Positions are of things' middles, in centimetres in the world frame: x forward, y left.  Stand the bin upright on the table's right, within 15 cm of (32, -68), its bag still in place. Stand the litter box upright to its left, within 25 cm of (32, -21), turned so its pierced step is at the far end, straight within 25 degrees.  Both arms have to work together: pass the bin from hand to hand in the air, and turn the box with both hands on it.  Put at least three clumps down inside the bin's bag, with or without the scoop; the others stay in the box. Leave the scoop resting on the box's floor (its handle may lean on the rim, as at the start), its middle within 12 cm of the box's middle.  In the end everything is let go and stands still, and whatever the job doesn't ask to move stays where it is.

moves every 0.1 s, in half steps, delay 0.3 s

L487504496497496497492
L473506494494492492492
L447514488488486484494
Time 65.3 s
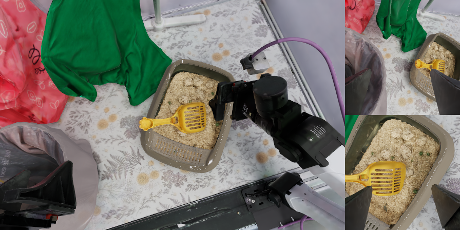C574 R537644308465562570594521528088 L446596258492528596594471516087

L429514480486482477500
L420514473483480472500
L428512468483486468500
L436510464483490466500
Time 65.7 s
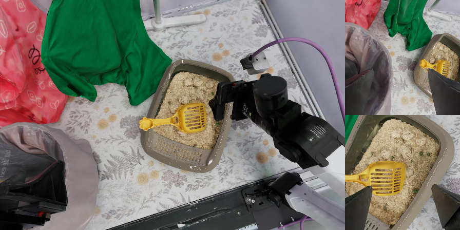C574 R537644308465562570594521528088 L437599258484534593591469527080

L442516465481494465500
L441526461478498464500
L436532455478500462500
L428536434478498462500
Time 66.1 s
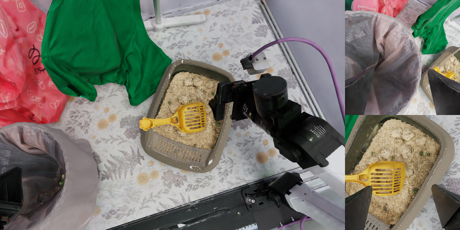C574 R537644308465562570594521528088 L418602251469547583574458552080

L429536418481498461500
L445546414485504466500
L458556418489508474500
L488556444496516484500
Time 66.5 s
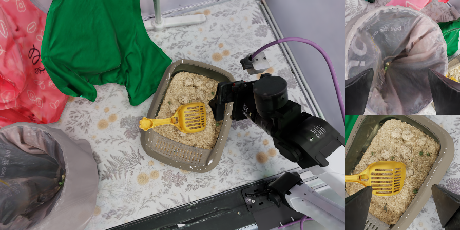C574 R537644308465562570594521528088 L402608241466563570556454568080

L502550467502518492500
L517528491506520500500
L518510501508516502500
L515496507510512503500
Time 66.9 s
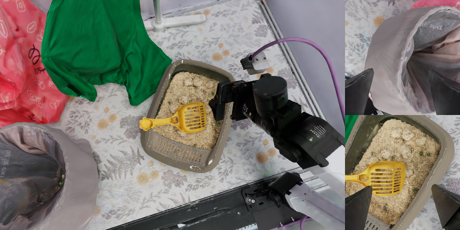C574 R537644308465562570594521528088 L393618229474572564547452574080

L514492509508508502500
L512494508508506500500
L513494506509504499500
L511496505507504498500
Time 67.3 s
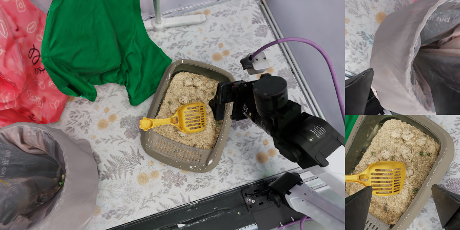C574 R537644308465562570594521528088 L393620228476572565551453572080

L509496505505502497500
L505498504
hold
hold
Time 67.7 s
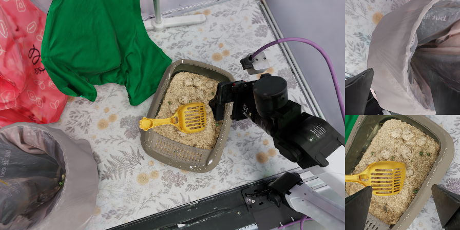C574 R537644308465562570594521528088 L394619229477570567552451569080

hold
hold
L501512502
L505522506
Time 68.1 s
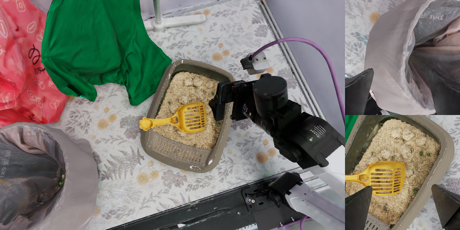C574 R537644308465562570594521528088 L395619229478570568552450569080

L508544515
L508554521
L504562526500498506500
L497562524498494508500
L486550519497492510500
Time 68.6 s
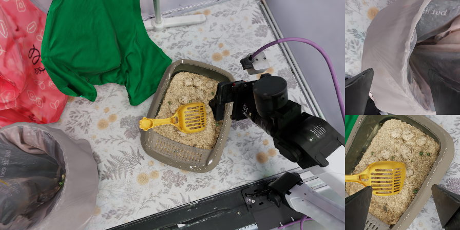C574 R537644308465562570594521528088 L399625231481570569552448567080

L479540514497490510500
L472520508497490510500
L470508503497490510500
L472500502495492509500
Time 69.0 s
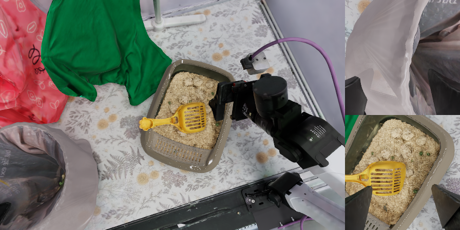C574 R537644308465562570594521528088 L403635234483570570553447566080

L477500499496492507500
L480502498496494505500
L482502499496494505500
L484502499496494505500
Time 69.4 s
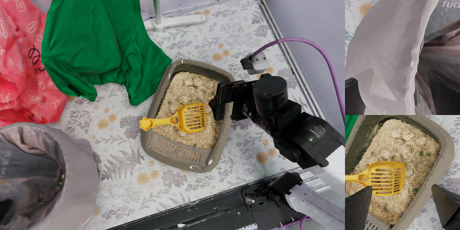C574 R537644308465562570594521528088 L401636235481569570553448567080

L490500499
L494502500
hold
hold
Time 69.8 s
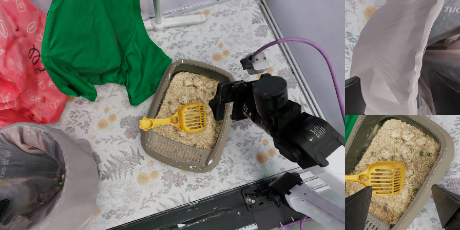C574 R537644308465562570594521528088 L399636235477570568552450569080

hold
hold
L502500501501502498460
L502500501501502498460
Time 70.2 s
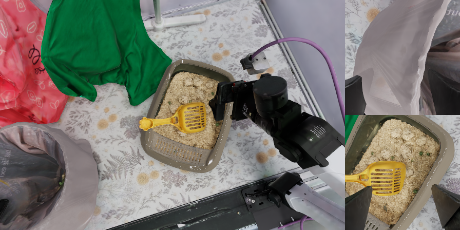C574 R537644308465562570594521528088 L399636235476570568552450570080

L502500501500502500460
L499502496496500501460
L501502496498502501460
L499502496498500501460
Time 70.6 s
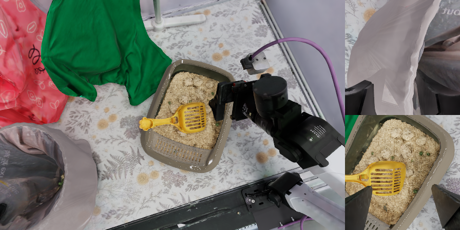C574 R537644308465562570594521528088 L399635235477569569552449568044

L499500496
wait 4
R489488495499498504500 L507484498499502502490
R478476489496496507500 L513468500503504503490
R457450476491494514500 L530434505507508504490
R435420467489490522500 L543400515515512507490
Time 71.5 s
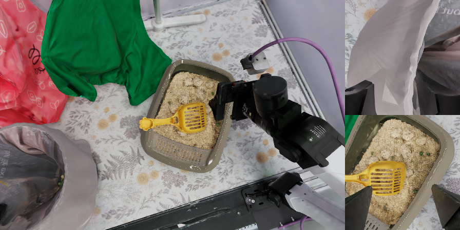C574 R537644308465562570594521528088 L399635235477569569552449569044

R405388454486486531500 L562376536520522508490
R396378443483486536500 L581366556525530508490
R392378436476486537500 L601382575524538505490
R393380432474486536500 L609396581518540501490
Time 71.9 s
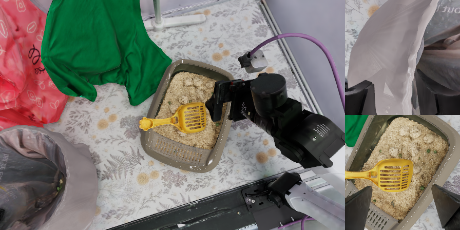C574 R531636304458562566591529530088 L402627233475570567558456569043

R394382430472486535500 L605412582515536500490
R394382428472484537500 L594416581512530502490
R393390427472486535500 L564428570512518502490
R390394429473486534500 L541436563513508500490
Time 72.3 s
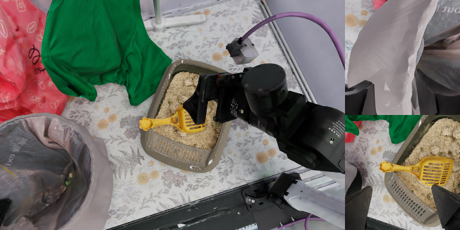C574 R513616297442558557581547534088 L419614243490567573579460547043

R386422434478490525500 L515446546516494496490
R386448442482494518500 L505452533520490496490
R408476457488498511500 L503454524523490492490
R431490473494502506500 L506454523523494492490
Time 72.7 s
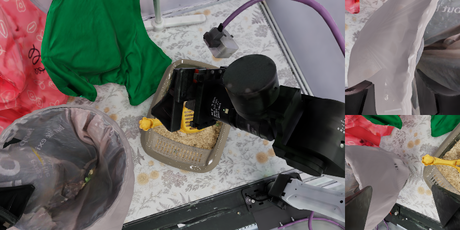C574 R496600287428553546569563535088 L428610250498571571587466536043

R465488491498506506500 L509452524526496491490
R483474501502508507500 L509452524526496491490
R493468504503506509500 L509454524525498493490
R493468502506504508500 L510456522523500494490
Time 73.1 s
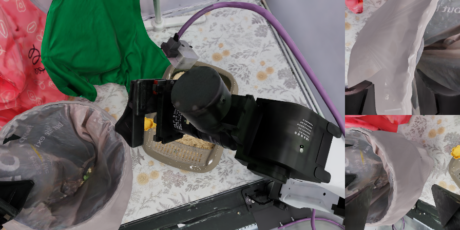C574 R483602281427555539567566533088 L427611250496572569585466540043

R494476500505504506500 L506466521518502495490
R494478500505502506500 L503480518511502497490
R496480499505502506500 L500492513
R496490501 L498500506
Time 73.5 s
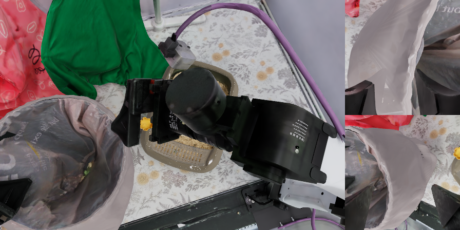C574 R483600281426554541567567532088 L428606252497566575584461538043

R498494501 L498504501
R498494501 L498506501
R498494501 L498506499
R498494499 L498504499
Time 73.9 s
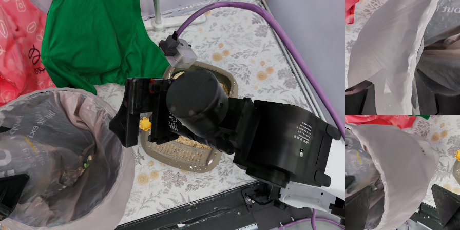C574 R482598281426553542566567532088 L428604253498564577583459537043

R498496499 L499504498
L499504498
hold
hold
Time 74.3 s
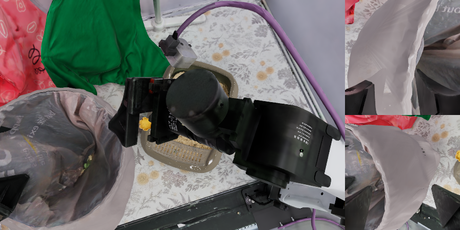C574 R482598281426552543566568532088 L428604253498564577583459537043

hold
hold
hold
hold
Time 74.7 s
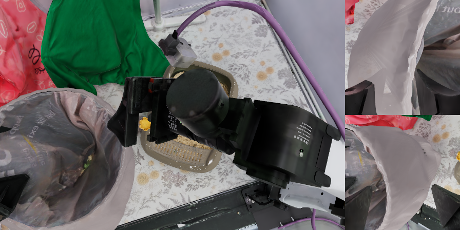C574 R482598281426551543566568533088 L428604253498564577584459536043

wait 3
L497506503498504506490
L495508509496508511490
R495512496 L495508509496508511490
R488522492499500496500 L496506507497504510490
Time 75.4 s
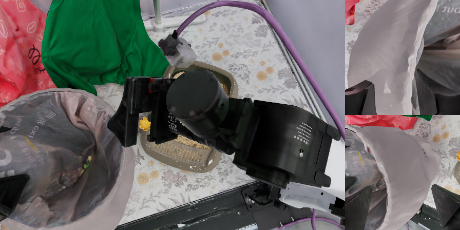C574 R482598281426551543566568533088 L428604253498564577584460536043

R476544484500500494500 L496504505498502508490
R468564482499502489500 L497502503
R459584483500502487500 L497502503
R456588487500504487500
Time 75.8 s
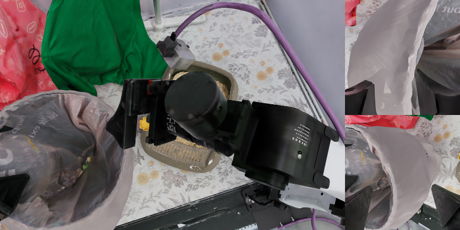C574 R481598279425551542565568534088 L428605254498565576586462534043

R460578494500506487500
R465566498501506490500
R480544504500506494500
R491530508501506496500
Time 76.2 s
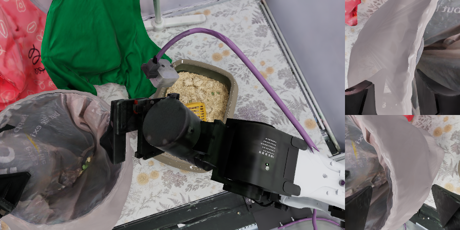C574 R475608275427555541568565535088 L428606254498566575587464534043

R497522510501506496500
R497522510499504496500
R500524506500504494500
R501524504500502494500
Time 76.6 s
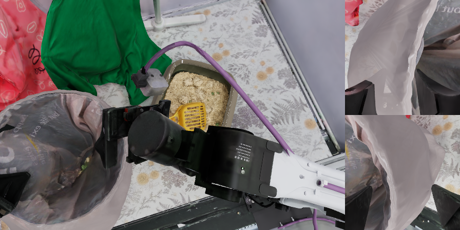C574 R472611275428555542569564534088 L427606254497566575587465535043

R501524504500502494500
R499520504
R497510503
R499504502
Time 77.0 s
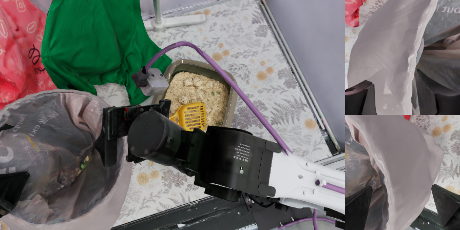C574 R473612275429556543570563533088 L427605255496565576587465534043

hold
hold
R502496501
hold
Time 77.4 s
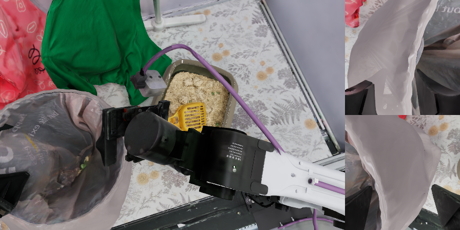C574 R472614275430557543571562533088 L427605255497565576587465534043

R502496501
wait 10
R500496500499500502460
R500496500499500502460
R500496500499500502460
R510506503499502496460
R508506500499502496460
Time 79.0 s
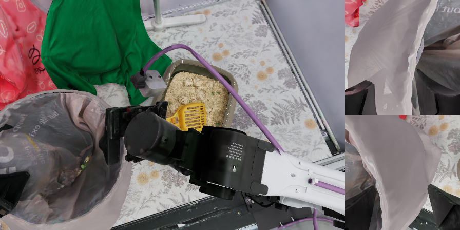C574 R471613275428556542569564534050 L428606255497566575587465534043

R508506500499502496460
R508506500499502496460
R502504499503500490490
R501504496503500490490
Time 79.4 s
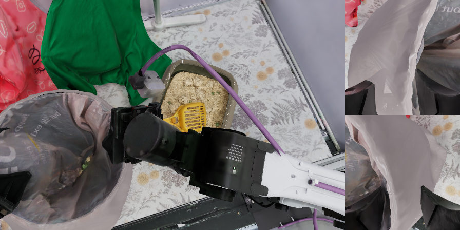C574 R471613274428556542569564534049 L428606255498566575587465534043

R499502498503500490490
R493506502505502491490 L494498498
R489508501504504493490 L492498498
R487510500506502495490 L492498498
R487512502 L492498498
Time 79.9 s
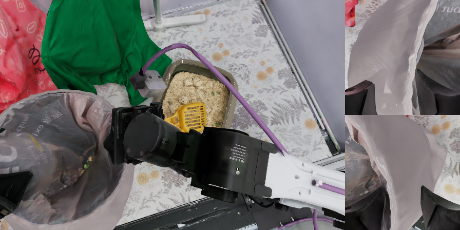C574 R472612274430557542571562533049 L429606255499565576587463533043

R487512502 L492498498
R487512502 L492498498
R487512502 L494498498
R487512502 L494498498
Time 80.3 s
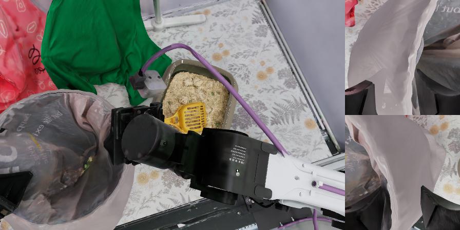C574 R472612274430557543571562533049 L428606255499565576587463533043

R489512503 L496498499
R491510501
R496508501
R500504500 L504496501
L504496501
R502504501 L504498501
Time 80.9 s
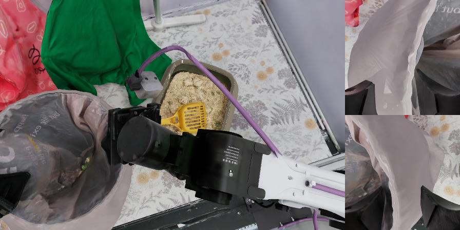C574 R470613274431557544572561534048 L427606254496566575587465535043

R502504501 L506498502
R502504499 L504498501
R502504499 L504498501
R502504499 L504498501
R502504499 L506498502
R502504499 L506498502
R504504499 L506498502
R502504499 L504498501
R502504499 L504498501
R502504499 L504498501
R502504499 L504498501
R502504499 L504498501
R502504499 L504498501
R502504499 L504498501
R502504499 L504498501502502499539
R502504501 L504500501502502499539
R502504501 L504500501502502499537
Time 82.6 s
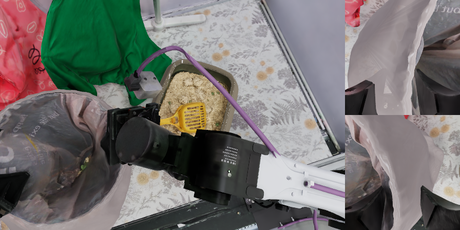C574 R470613274431557545572561534048 L427606254496566575587465535043

R486474498497502516460 L497516491492496498500
R467434498497504537460 L493530488484494497500
R458414502499504546460 L491532487484494497500
R458414502499504546490 L494530486484494497500
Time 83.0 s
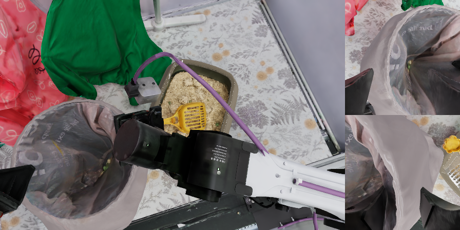C574 R476625274443570543582544536044 L429601256499559581588463528081

R460420500500502542490 L490514486488492498500
R466430500502500536490 L487496488493494502500
R468446501502500528490 L478458489501492504500
R472466504502500520490 L471420491510492507500
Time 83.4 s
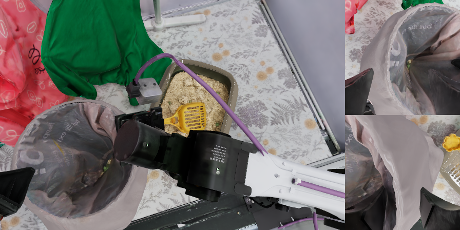C574 R475621274439566544579551534044 L429602255498561579588463530081

R475482505503500511490 L456394487521494515500
R482492505502498507490 L450390478525500520500
R486496504 L441414474526506531500
R491500503 L439434473526514539500
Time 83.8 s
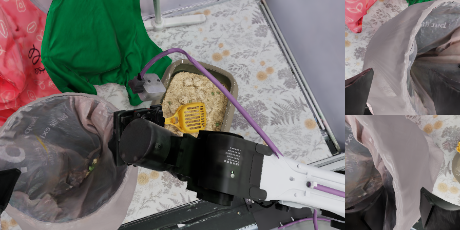C574 R473614274433559544574559533044 L423592254490558581586464537081

R495504503 L455460482520520536500
R497506503 L469466491519522535500
R499508504 L494472505515526527500
R499508504 L503478509511524520500
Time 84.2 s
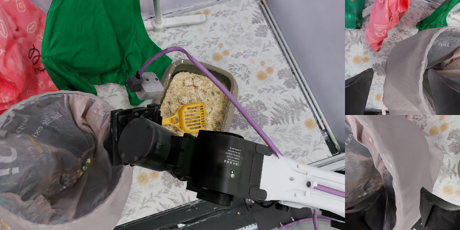C574 R471613274431557544572561534044 L409581248475545586587472540081

R499508504 L507486512506518514500
R499506502 L505490510505514510500
L504490507505510510500
L504490507505510510500
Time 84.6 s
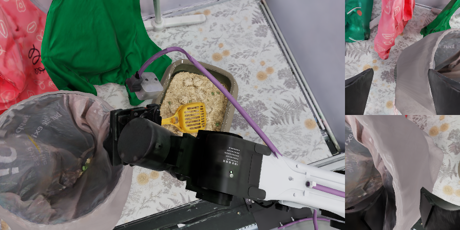C574 R471614274431557544572561534044 L408580248478541589591476534081

L503494505504508507500
L501498504501504504500
hold
hold
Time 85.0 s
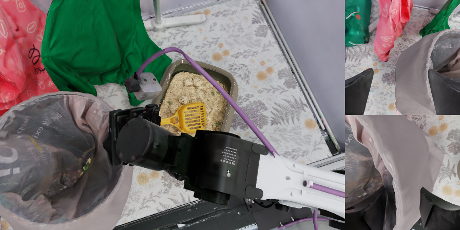C574 R471614274431558544572560535044 L408579248480539590593478530081

hold
hold
hold
R504482501
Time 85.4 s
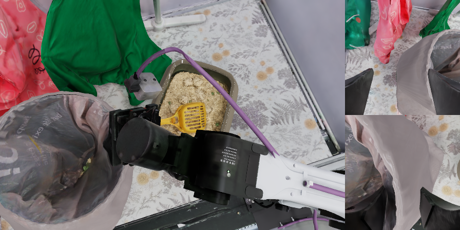C574 R471614274431558544572560535044 L408578249480538590593479529081

R508464502499502502490
R513434504499502504490
R518412503498500506490
R526404504
R532408506495500503490
R574438517494508494490
R614468524491516487490
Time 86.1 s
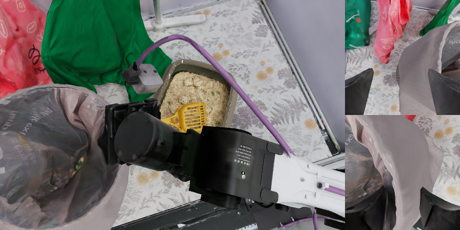C574 R471600274427553544568564535044 L408578249480538590593480529081

R659502534491526481490 L511508504497498495500
R696508537492532479490 L523516507496498493500
R715500535494534486490 L544528513491494487500
R717496535495536488490 L556534515490488484500
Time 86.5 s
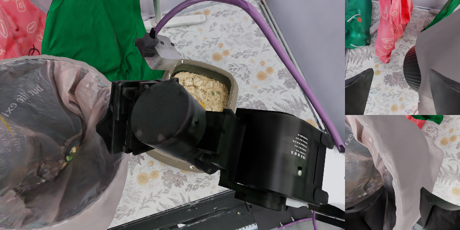C574 R480591279430553548570564531044 L408579249480539590593480530081

R706506536494534486490 L564536517488482484500
R691520533491532483490 L557538518486472483500
R680536534487530479490 L550542522485464481500
R673544530484530478490 L546546527484458478500
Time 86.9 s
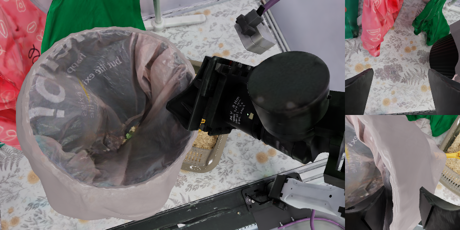C574 R513585287442553562576564516043 L421585252489547588594475525081

R671546529481532481490 L552558535480452475500
R665542528479534485490 L562562538480450475500
R653540528480536492490 L573572541475448472500
R636536527478536495490 L579580541473448471500
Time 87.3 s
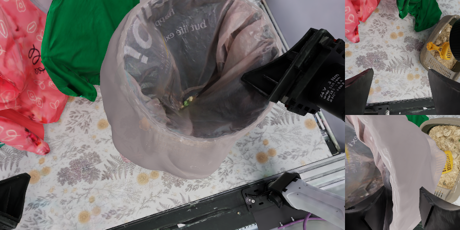C574 R544585297464556574580560494043 L436592254492556583591470529081

R618532526481536500490 L582582540471448470500
R604530530482538505490 L587582537473452471500
R600528535483540507490 L592580534473454471500
R601526539485544508490 L596578534473458471500
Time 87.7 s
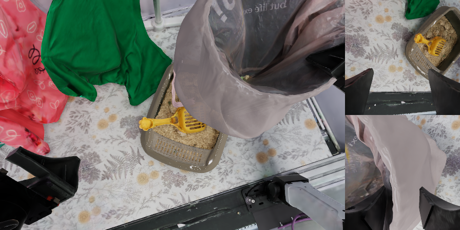C574 R573588305491561579576555466043 L454603261491568572582464544081

R604532544487548509490 L595578531473460473500
R607540547487554509490 L596580534470462474500
R593578543489552507490 L593584531466464475500
R581616542491548508490 L594584529462466474500
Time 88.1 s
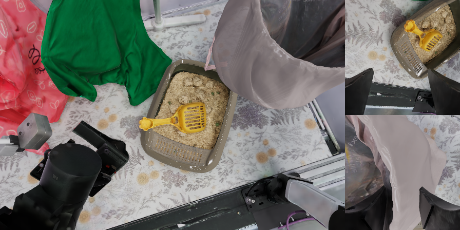C574 R591591311511565575565553445043 L471617267491580559569463562081

R549654530491534508490 L589586525460468475500
R527656515494524505490 L585588522455470478500
R511628512503514503490 L576594517449472482500
R505602512510510501490 L569598515446474486500
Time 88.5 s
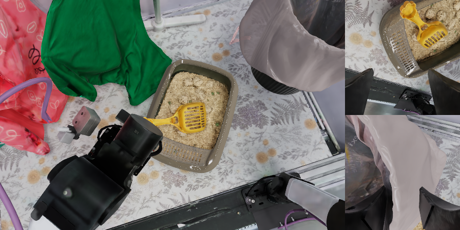C574 R604607317526570566550549428043 L486633273491591541557471577081

R504576516513508500490 L555600506442474491500
R502564515510506501490 L541596502439474494500
R499554510508504502490 L523574499447476496500
R496552505 L511554493455480497500
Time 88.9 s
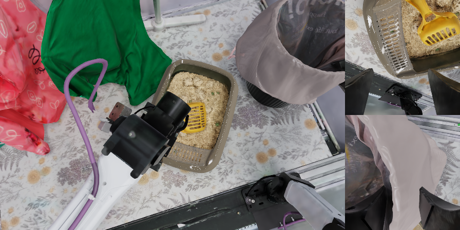C574 R606628317530571564545549425043 L500652278495599515546489588081

R492538500 L496522484469486499500
R491526495 L491498481479490500500
R490522493496500505490 L486486483487492502500
R490522493494500505490 L484488485489492503500
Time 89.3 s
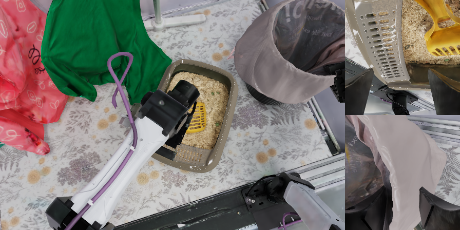C574 R607633319531568567545551427043 L505663280496600497540504591081

R490524491494500506490 L481492486490492505500
R488524490494500506490 L481494488490492505500
R488522490494500506490 L483494488490494505500
R490520491494500505490 L485496493493496504500
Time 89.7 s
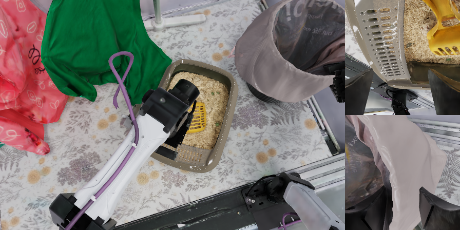C574 R607633320531567567545552427043 L505662279497600496539505592081

R492520491493500504490 L490500493495498503500
R492520491493500504490 L495506494
R494518492493500504490 L499506496
R494518492493498504490 L499506498
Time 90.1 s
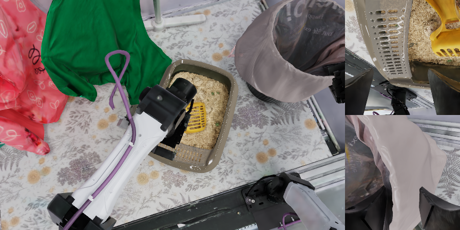C574 R607633319532566568545552427043 L503661278496600493537508593081

R494518494493498504490 L501506498
R494518494493498504490 L501506498
R494518494493498504490 L501506498
R494518494493498504490 L501504498
R494518494493498504490
R494518494493498504490
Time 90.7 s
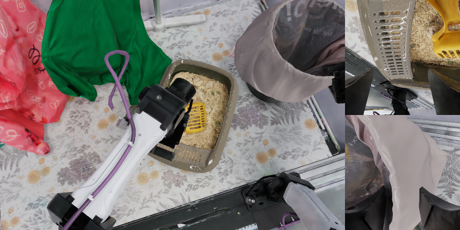C574 R606633319532566568544553427043 L503661278496600492537509593081

R494516494493498504490
R494516494493498504490
R494516494493498504534 L502500501500500500506
R494516494493498504534 L502500501500500500506
R496516493493498504532 L502500501500500500505
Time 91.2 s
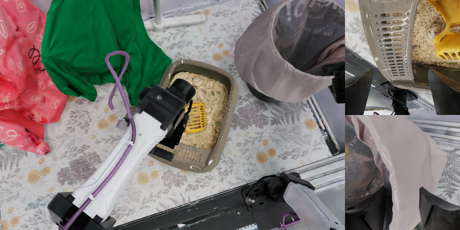C574 R606633319532566568544553427043 L502661278495600492536510593081

R506502494
R514486496502502492500
R515482498503502490500
R515482500505502491500
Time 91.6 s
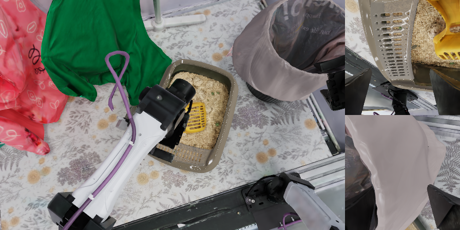C574 R604637319526571565543552426075 L502661278495600492536510593086

R517466493505502491500
R521452487505502491500
R527418475504502493500 L502496501
R531394466504502495500 L502496501
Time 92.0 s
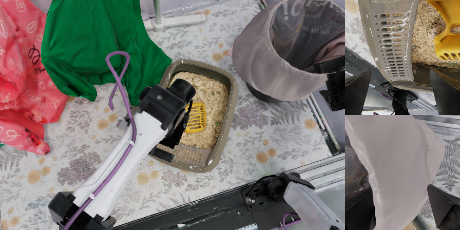C574 R604637318526571565543552426075 L502662278495599491536510593086

R507390456501480490500 L502496501
R477404453495458484500 L502496501
R435452461488430478500 L502496501
R409482468485412473500
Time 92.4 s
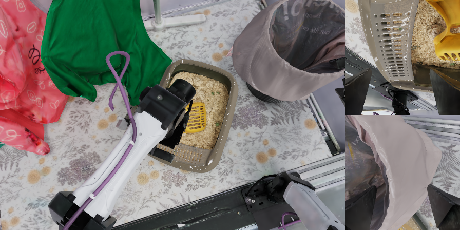C574 R609622315532566568544553427075 L502662278495599491536510593086

R397502475485402468500
R387498480488396465500
R388488483493394462500
R392484484497394461500
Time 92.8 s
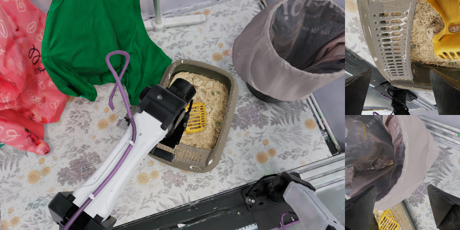C574 R600616310517568571571542443075 L503661278495600492536509593086

R396488485497394461500
R397496487495396463500
R395502493495396463500
R395504495497396463500
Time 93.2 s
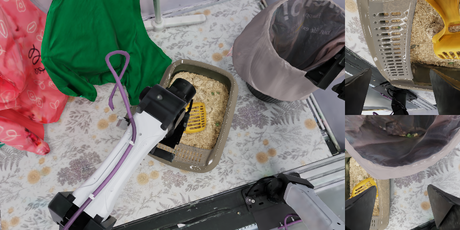C574 R584614307493569572596525485075 L503661278495600492536509593086

R394510505499398462500
R394516511499400462500
R390520525505400462500
R391526536508402461500
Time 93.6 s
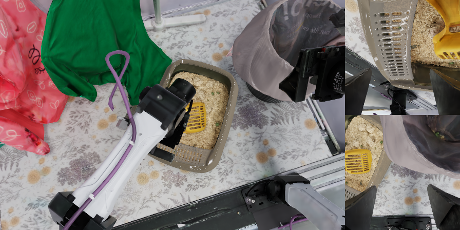C574 R567615308472576559594507534075 L502661278495600492536510593086

R388540558512402460500
R385548574516404461500
R383556588520404462500
R379554595524402463500
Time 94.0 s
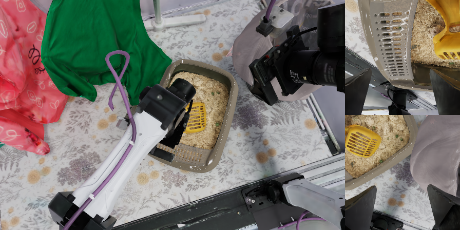C574 R549620312461582542565492575075 L502661278495600492536510593086

R375550600528400465500 L500512500498500501500
R373548599527398466500 L500522500495500503500
R382564591525402468500 L500532500492500506500
R392584580521406467500 L500538500492500506500
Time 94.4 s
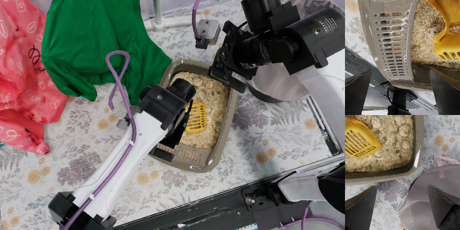C574 R531630325461588527521480596075 L502661278495600491536510593086

R422606556514420469500 L500526500494500505500
R442612541510434474500 L498512499
R465592527508452481500
R473572521507466490500
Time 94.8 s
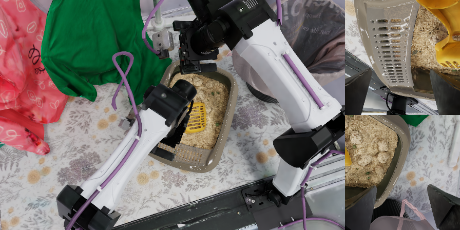C574 R513643339464591519474470592075 L502667278492599487536515592086

R479548513506478494500
R484534504503486497500
R486524498501492498500
R489520495498494499500
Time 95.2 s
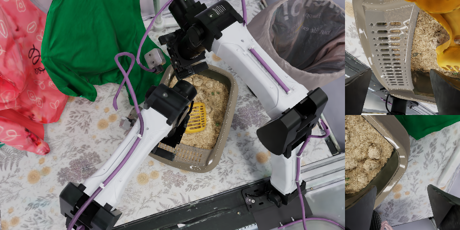C574 R510654343468593516455470584075 L502667278492599487536515592086

R492518493496496499500
R492518491496496499500
R492516491496496499500
R494514492
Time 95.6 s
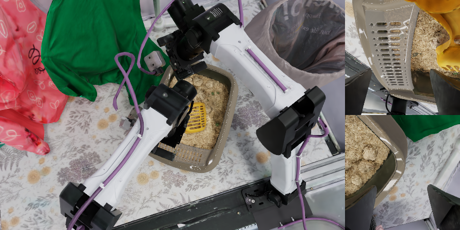C574 R509655344468593517454468583075 L502667278492599487536515592086

R495508494
R499506498
R498506499
R500504500
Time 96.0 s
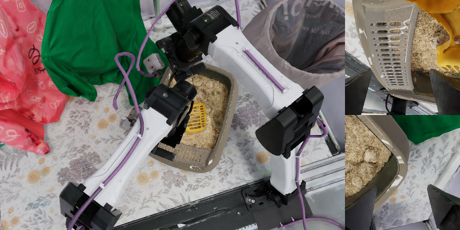C574 R508656343468593516452469582075 L502667278492599487536515592086

hold
hold
hold
hold
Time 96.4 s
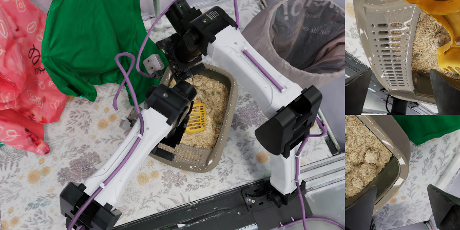C574 R509657343469594515452470582075 L502667278492599486536516592086

hold
hold
hold
hold
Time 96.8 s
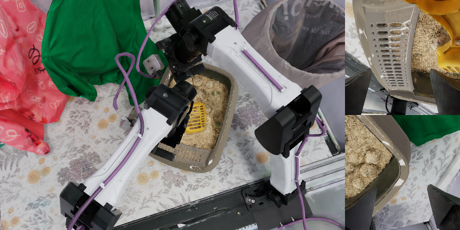C574 R508657343468594515452470582075 L502667278492599487536515592086

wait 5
R499502502500500500484 L499516491493500504500
R496508505500500500484 L495534484483500507500
R496518507500500500488 L493540481481500509500
R495528511 L490546478478500510500
R493536510 L487548469478502516500
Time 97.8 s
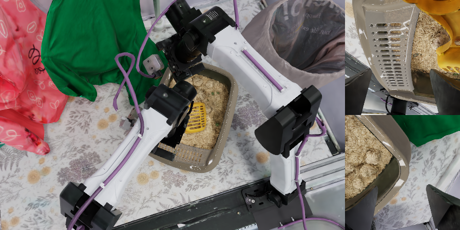C574 R508657343468594515452470582061 L502667278492599487536515592086

R493546510 L483544461478502523500
R493546510 L481542461484504524500
R495542511 L481538465490504524500
R495538511 L480544477499504525500
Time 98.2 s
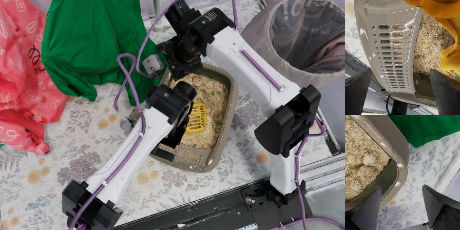C574 R507659344468593515452470582060 L502669276490598483535520591086

R495534509 L481540492508502521500
R493532508 L482534499509504524500
R494530506 L484526504513504525500
R496526505 L488512507511504520500
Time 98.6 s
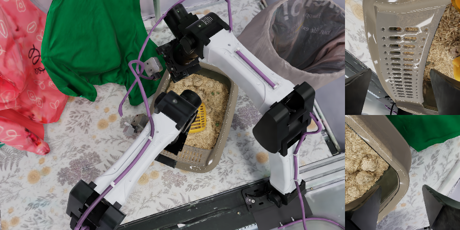C574 R507663345468593515452470582060 L502674272483597482535523591086

R499520502 L488510507508502515500
R500518500 L488508507503502511500
R500516500 L488508505501502509500
R500516500 L488508505500500508500
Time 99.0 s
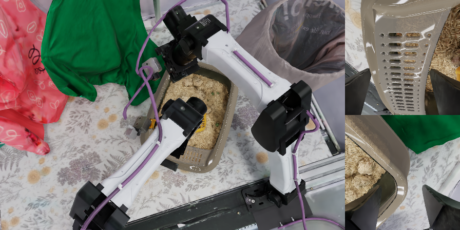C574 R506665346467593516452469582060 L502676272476596487536521591086

R500514500 L489508503500500506500
R501510498 L491508503500500506500
R501506498 L491508501
L494508500
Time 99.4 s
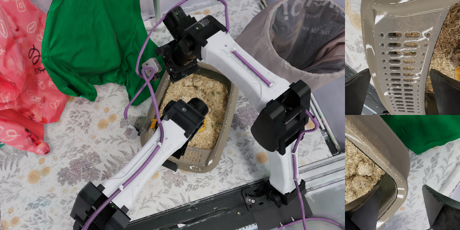C574 R506667346468593515452470582060 L501676272474596488536521591086

L494508500
L496506499
L496506499
L498506499
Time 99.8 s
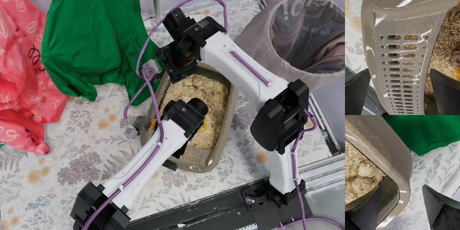C574 R506668346468594515451470582060 L501676272473596489536520591086

L499506498
L501504498
hold
hold
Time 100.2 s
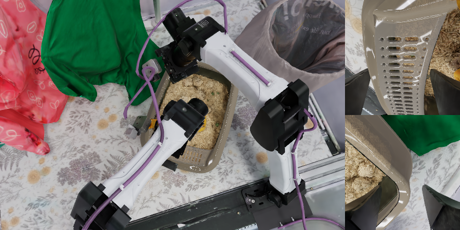C574 R506668346468594515451470582060 L500677272472595489535521591086

hold
R500498500500500500494 L502498501500500500494
R500498500500500500494 L502498501500500500494
R500498500500500500488 L502498501501500498488
R502498501500500500488 L502498501501500498488
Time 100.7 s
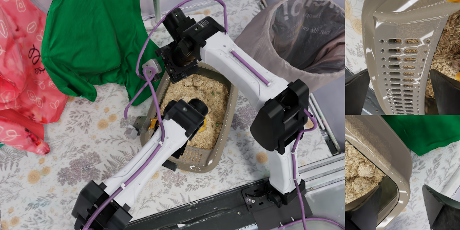C574 R506668346468594515451470582057 L500677272472595488535522591085

R500498500500500500488 L502498501501500498494
R500498500500500500488 L502498501501500498494
R500498500500500500488 L502498501501500498494
R500498500500500500488 L502498501501500498504
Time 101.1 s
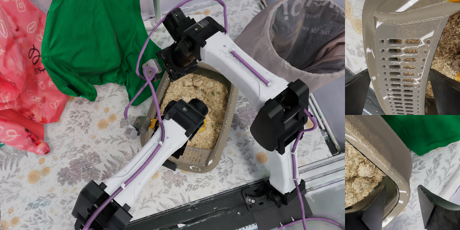C574 R506668346468594515451470582043 L500677272472595488535522591084

R500498500500500500488
R499498502500500500488
R499498504502500501488
R499496504502500501494
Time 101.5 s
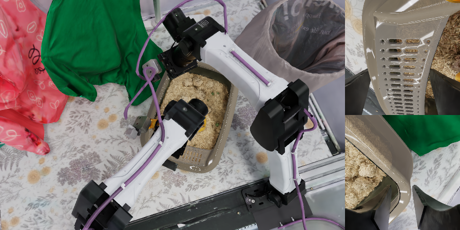C574 R506668345468594514451471582029 L500677272472595488535522591084

R497498503502500501494
R499498504502500501494
R499498504502500501504
R499498504
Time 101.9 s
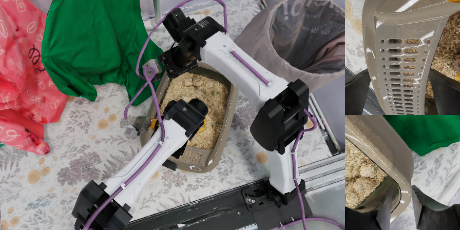C574 R506668345468594514452471583028 L500677272472595488535522591084

R499498504
R499496504
R499498504
R499498504
R499498504
R499498504
R499498502
R499498502
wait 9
R510500495502504501500 L495502496500506500500
R522502490502510501500 L488504492500512500500
R538502478501522498500 L475504486500524500500
R555502464499532498500 L462502480499534504500
R580504445494548494500 L445502475498552506500
R596504431492560493504 L432500475497564510500
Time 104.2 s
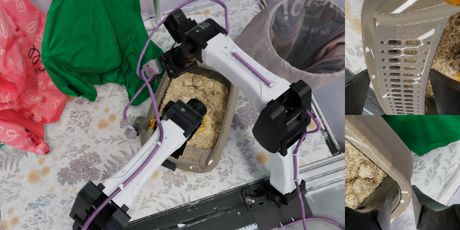C574 R506668345466592517454467583027 L500678272475596489536520591085

R606502421492570493500 L426500483499574510500
R611502417489574495500 L423498493498578512500
R611502411489576495500 L425498504500580513500
R608502406489576495500 L426498515500580513500
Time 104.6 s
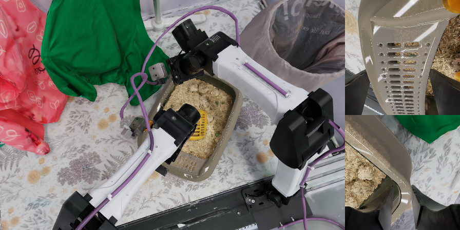C574 R515668339469591526472465590025 L494678268475597495555518582085

R604502400489578495500 L430498525502580513500
R599502394487578494500 L433498534503580511500
R594502393487576494500 L440498544503580511500
R590502390490576493500 L444496552505580512500
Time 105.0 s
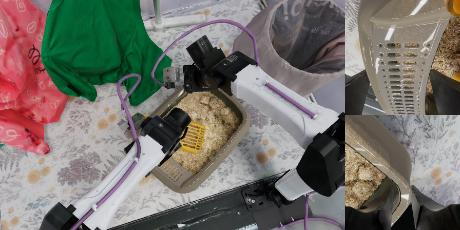C574 R528667328478591534503466594025 L486678268475597503578518560085

R583502385490576493500 L453496559505582512500
R577502379488576492504 L458496562505582512500
R567502376487576494500 L464498569505582510500
R559502376487574494500 L471496573505582510500
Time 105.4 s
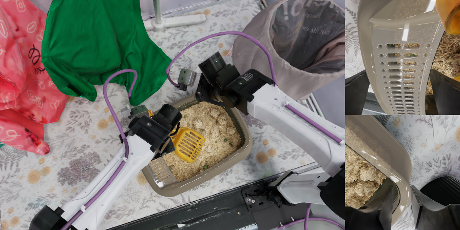C574 R539667316489591539535467587025 L481678272478597511593518532085

R553500374489574495500 L480496578505582510500
R547500374489574495500 L489498583506582508500
R541500374489576495500 L500498588506584508500
R534500375489576496500 L510498591504584507500
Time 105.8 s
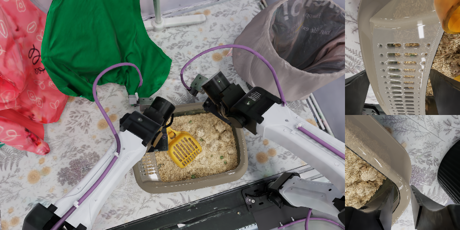C574 R545667303502591541562467571024 L476678279482597518598518501085

R525500372489576496500 L520498592505584506500
R516500371489576496500 L529498590505584506500
R506500370488576498500 L539498585507584504500
R498500370490578499500 L546498583508586502500
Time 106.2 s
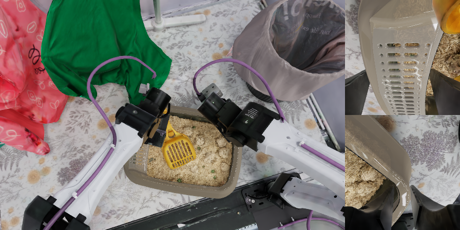C574 R548667289515591538581467548024 L475678288488597523593519470085

R485500370487578500500 L554498577506586500500
R475500371487580500500 L559500574506586500500
R463500374485580500500 L566500566506586500500
R455500373487580502500 L572500560505586497500
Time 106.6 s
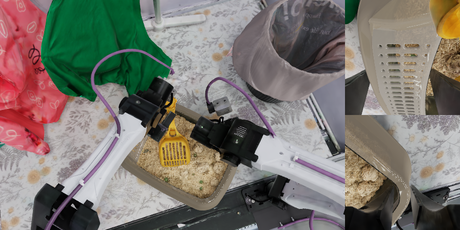C574 R547667273526591532593467517024 L479678298496597525576520438085

R452500385487574502500 L571500547505578497500
R453500396486570504500 L569500540503572497500
R457500414486556504500 L558502528503560497500
R463500430486548504500 L552502522503550497500
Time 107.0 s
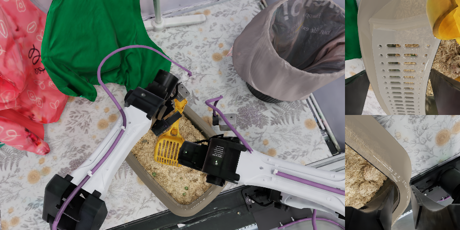C574 R542667261534591525594468491024 L483678304503596526556520420085

R474500448489534503500 L540502514502536499500
R483500461491524501500 L534502512501528498500
R488498471492516500500 L528502513501520498500
R492498477494510498500 L526502512501518498500
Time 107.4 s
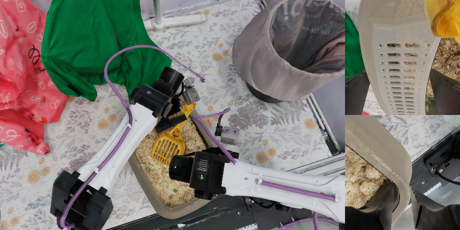C574 R537667253536592515591469472024 L488678306509596526540520410085

R494498479494508498500 L524502510500516500500
R494498479494508498500 L525502508500516500500
R496500480494506498500 L519502506500512500500
R496498484494502498500 L511502504500508500500
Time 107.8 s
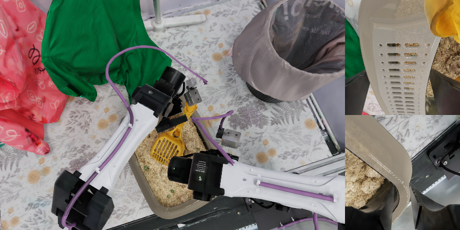C574 R536667252535593513590470469024 L489678307510596525537520409085

R498500487 L506502502
R499500491 L504502501
R499500491 L502504501
R500500494
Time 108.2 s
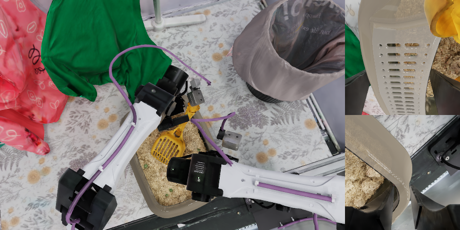C574 R535667250536593511589470466024 L491678308511596525533520408085

R501500496
R501500496
R501500496
R501500496499496498540 L500502500501500498514
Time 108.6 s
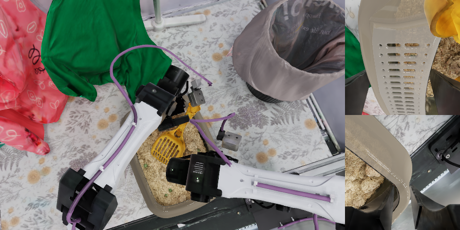C574 R535667250536593510589470466024 L491678308512596525532520407085

R501500496499496498540
R506498500499498496535
R518494510502502492506
R521490513505502491500 L496502499500494500500
R522490511505502491500 L496502499500494500500
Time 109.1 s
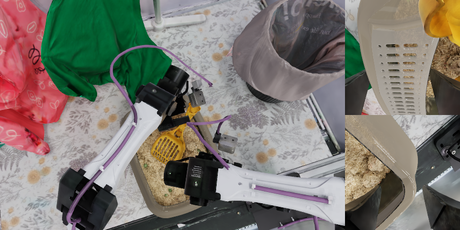C574 R532668248532594508591472469064 L492678308513596524529520406086

R520492510504502493500 L496502499500494500500
R518494510504502493500 L497502497500494500500
R509486511505502497500 L497486495
R501476509 L499470491
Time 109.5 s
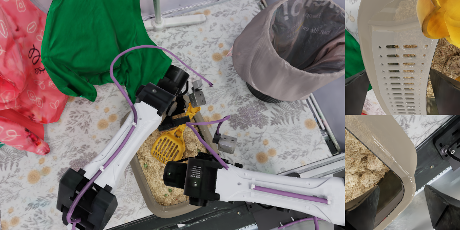C574 R533668247534594508590470469066 L492678308513596524529520406086

R489454509505500506500 L499434483
R483438509504500507500 L499402477502494501500
R483424509504500520500 L475368451504478493500
R488418507507498531500 L449348426507464483500
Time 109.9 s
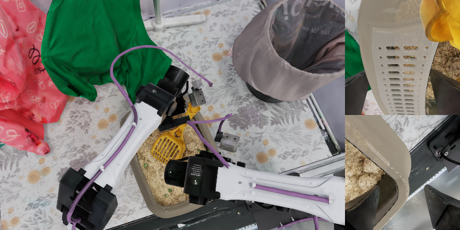C574 R534665249535593509590469469066 L492678308513596524531519407086

R464436508503476524500 L414340398510446476500
R433452509498454514500 L394342388512436468500
R400482511498434514500 L373376388512430466500
R388510512499424516500 L366414392511432464500
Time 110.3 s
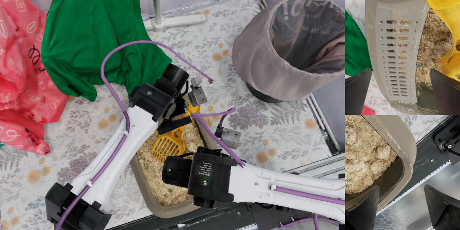C574 R530653250522597512593482469066 L489662299515595528541520411086

R400530507499426523500 L363450393511436466500
R398534506500432534500 L366466396512440466500
R417538504501450530500 L370468399514444467500
R437546500502466521500 L371468402517448465500
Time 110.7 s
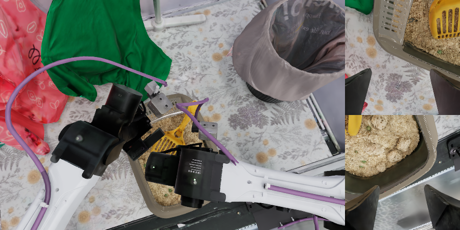C574 R517651253514598515599487497066 L468645280518590540571516431086

R460542494500480513500 L387472413514454469500
R471532493500488508500 L399480419511462472500
R473522492500490508500 L434492436503476478500
R478518491498492508500 L457502449497488482500
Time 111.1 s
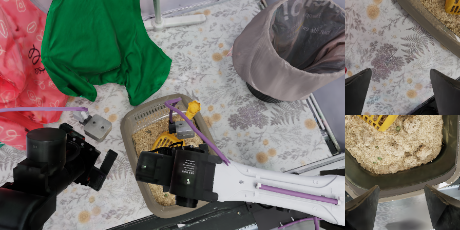C574 R510655254502598517599496515066 L445640264517582554590509458086

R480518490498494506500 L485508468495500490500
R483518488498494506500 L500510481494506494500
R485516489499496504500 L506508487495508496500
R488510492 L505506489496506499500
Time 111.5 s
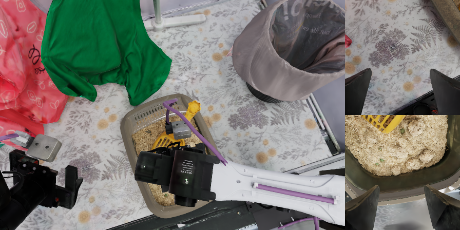C574 R508656255499598518599498517066 L435638256515578560596502473086

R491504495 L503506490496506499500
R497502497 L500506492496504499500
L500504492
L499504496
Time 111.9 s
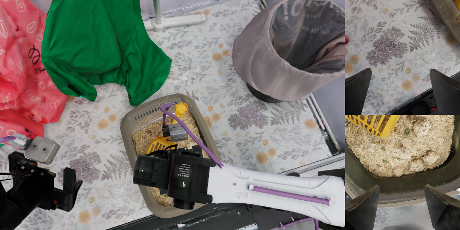C574 R506658254498598518598499519066 L435638255517579559596500471086

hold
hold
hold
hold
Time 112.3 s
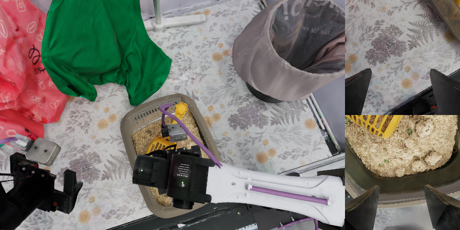C574 R506658253497598517598499519066 L436639255519579558595500469086

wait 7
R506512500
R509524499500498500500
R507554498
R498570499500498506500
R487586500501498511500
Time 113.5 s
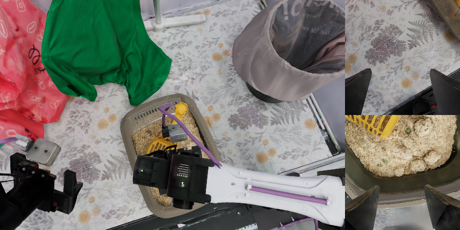C574 R509662253501599517598495519066 L435639254519579558595500469086

R476592503502498515500
R467586505503498518500
R463580505503498518500
R463566505502498515500
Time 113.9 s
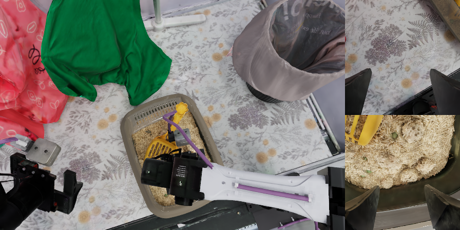C574 R513674252505599516598492519066 L435639254519579558595500469086

R465556504502498513500
R469534505501498511500
R474518504501500509500
R480508504502500507500
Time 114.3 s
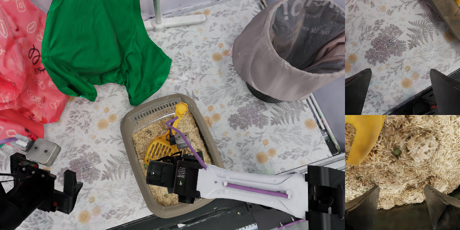C574 R511685252501599516598496519066 L435639254519579558595500469086

R484504504
R486504504
R489504503
R491504503
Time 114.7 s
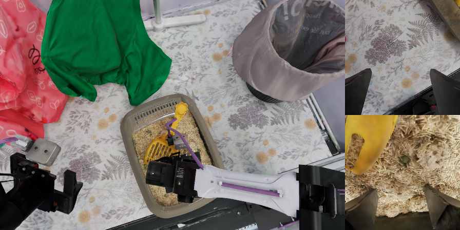C574 R510687252499599516598498520066 L435639254519579558595500469086

R493504504
R495500503
hold
hold
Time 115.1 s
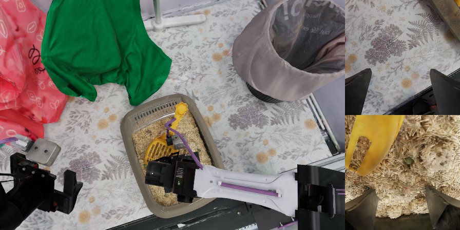C574 R508687252498599517598499520066 L435639254519579558595500469086

hold
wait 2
R499502502500500500460
R499504502500500500460
R499504502500500500460
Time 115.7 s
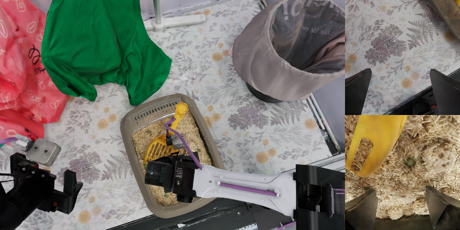C574 R508687252497599517598499520066 L435639254519579558595500469086

R499504502500500500460
R499486502500500500460
R501468502500500500460
R499426502
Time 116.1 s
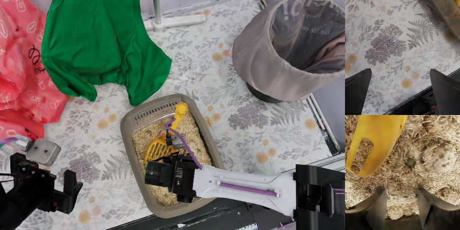C574 R508687252497599517598499520041 L435639254519579558595500469086

R498384501
R497342503
R508316502
R537314524507502498490
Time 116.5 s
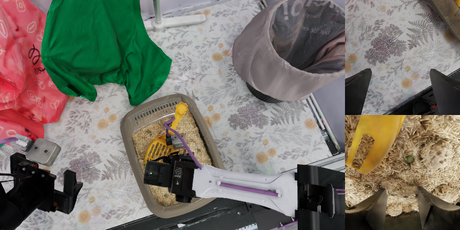C574 R507683253499599516598498520041 L435639254519579558595500469086

R563324547511504493490
R598352589520508489490
R618372626528512490490
R629386646536512492490
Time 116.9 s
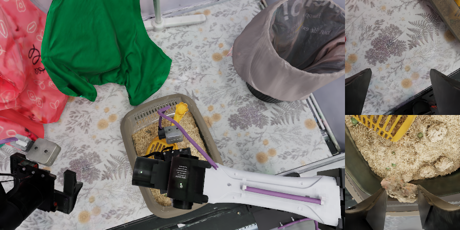C574 R504656254491598518598505520041 L435639254519579558595500469086

R625388651539510495490
R615386650543506496490
R611388651543506496490
R616394648541504496490
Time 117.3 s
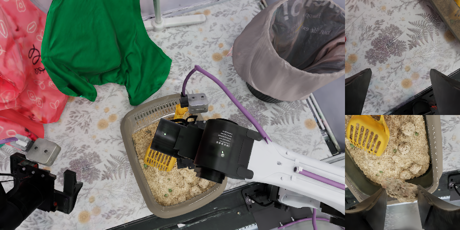C574 R518639274495595531600502510041 L435639255519579558595500469086

R621400646539502497490
R634410637537500497490
R637416632536498498490
R644428624531494501490
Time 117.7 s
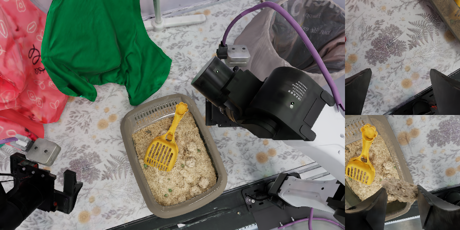C574 R535625297499589546600500501041 L435639255519579558595500469086

R642436617528490504490
R643444615526486504490
R639450614526482504490
R628474621522482503490
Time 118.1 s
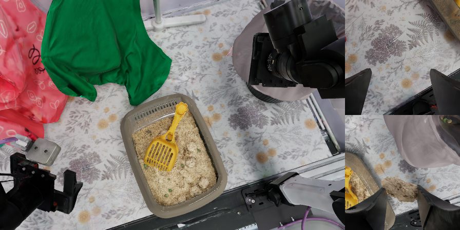C574 R564617318507583555600498492041 L435639255519579558595500469086

R621500629518486503490
R583552618510492503490
R551588608505498504490
R520612579506500502490
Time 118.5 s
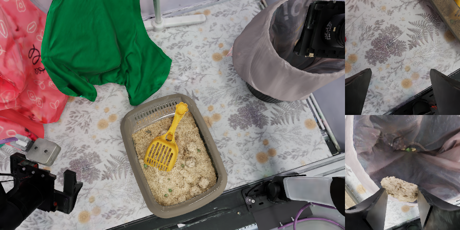C574 R586616331508581558599498490041 L435639255519579558595500469086

R506624562505500504490
R505618552511500504490
R504604549518500503490
R504574547522500503490
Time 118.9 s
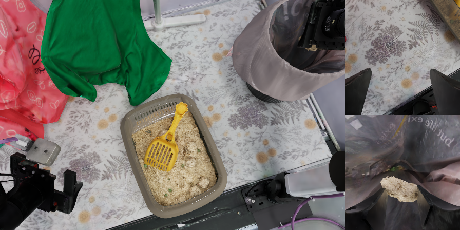C574 R593636341508586551599498488041 L435639255519579558595500469086

R503546545523500501490
R504508543525500501490
R504492535520500502490
R502484528516500503490
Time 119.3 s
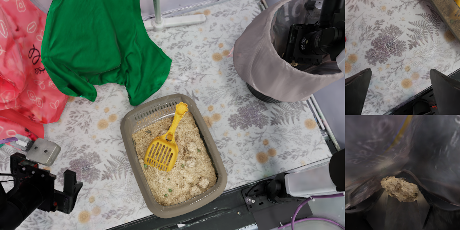C574 R593654343507586550599498489041 L435639255519579558595500469086

R502484521514500502490
R502484520514500502490
R502486520512500502490
R501486517512500502490
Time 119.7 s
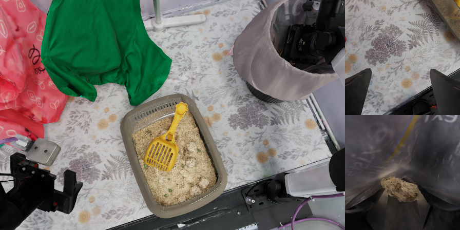C574 R593655345508585553599498489041 L435639255519579558595500469086

R500488513510500503490
R500490508506500502490
R499492504
R498492501
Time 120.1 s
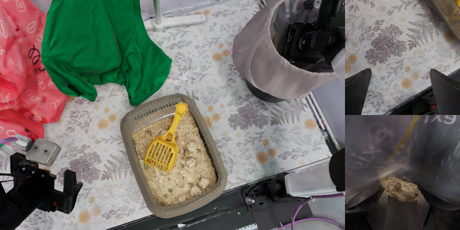C574 R593654347508583555599498488041 L435639255519579558595500469086

R498494499
R498494499
R499496498
R499498496
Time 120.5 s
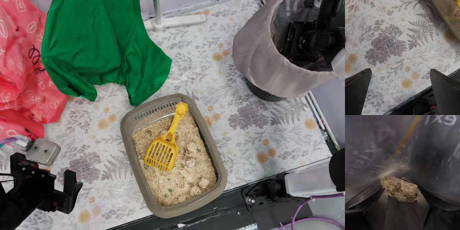C574 R593654347507582557599499489041 L435639255519579558595500470086

R501498496
R501498496
R501500496
R501500496
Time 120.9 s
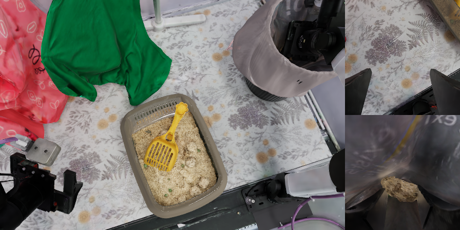C574 R592653348507582557599500489041 L435639255519579558595500470086

R501500496
R501500496
R501500496
R501500496
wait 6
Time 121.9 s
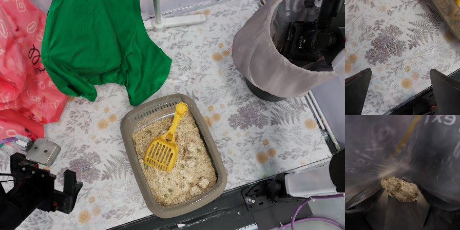C574 R592654347506582557599500489041 L435639255519579558595500470086

hold
hold
R499498502502498501516
R499498502502498501516
R501498502502500501516
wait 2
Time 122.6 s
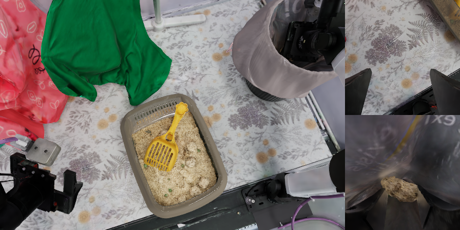C574 R592653347506582557599500489054 L435639255519579558595500470086

hold
hold
R502486501
R502468501
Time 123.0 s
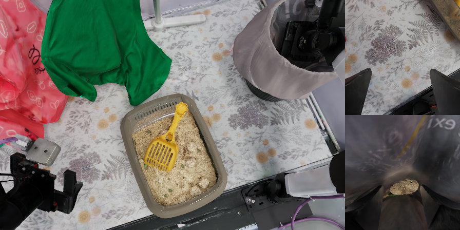C574 R592653347506582557599500489055 L435639255519579558595500470086

R501428498
R500392494502500499500
R493358481502496499500
R490348464500494500500
R469354430498486499500
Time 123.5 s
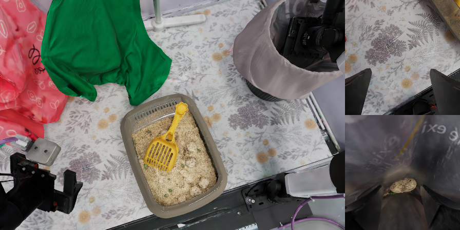C574 R593644349507580560599500489055 L435639255519579558595500470086

R451368406498480499500
R407430381488480498500
R369466368484482499500
R335502368482488499500
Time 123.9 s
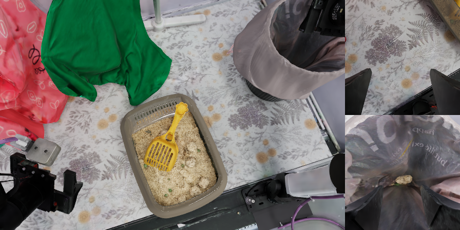C574 R592616345507573568599500490055 L435639255519579558595500470086

R338528373477500499500
R357552381474512496500
R368560391475518494500
R381572388476522490500
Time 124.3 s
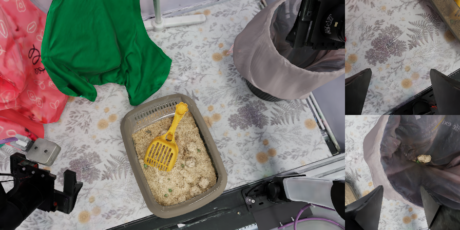C574 R567608326496573568600502504055 L435639255519579558595500470086

R393576384481524488500
R411590381484524485500
R424600380486522483500
R438608383489520482500
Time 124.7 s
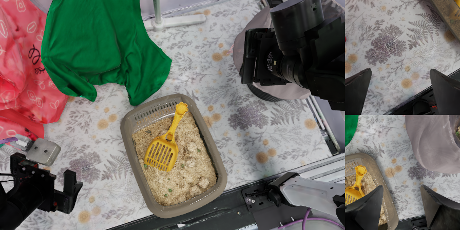C574 R540616306494581559600503506055 L435639255519579558595500470086

R445608385493520481500
R447610386495518482500
R445614387496516480500
R455618407498514479500
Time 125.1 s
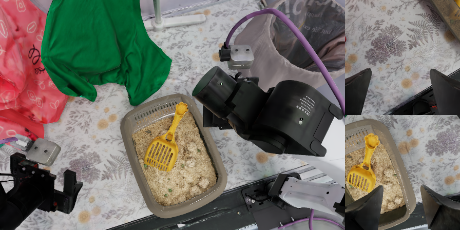C574 R527629288498585553600500504055 L435639255519579558595500470086

R467620425500514479500
R488602459503512484500
R497582482505510489500
R503552497507506492500
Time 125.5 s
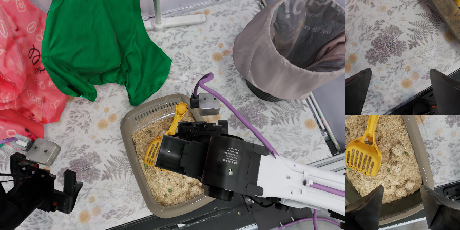C574 R517645270504588547600495502055 L435639255519579558595500470086

R506532500507502490500
R508520500507500490500
R513518500507498485500
R517518499507498483500
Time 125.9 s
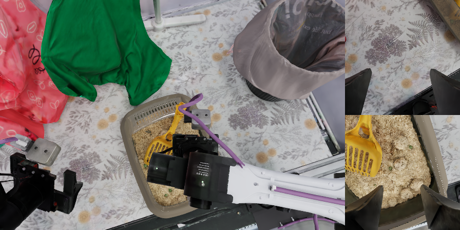C574 R515653268504588547600497497055 L435639255519579558595500470086

R519518500505498483500
R521516500505498483500
R520512502504500487500
R516504503503500490500
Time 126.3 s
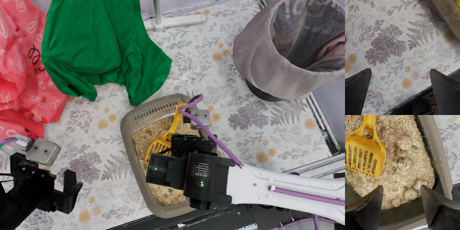C574 R514654268504588548600497497055 L435639255519579558595500470086

R510500501
R504498501
hold
hold
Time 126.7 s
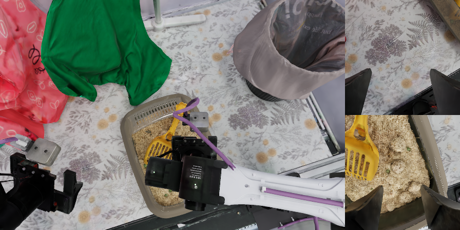C574 R516655268509586550600491497055 L435639255519579558595500470086

hold
hold
hold
hold
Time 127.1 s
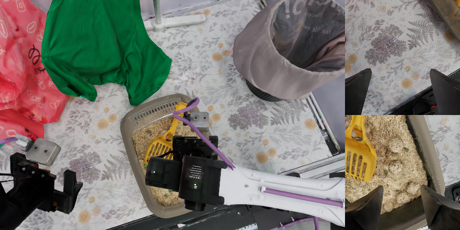C574 R517656268510586550599490497055 L435639255519579558595500470086

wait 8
R497512497499500502492
R495526494499500502492
R495558494499500502494
R499588491
R500612494
R493620496
R488610498500502506500
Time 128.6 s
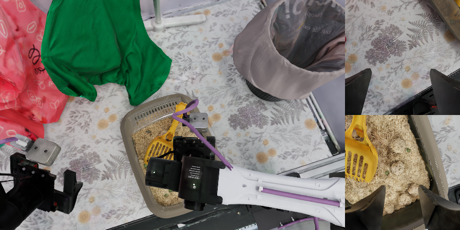C574 R517661268510586550599489498049 L435639255519579558595500470086

R484598497501502509500
R482576499501500511500
R484562497501500509500
R490540499501500509500
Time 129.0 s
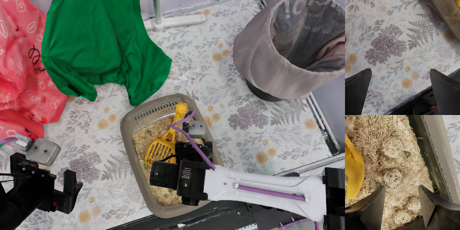C574 R518678268513586549599486498049 L435639255519579558595500470086

R494524498
R499514496
R503510497
R506508495
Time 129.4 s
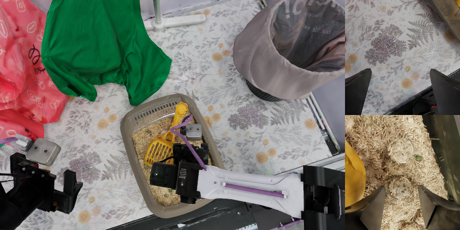C574 R516684268510586550599490498049 L435639255519579558595500470086

R507508496
R509508497
R505504497
hold
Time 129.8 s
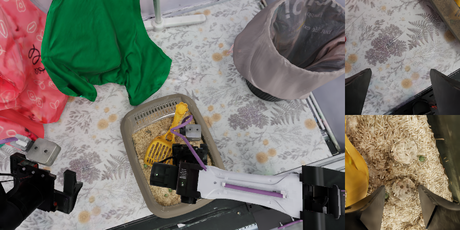C574 R516685267509586550600491498049 L435639255519579558595500470086

hold
hold
hold
hold
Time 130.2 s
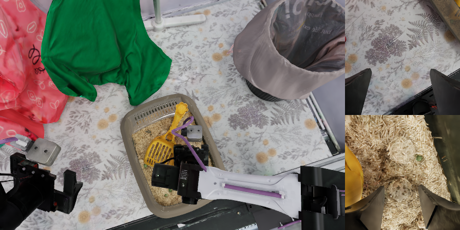C574 R516686267509586550600490498049 L435639255519579558595500470086

R500500500500500500460
R500504500500500500460
R500504500500500500463
R500504500500500500476
R500486500500500500476
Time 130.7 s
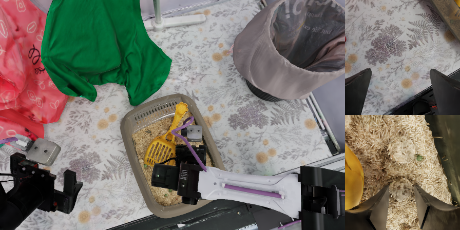C574 R516686267509586550600491498024 L435639255519579558595500470086

R500468500500500500476
R500424500
R498382501
R493338502
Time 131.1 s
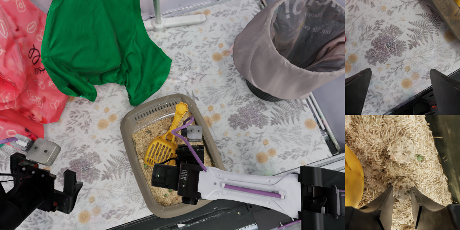C574 R516686267509586550600490498024 L435639255519579558595500470086

R501320502
R531322522500500494490
R556330542502502488490
R588348581504502489490
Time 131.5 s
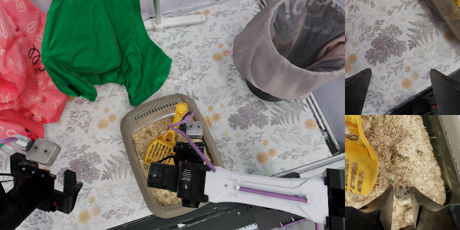C574 R512666268504586551600496498024 L435639255519579558595500470086

R608360612505500489490
R617370630509498492490
R610372634511492493490
R604382630510488495490
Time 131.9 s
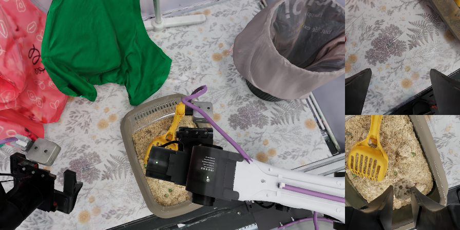C574 R518643277505586552600499493024 L435639255519579558595500470086

R604392630509484497490
R615412623507482496490
R621422618507478498490
R626438616510474501490
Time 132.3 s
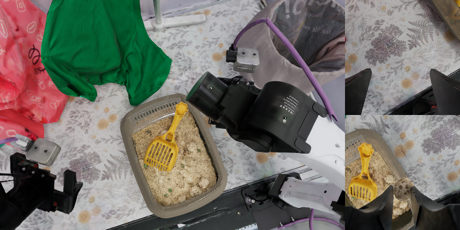C574 R536624299508582557599499487024 L435639255519579558595500470086

R630446615512472502490
R631456618516470503490
R630456621518468503490
R623476632518470503490
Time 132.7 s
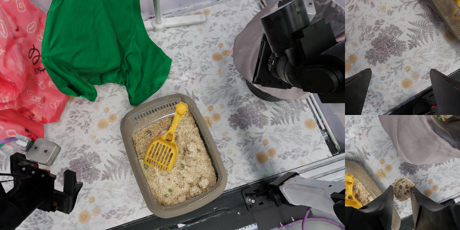C574 R561616316511582557599497485024 L435639255519579558595500470086

R618498641516474503490
R584552630508482502490
R554588619503490503490
R521614594503492503490
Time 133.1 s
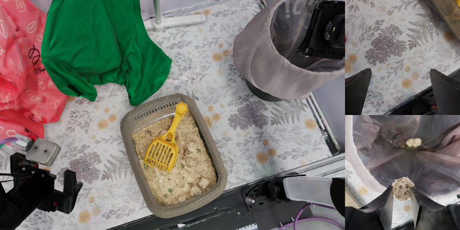C574 R585615331509581558599498486024 L435639255519579558595500470086

R508630576505494504490
R507628561510496503490
R506614556516496503490
R504576556520496502490
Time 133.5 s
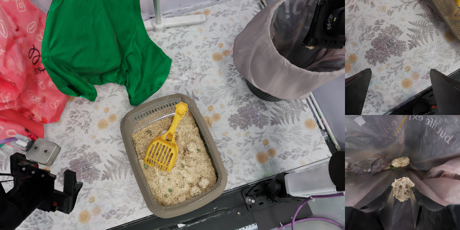C574 R593634341509585552599497486024 L435639255519579558595500470086

R504544554524496503490
R503508551524496503490
R504494541520496502490
R502486534518494503490
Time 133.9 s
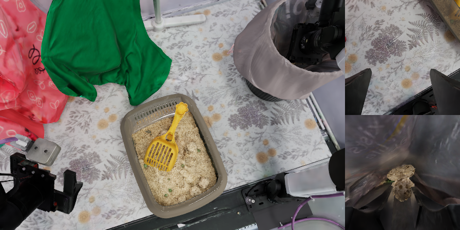C574 R593653343509587549599497486024 L435639255519579558595500470086

R501486530516496503490
R503488524511496504490
R502488521511496504490
R500488519510496503490
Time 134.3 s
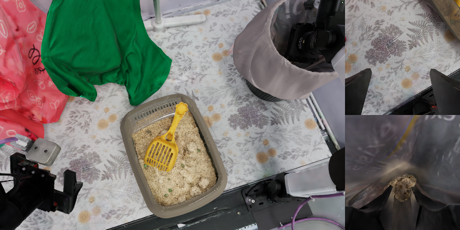C574 R593654345509584553599498486024 L435639255519579558595500470086

R502490515508496502490
R502492507
R503496503
hold
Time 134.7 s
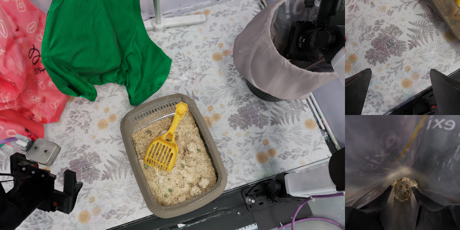C574 R593653348508582556599499488024 L435639255519579558595500470086

hold
hold
hold
R501498498500500500516
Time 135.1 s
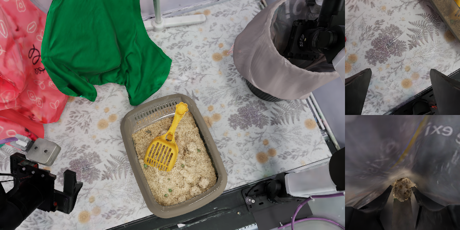C574 R593653348507582557599500488024 L435639255519579558595500470086

R501498498500500500516
R501498498500500500515
hold
hold
hold
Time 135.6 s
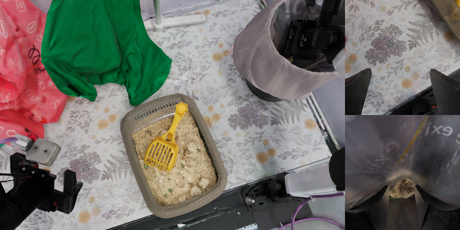C574 R593653348507582557599500489039 L435639255519579558595500470086

hold
R499482498
R499464498
R499422496
R499380498
R496344486506496500500
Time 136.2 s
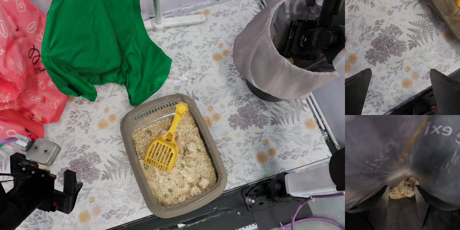C574 R593653348507582557599500488039 L435639255519579558595500470086

R491338468502494499500
R469360432498488499500
R448378404496482499500
R402438382489484501500
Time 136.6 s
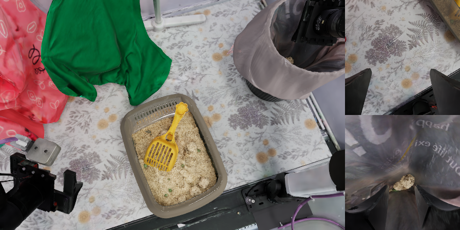C574 R593628350507576565599500489039 L435639255519579558595500470086

R362472370485486502500
R335500370483494501500
R341526376481506500500
R357548385480518498500
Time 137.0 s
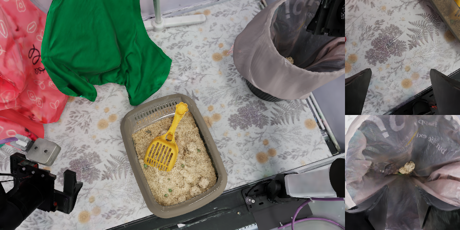C574 R577609334499574568600500501039 L435639255519579558595500470086

R368558391480524496500
R383564389487526494500
R395568386496528493500
R415580382505530491500
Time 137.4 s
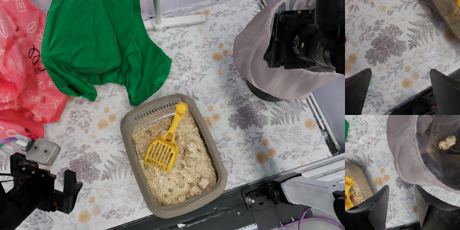C574 R553612317494578562600502508039 L435639255519579558595500470086

R426582385516530490500
R438588389524528491500
R444592395530528490500
R448594398534526492500
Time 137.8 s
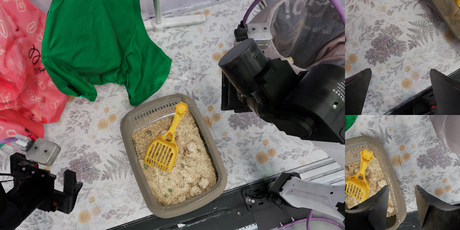C574 R533623296496580559600499508039 L435639255519579558595500470086

R446594402538526493500
R453600421536524492500
R463602436534522492500
R487584473529520494500
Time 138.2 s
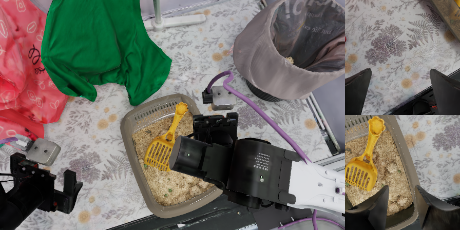C574 R521637275499575566600496505039 L435639255519579558595500470086

R499564496526516497500
R507534512521510498500
R506516514520506498500
R505506512518502495500
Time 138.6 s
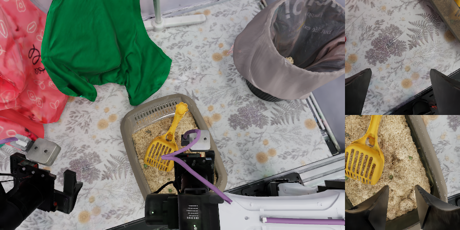C574 R515653265506571570600494498039 L435639255519579558595500470086

R509504511517500491500
R511504512516498488500
R511504512516498488500
R512504510514498488500
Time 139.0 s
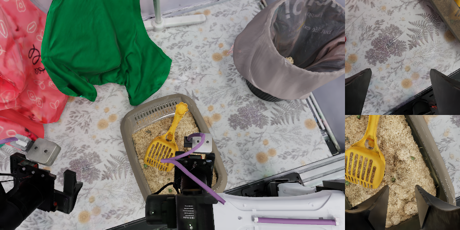C574 R514654265506570571600498494039 L435639255519579558595500470086

R512502508512498489500
R510498507507500492500
R509496505
R506496502
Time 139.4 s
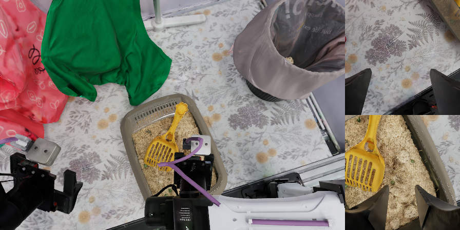C574 R515655266507566575600495495039 L435639255519579558595500470086

hold
hold
hold
R496500499
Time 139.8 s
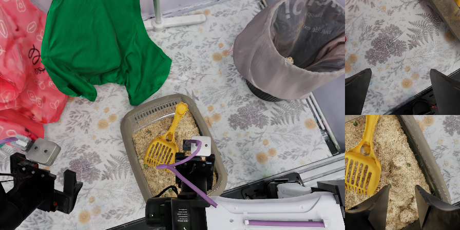C574 R516655266509564577600492495039 L435639255519579558595500470086

R496500499
R496500499
R496500499
R496500499
R496500499
R496500499
R496500499
R496500499
R496500499
R496500499
R496500499
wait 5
R502516501507496498506
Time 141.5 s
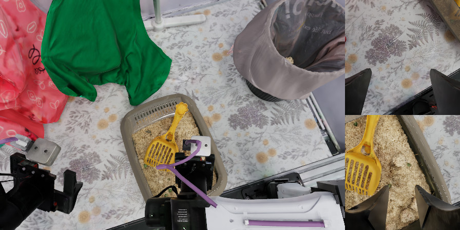C574 R515654266509564576600493495039 L435639255519579558595500470086

R501530504513492498506
R504562520518490497500
R508586536519490493500
R505602552518492497500
R495604563515494500500
R492594567511496504500
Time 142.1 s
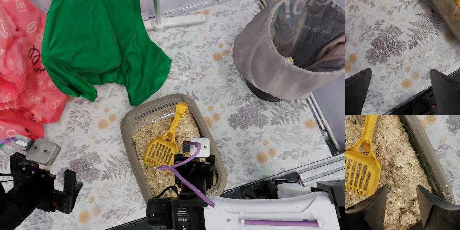C574 R517662267508562578600491496044 L435639255519579558595500470086

R489584562511494504500
R487564548511492505500
R490550541511494504500
R493526531511494504500
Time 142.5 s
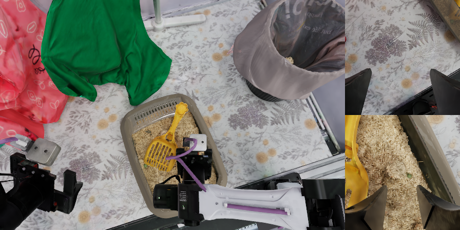C574 R518678275509561579599490497044 L435639255519579558595500470086

R497512524510496501500
R505502518511498499500
R510498516511498497500
R514498515510500495500
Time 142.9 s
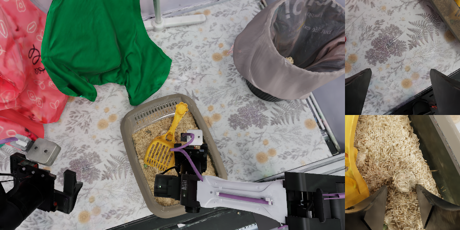C574 R515685278505561579600493499044 L435639255519579558595500470086

R517498514510500495500
R517498512508500494500
R514498509506500495500
R507498504
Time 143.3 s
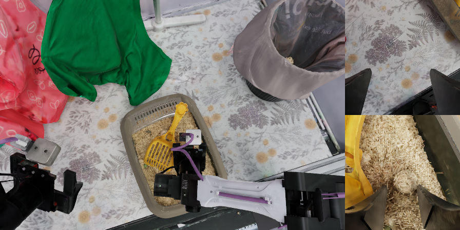C574 R515685279504560580600493500044 L435639255519579558595500470086

R504498501
hold
hold
hold
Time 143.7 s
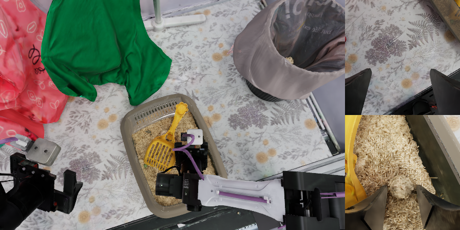C574 R516685280506557582600491499044 L435639255519579558595500470086

R501504502500500500460
R503506505500500500460
R501506504499500502468
R499506502499500502473
R499490491498500501473
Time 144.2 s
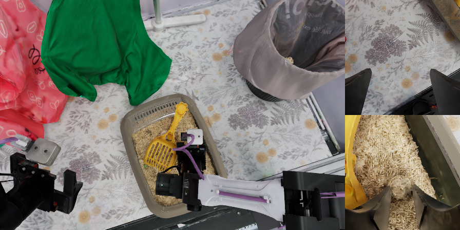C574 R517685280506557582600491499027 L435639255519579558595500470086

R498472480498500501473
R498432460
R492394443
R480352421497500510490
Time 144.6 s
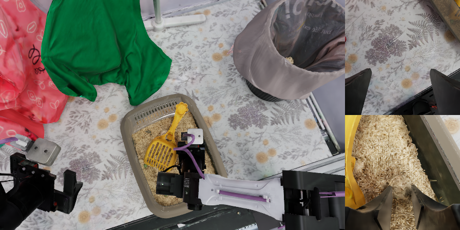C574 R518685281507556583599489499027 L435639255519579558595500470086

R488334410498502508490
R518328434491506501490
R547328462486508498490
R579348528478510497490
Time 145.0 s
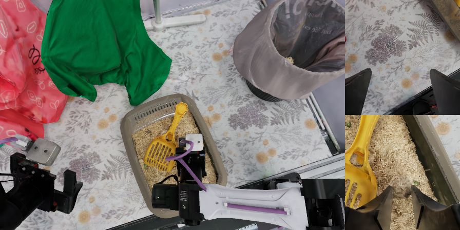C574 R513667272502556583600493502027 L435639255519579558595500470086

R596362575469508499490
R605380616465504498490
R592390622461496498490
R573400617460484500490
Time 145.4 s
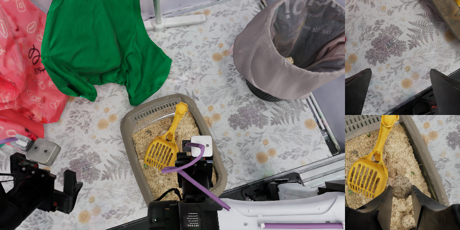C574 R519643274504560580600497497027 L435639255519579558595500470086

R559406616459476504490
R563418615467472507490
R569428615472468508490
R586450610481466509490
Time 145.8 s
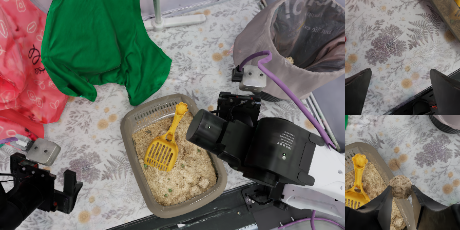C574 R540625297513571569599496485027 L435639255519579558595500470086

R596460611491466510490
R605468609499466510490
R607464614509466511490
R606472626515468511490
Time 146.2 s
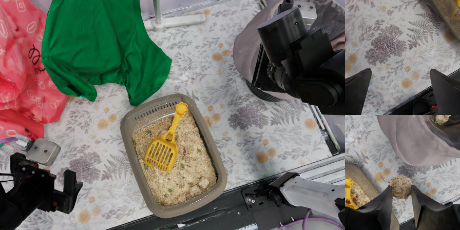C574 R561616315514580559599495484027 L435639255519579558595500470086

R605480637519470512490
R574528635514478510490
R545570633509486511490
R509608607507490511490
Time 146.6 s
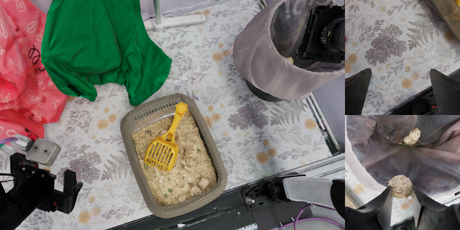C574 R586616329512582556599495486027 L435639255519579558595500470086

R488630586507492511490
R482628566512494510490
R481612561520494510490
R481574561526494510490
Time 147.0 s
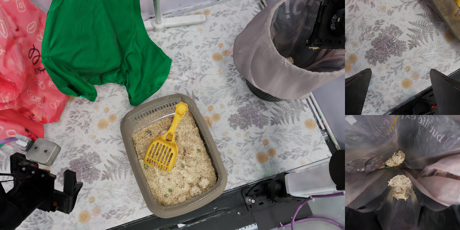C574 R595634340512586550599495486027 L435639255519579558595500470086

R481546557528494511490
R480504552529494509490
R481484549524494510490
R479478540520494508490
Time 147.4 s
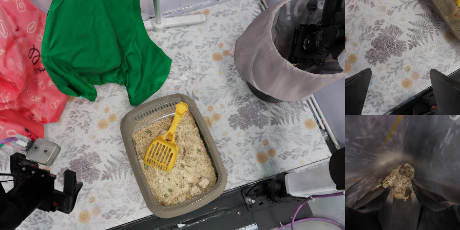C574 R595655342511587547599495487027 L435639255519579558595500470086

R479478533518494510490
R480480531518494510490
R480480530516494509490
R482484526514496509490
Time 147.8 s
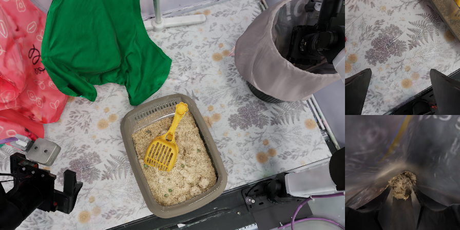C574 R595655344511585551599495487027 L435639255519579558595500470086

R484486518510496507490
R490488512507498504490
R493490508505500504490
R496492505
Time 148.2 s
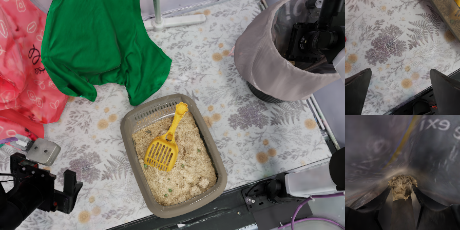C574 R594654347508583555599498488027 L435639255519579558595500470086

R497492503
R499492504
R499494502
R500496500
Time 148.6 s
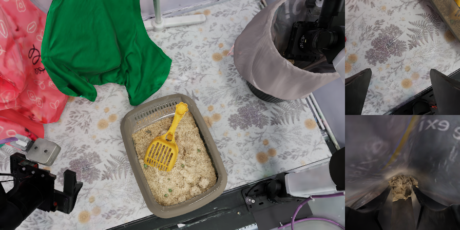C574 R594654347507582556599499488027 L435639255519579558595500470086

R500496500
R500496500
hold
hold
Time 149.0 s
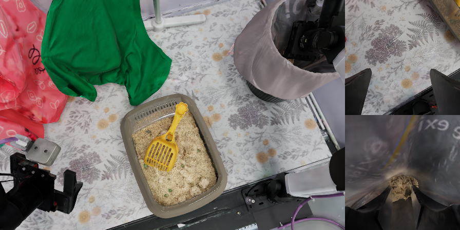C574 R593654348507582556599500488027 L435639255519579558595500470086

R500498500500500500516
R500498500500500500516
R500498500500500500515
hold
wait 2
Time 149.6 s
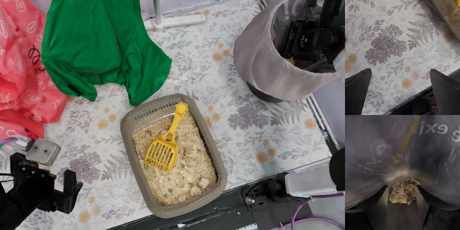C574 R593653348507582557599500488041 L435639255519579558595500470086

hold
R502480499
R502462499
R501420496501500498500
R501394490
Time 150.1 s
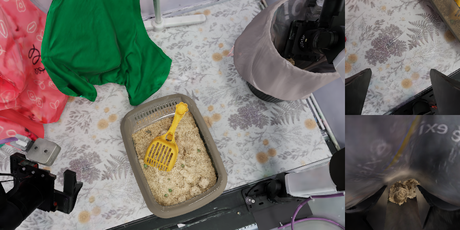C574 R593653348507582557599500488041 L435639255519579558595500470086

R496364472498496499500
R491354453496492499500
R478376414494486500500
R467398383492480500500
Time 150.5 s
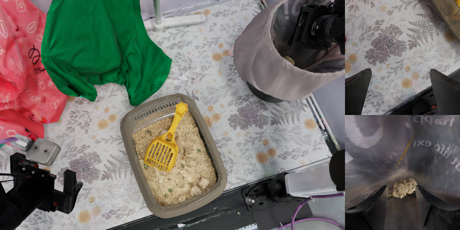C574 R594633351507576564599501488041 L435639255519579558595500470086

R458446357486480498500
R450466349486482498500
R455488375486486498500
R463516403484490497500
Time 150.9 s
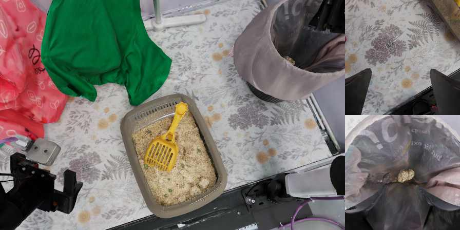C574 R591610340504572570600502492041 L435639255519579558595500470086

R480540450478494497500
R491556483475498499500
R498552499478498497500
R499548504480500498500
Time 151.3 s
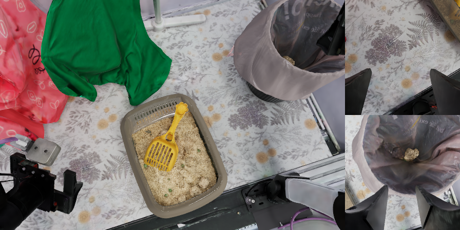C574 R584601322500568573600501498041 L435639255519579558595500470086

R499546504482500499500
R500546506482500499500
R501540504484500497500
R501526502488500498500
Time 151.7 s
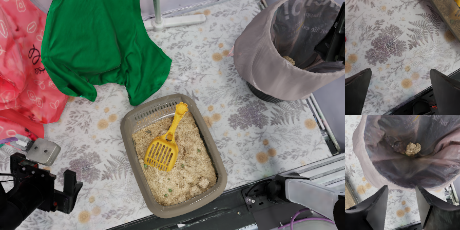C574 R584602321500570571600501499041 L435639255519579558595500470086

R502510499
R503498497
R502494499
R502494501
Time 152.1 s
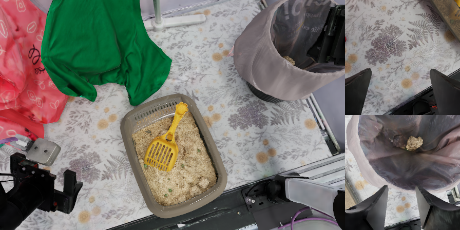C574 R583608322500576565600501499041 L435639255519579558595500470086

R502494501
R500494500
R500494500
R500494500
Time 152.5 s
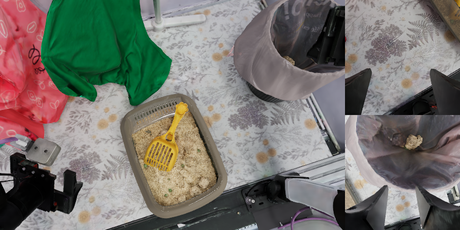C574 R584608322500576565600501499041 L435639255519579558595500470086

R500494500
R500494500
R500494500
R500494500
R500494500
R500494500
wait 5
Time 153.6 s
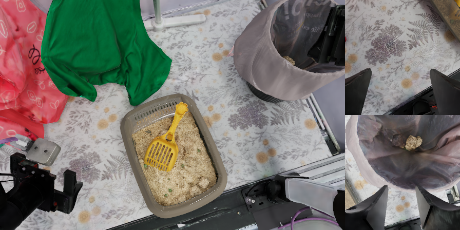C574 R584608322500576565600501499041 L435639255519579558595500470086

hold
hold
hold
hold
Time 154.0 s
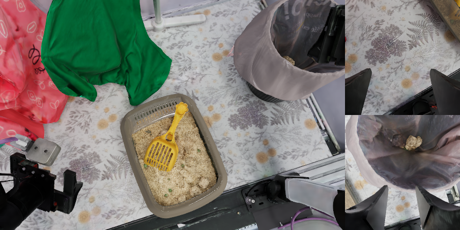C574 R584608322500576565600501499041 L435639255519579558595500470086

hold
hold
hold
hold
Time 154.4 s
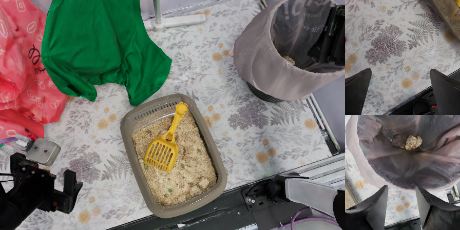C574 R584608322500576565600501499041 L435639255519579558595500470086

hold
hold
hold
hold
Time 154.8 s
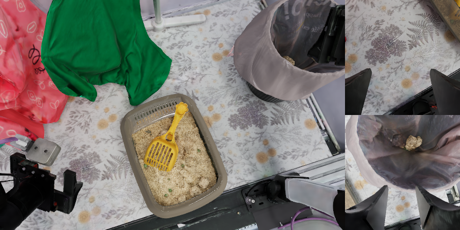C574 R584608322500576565600501499041 L435639255519579558595500470086

done
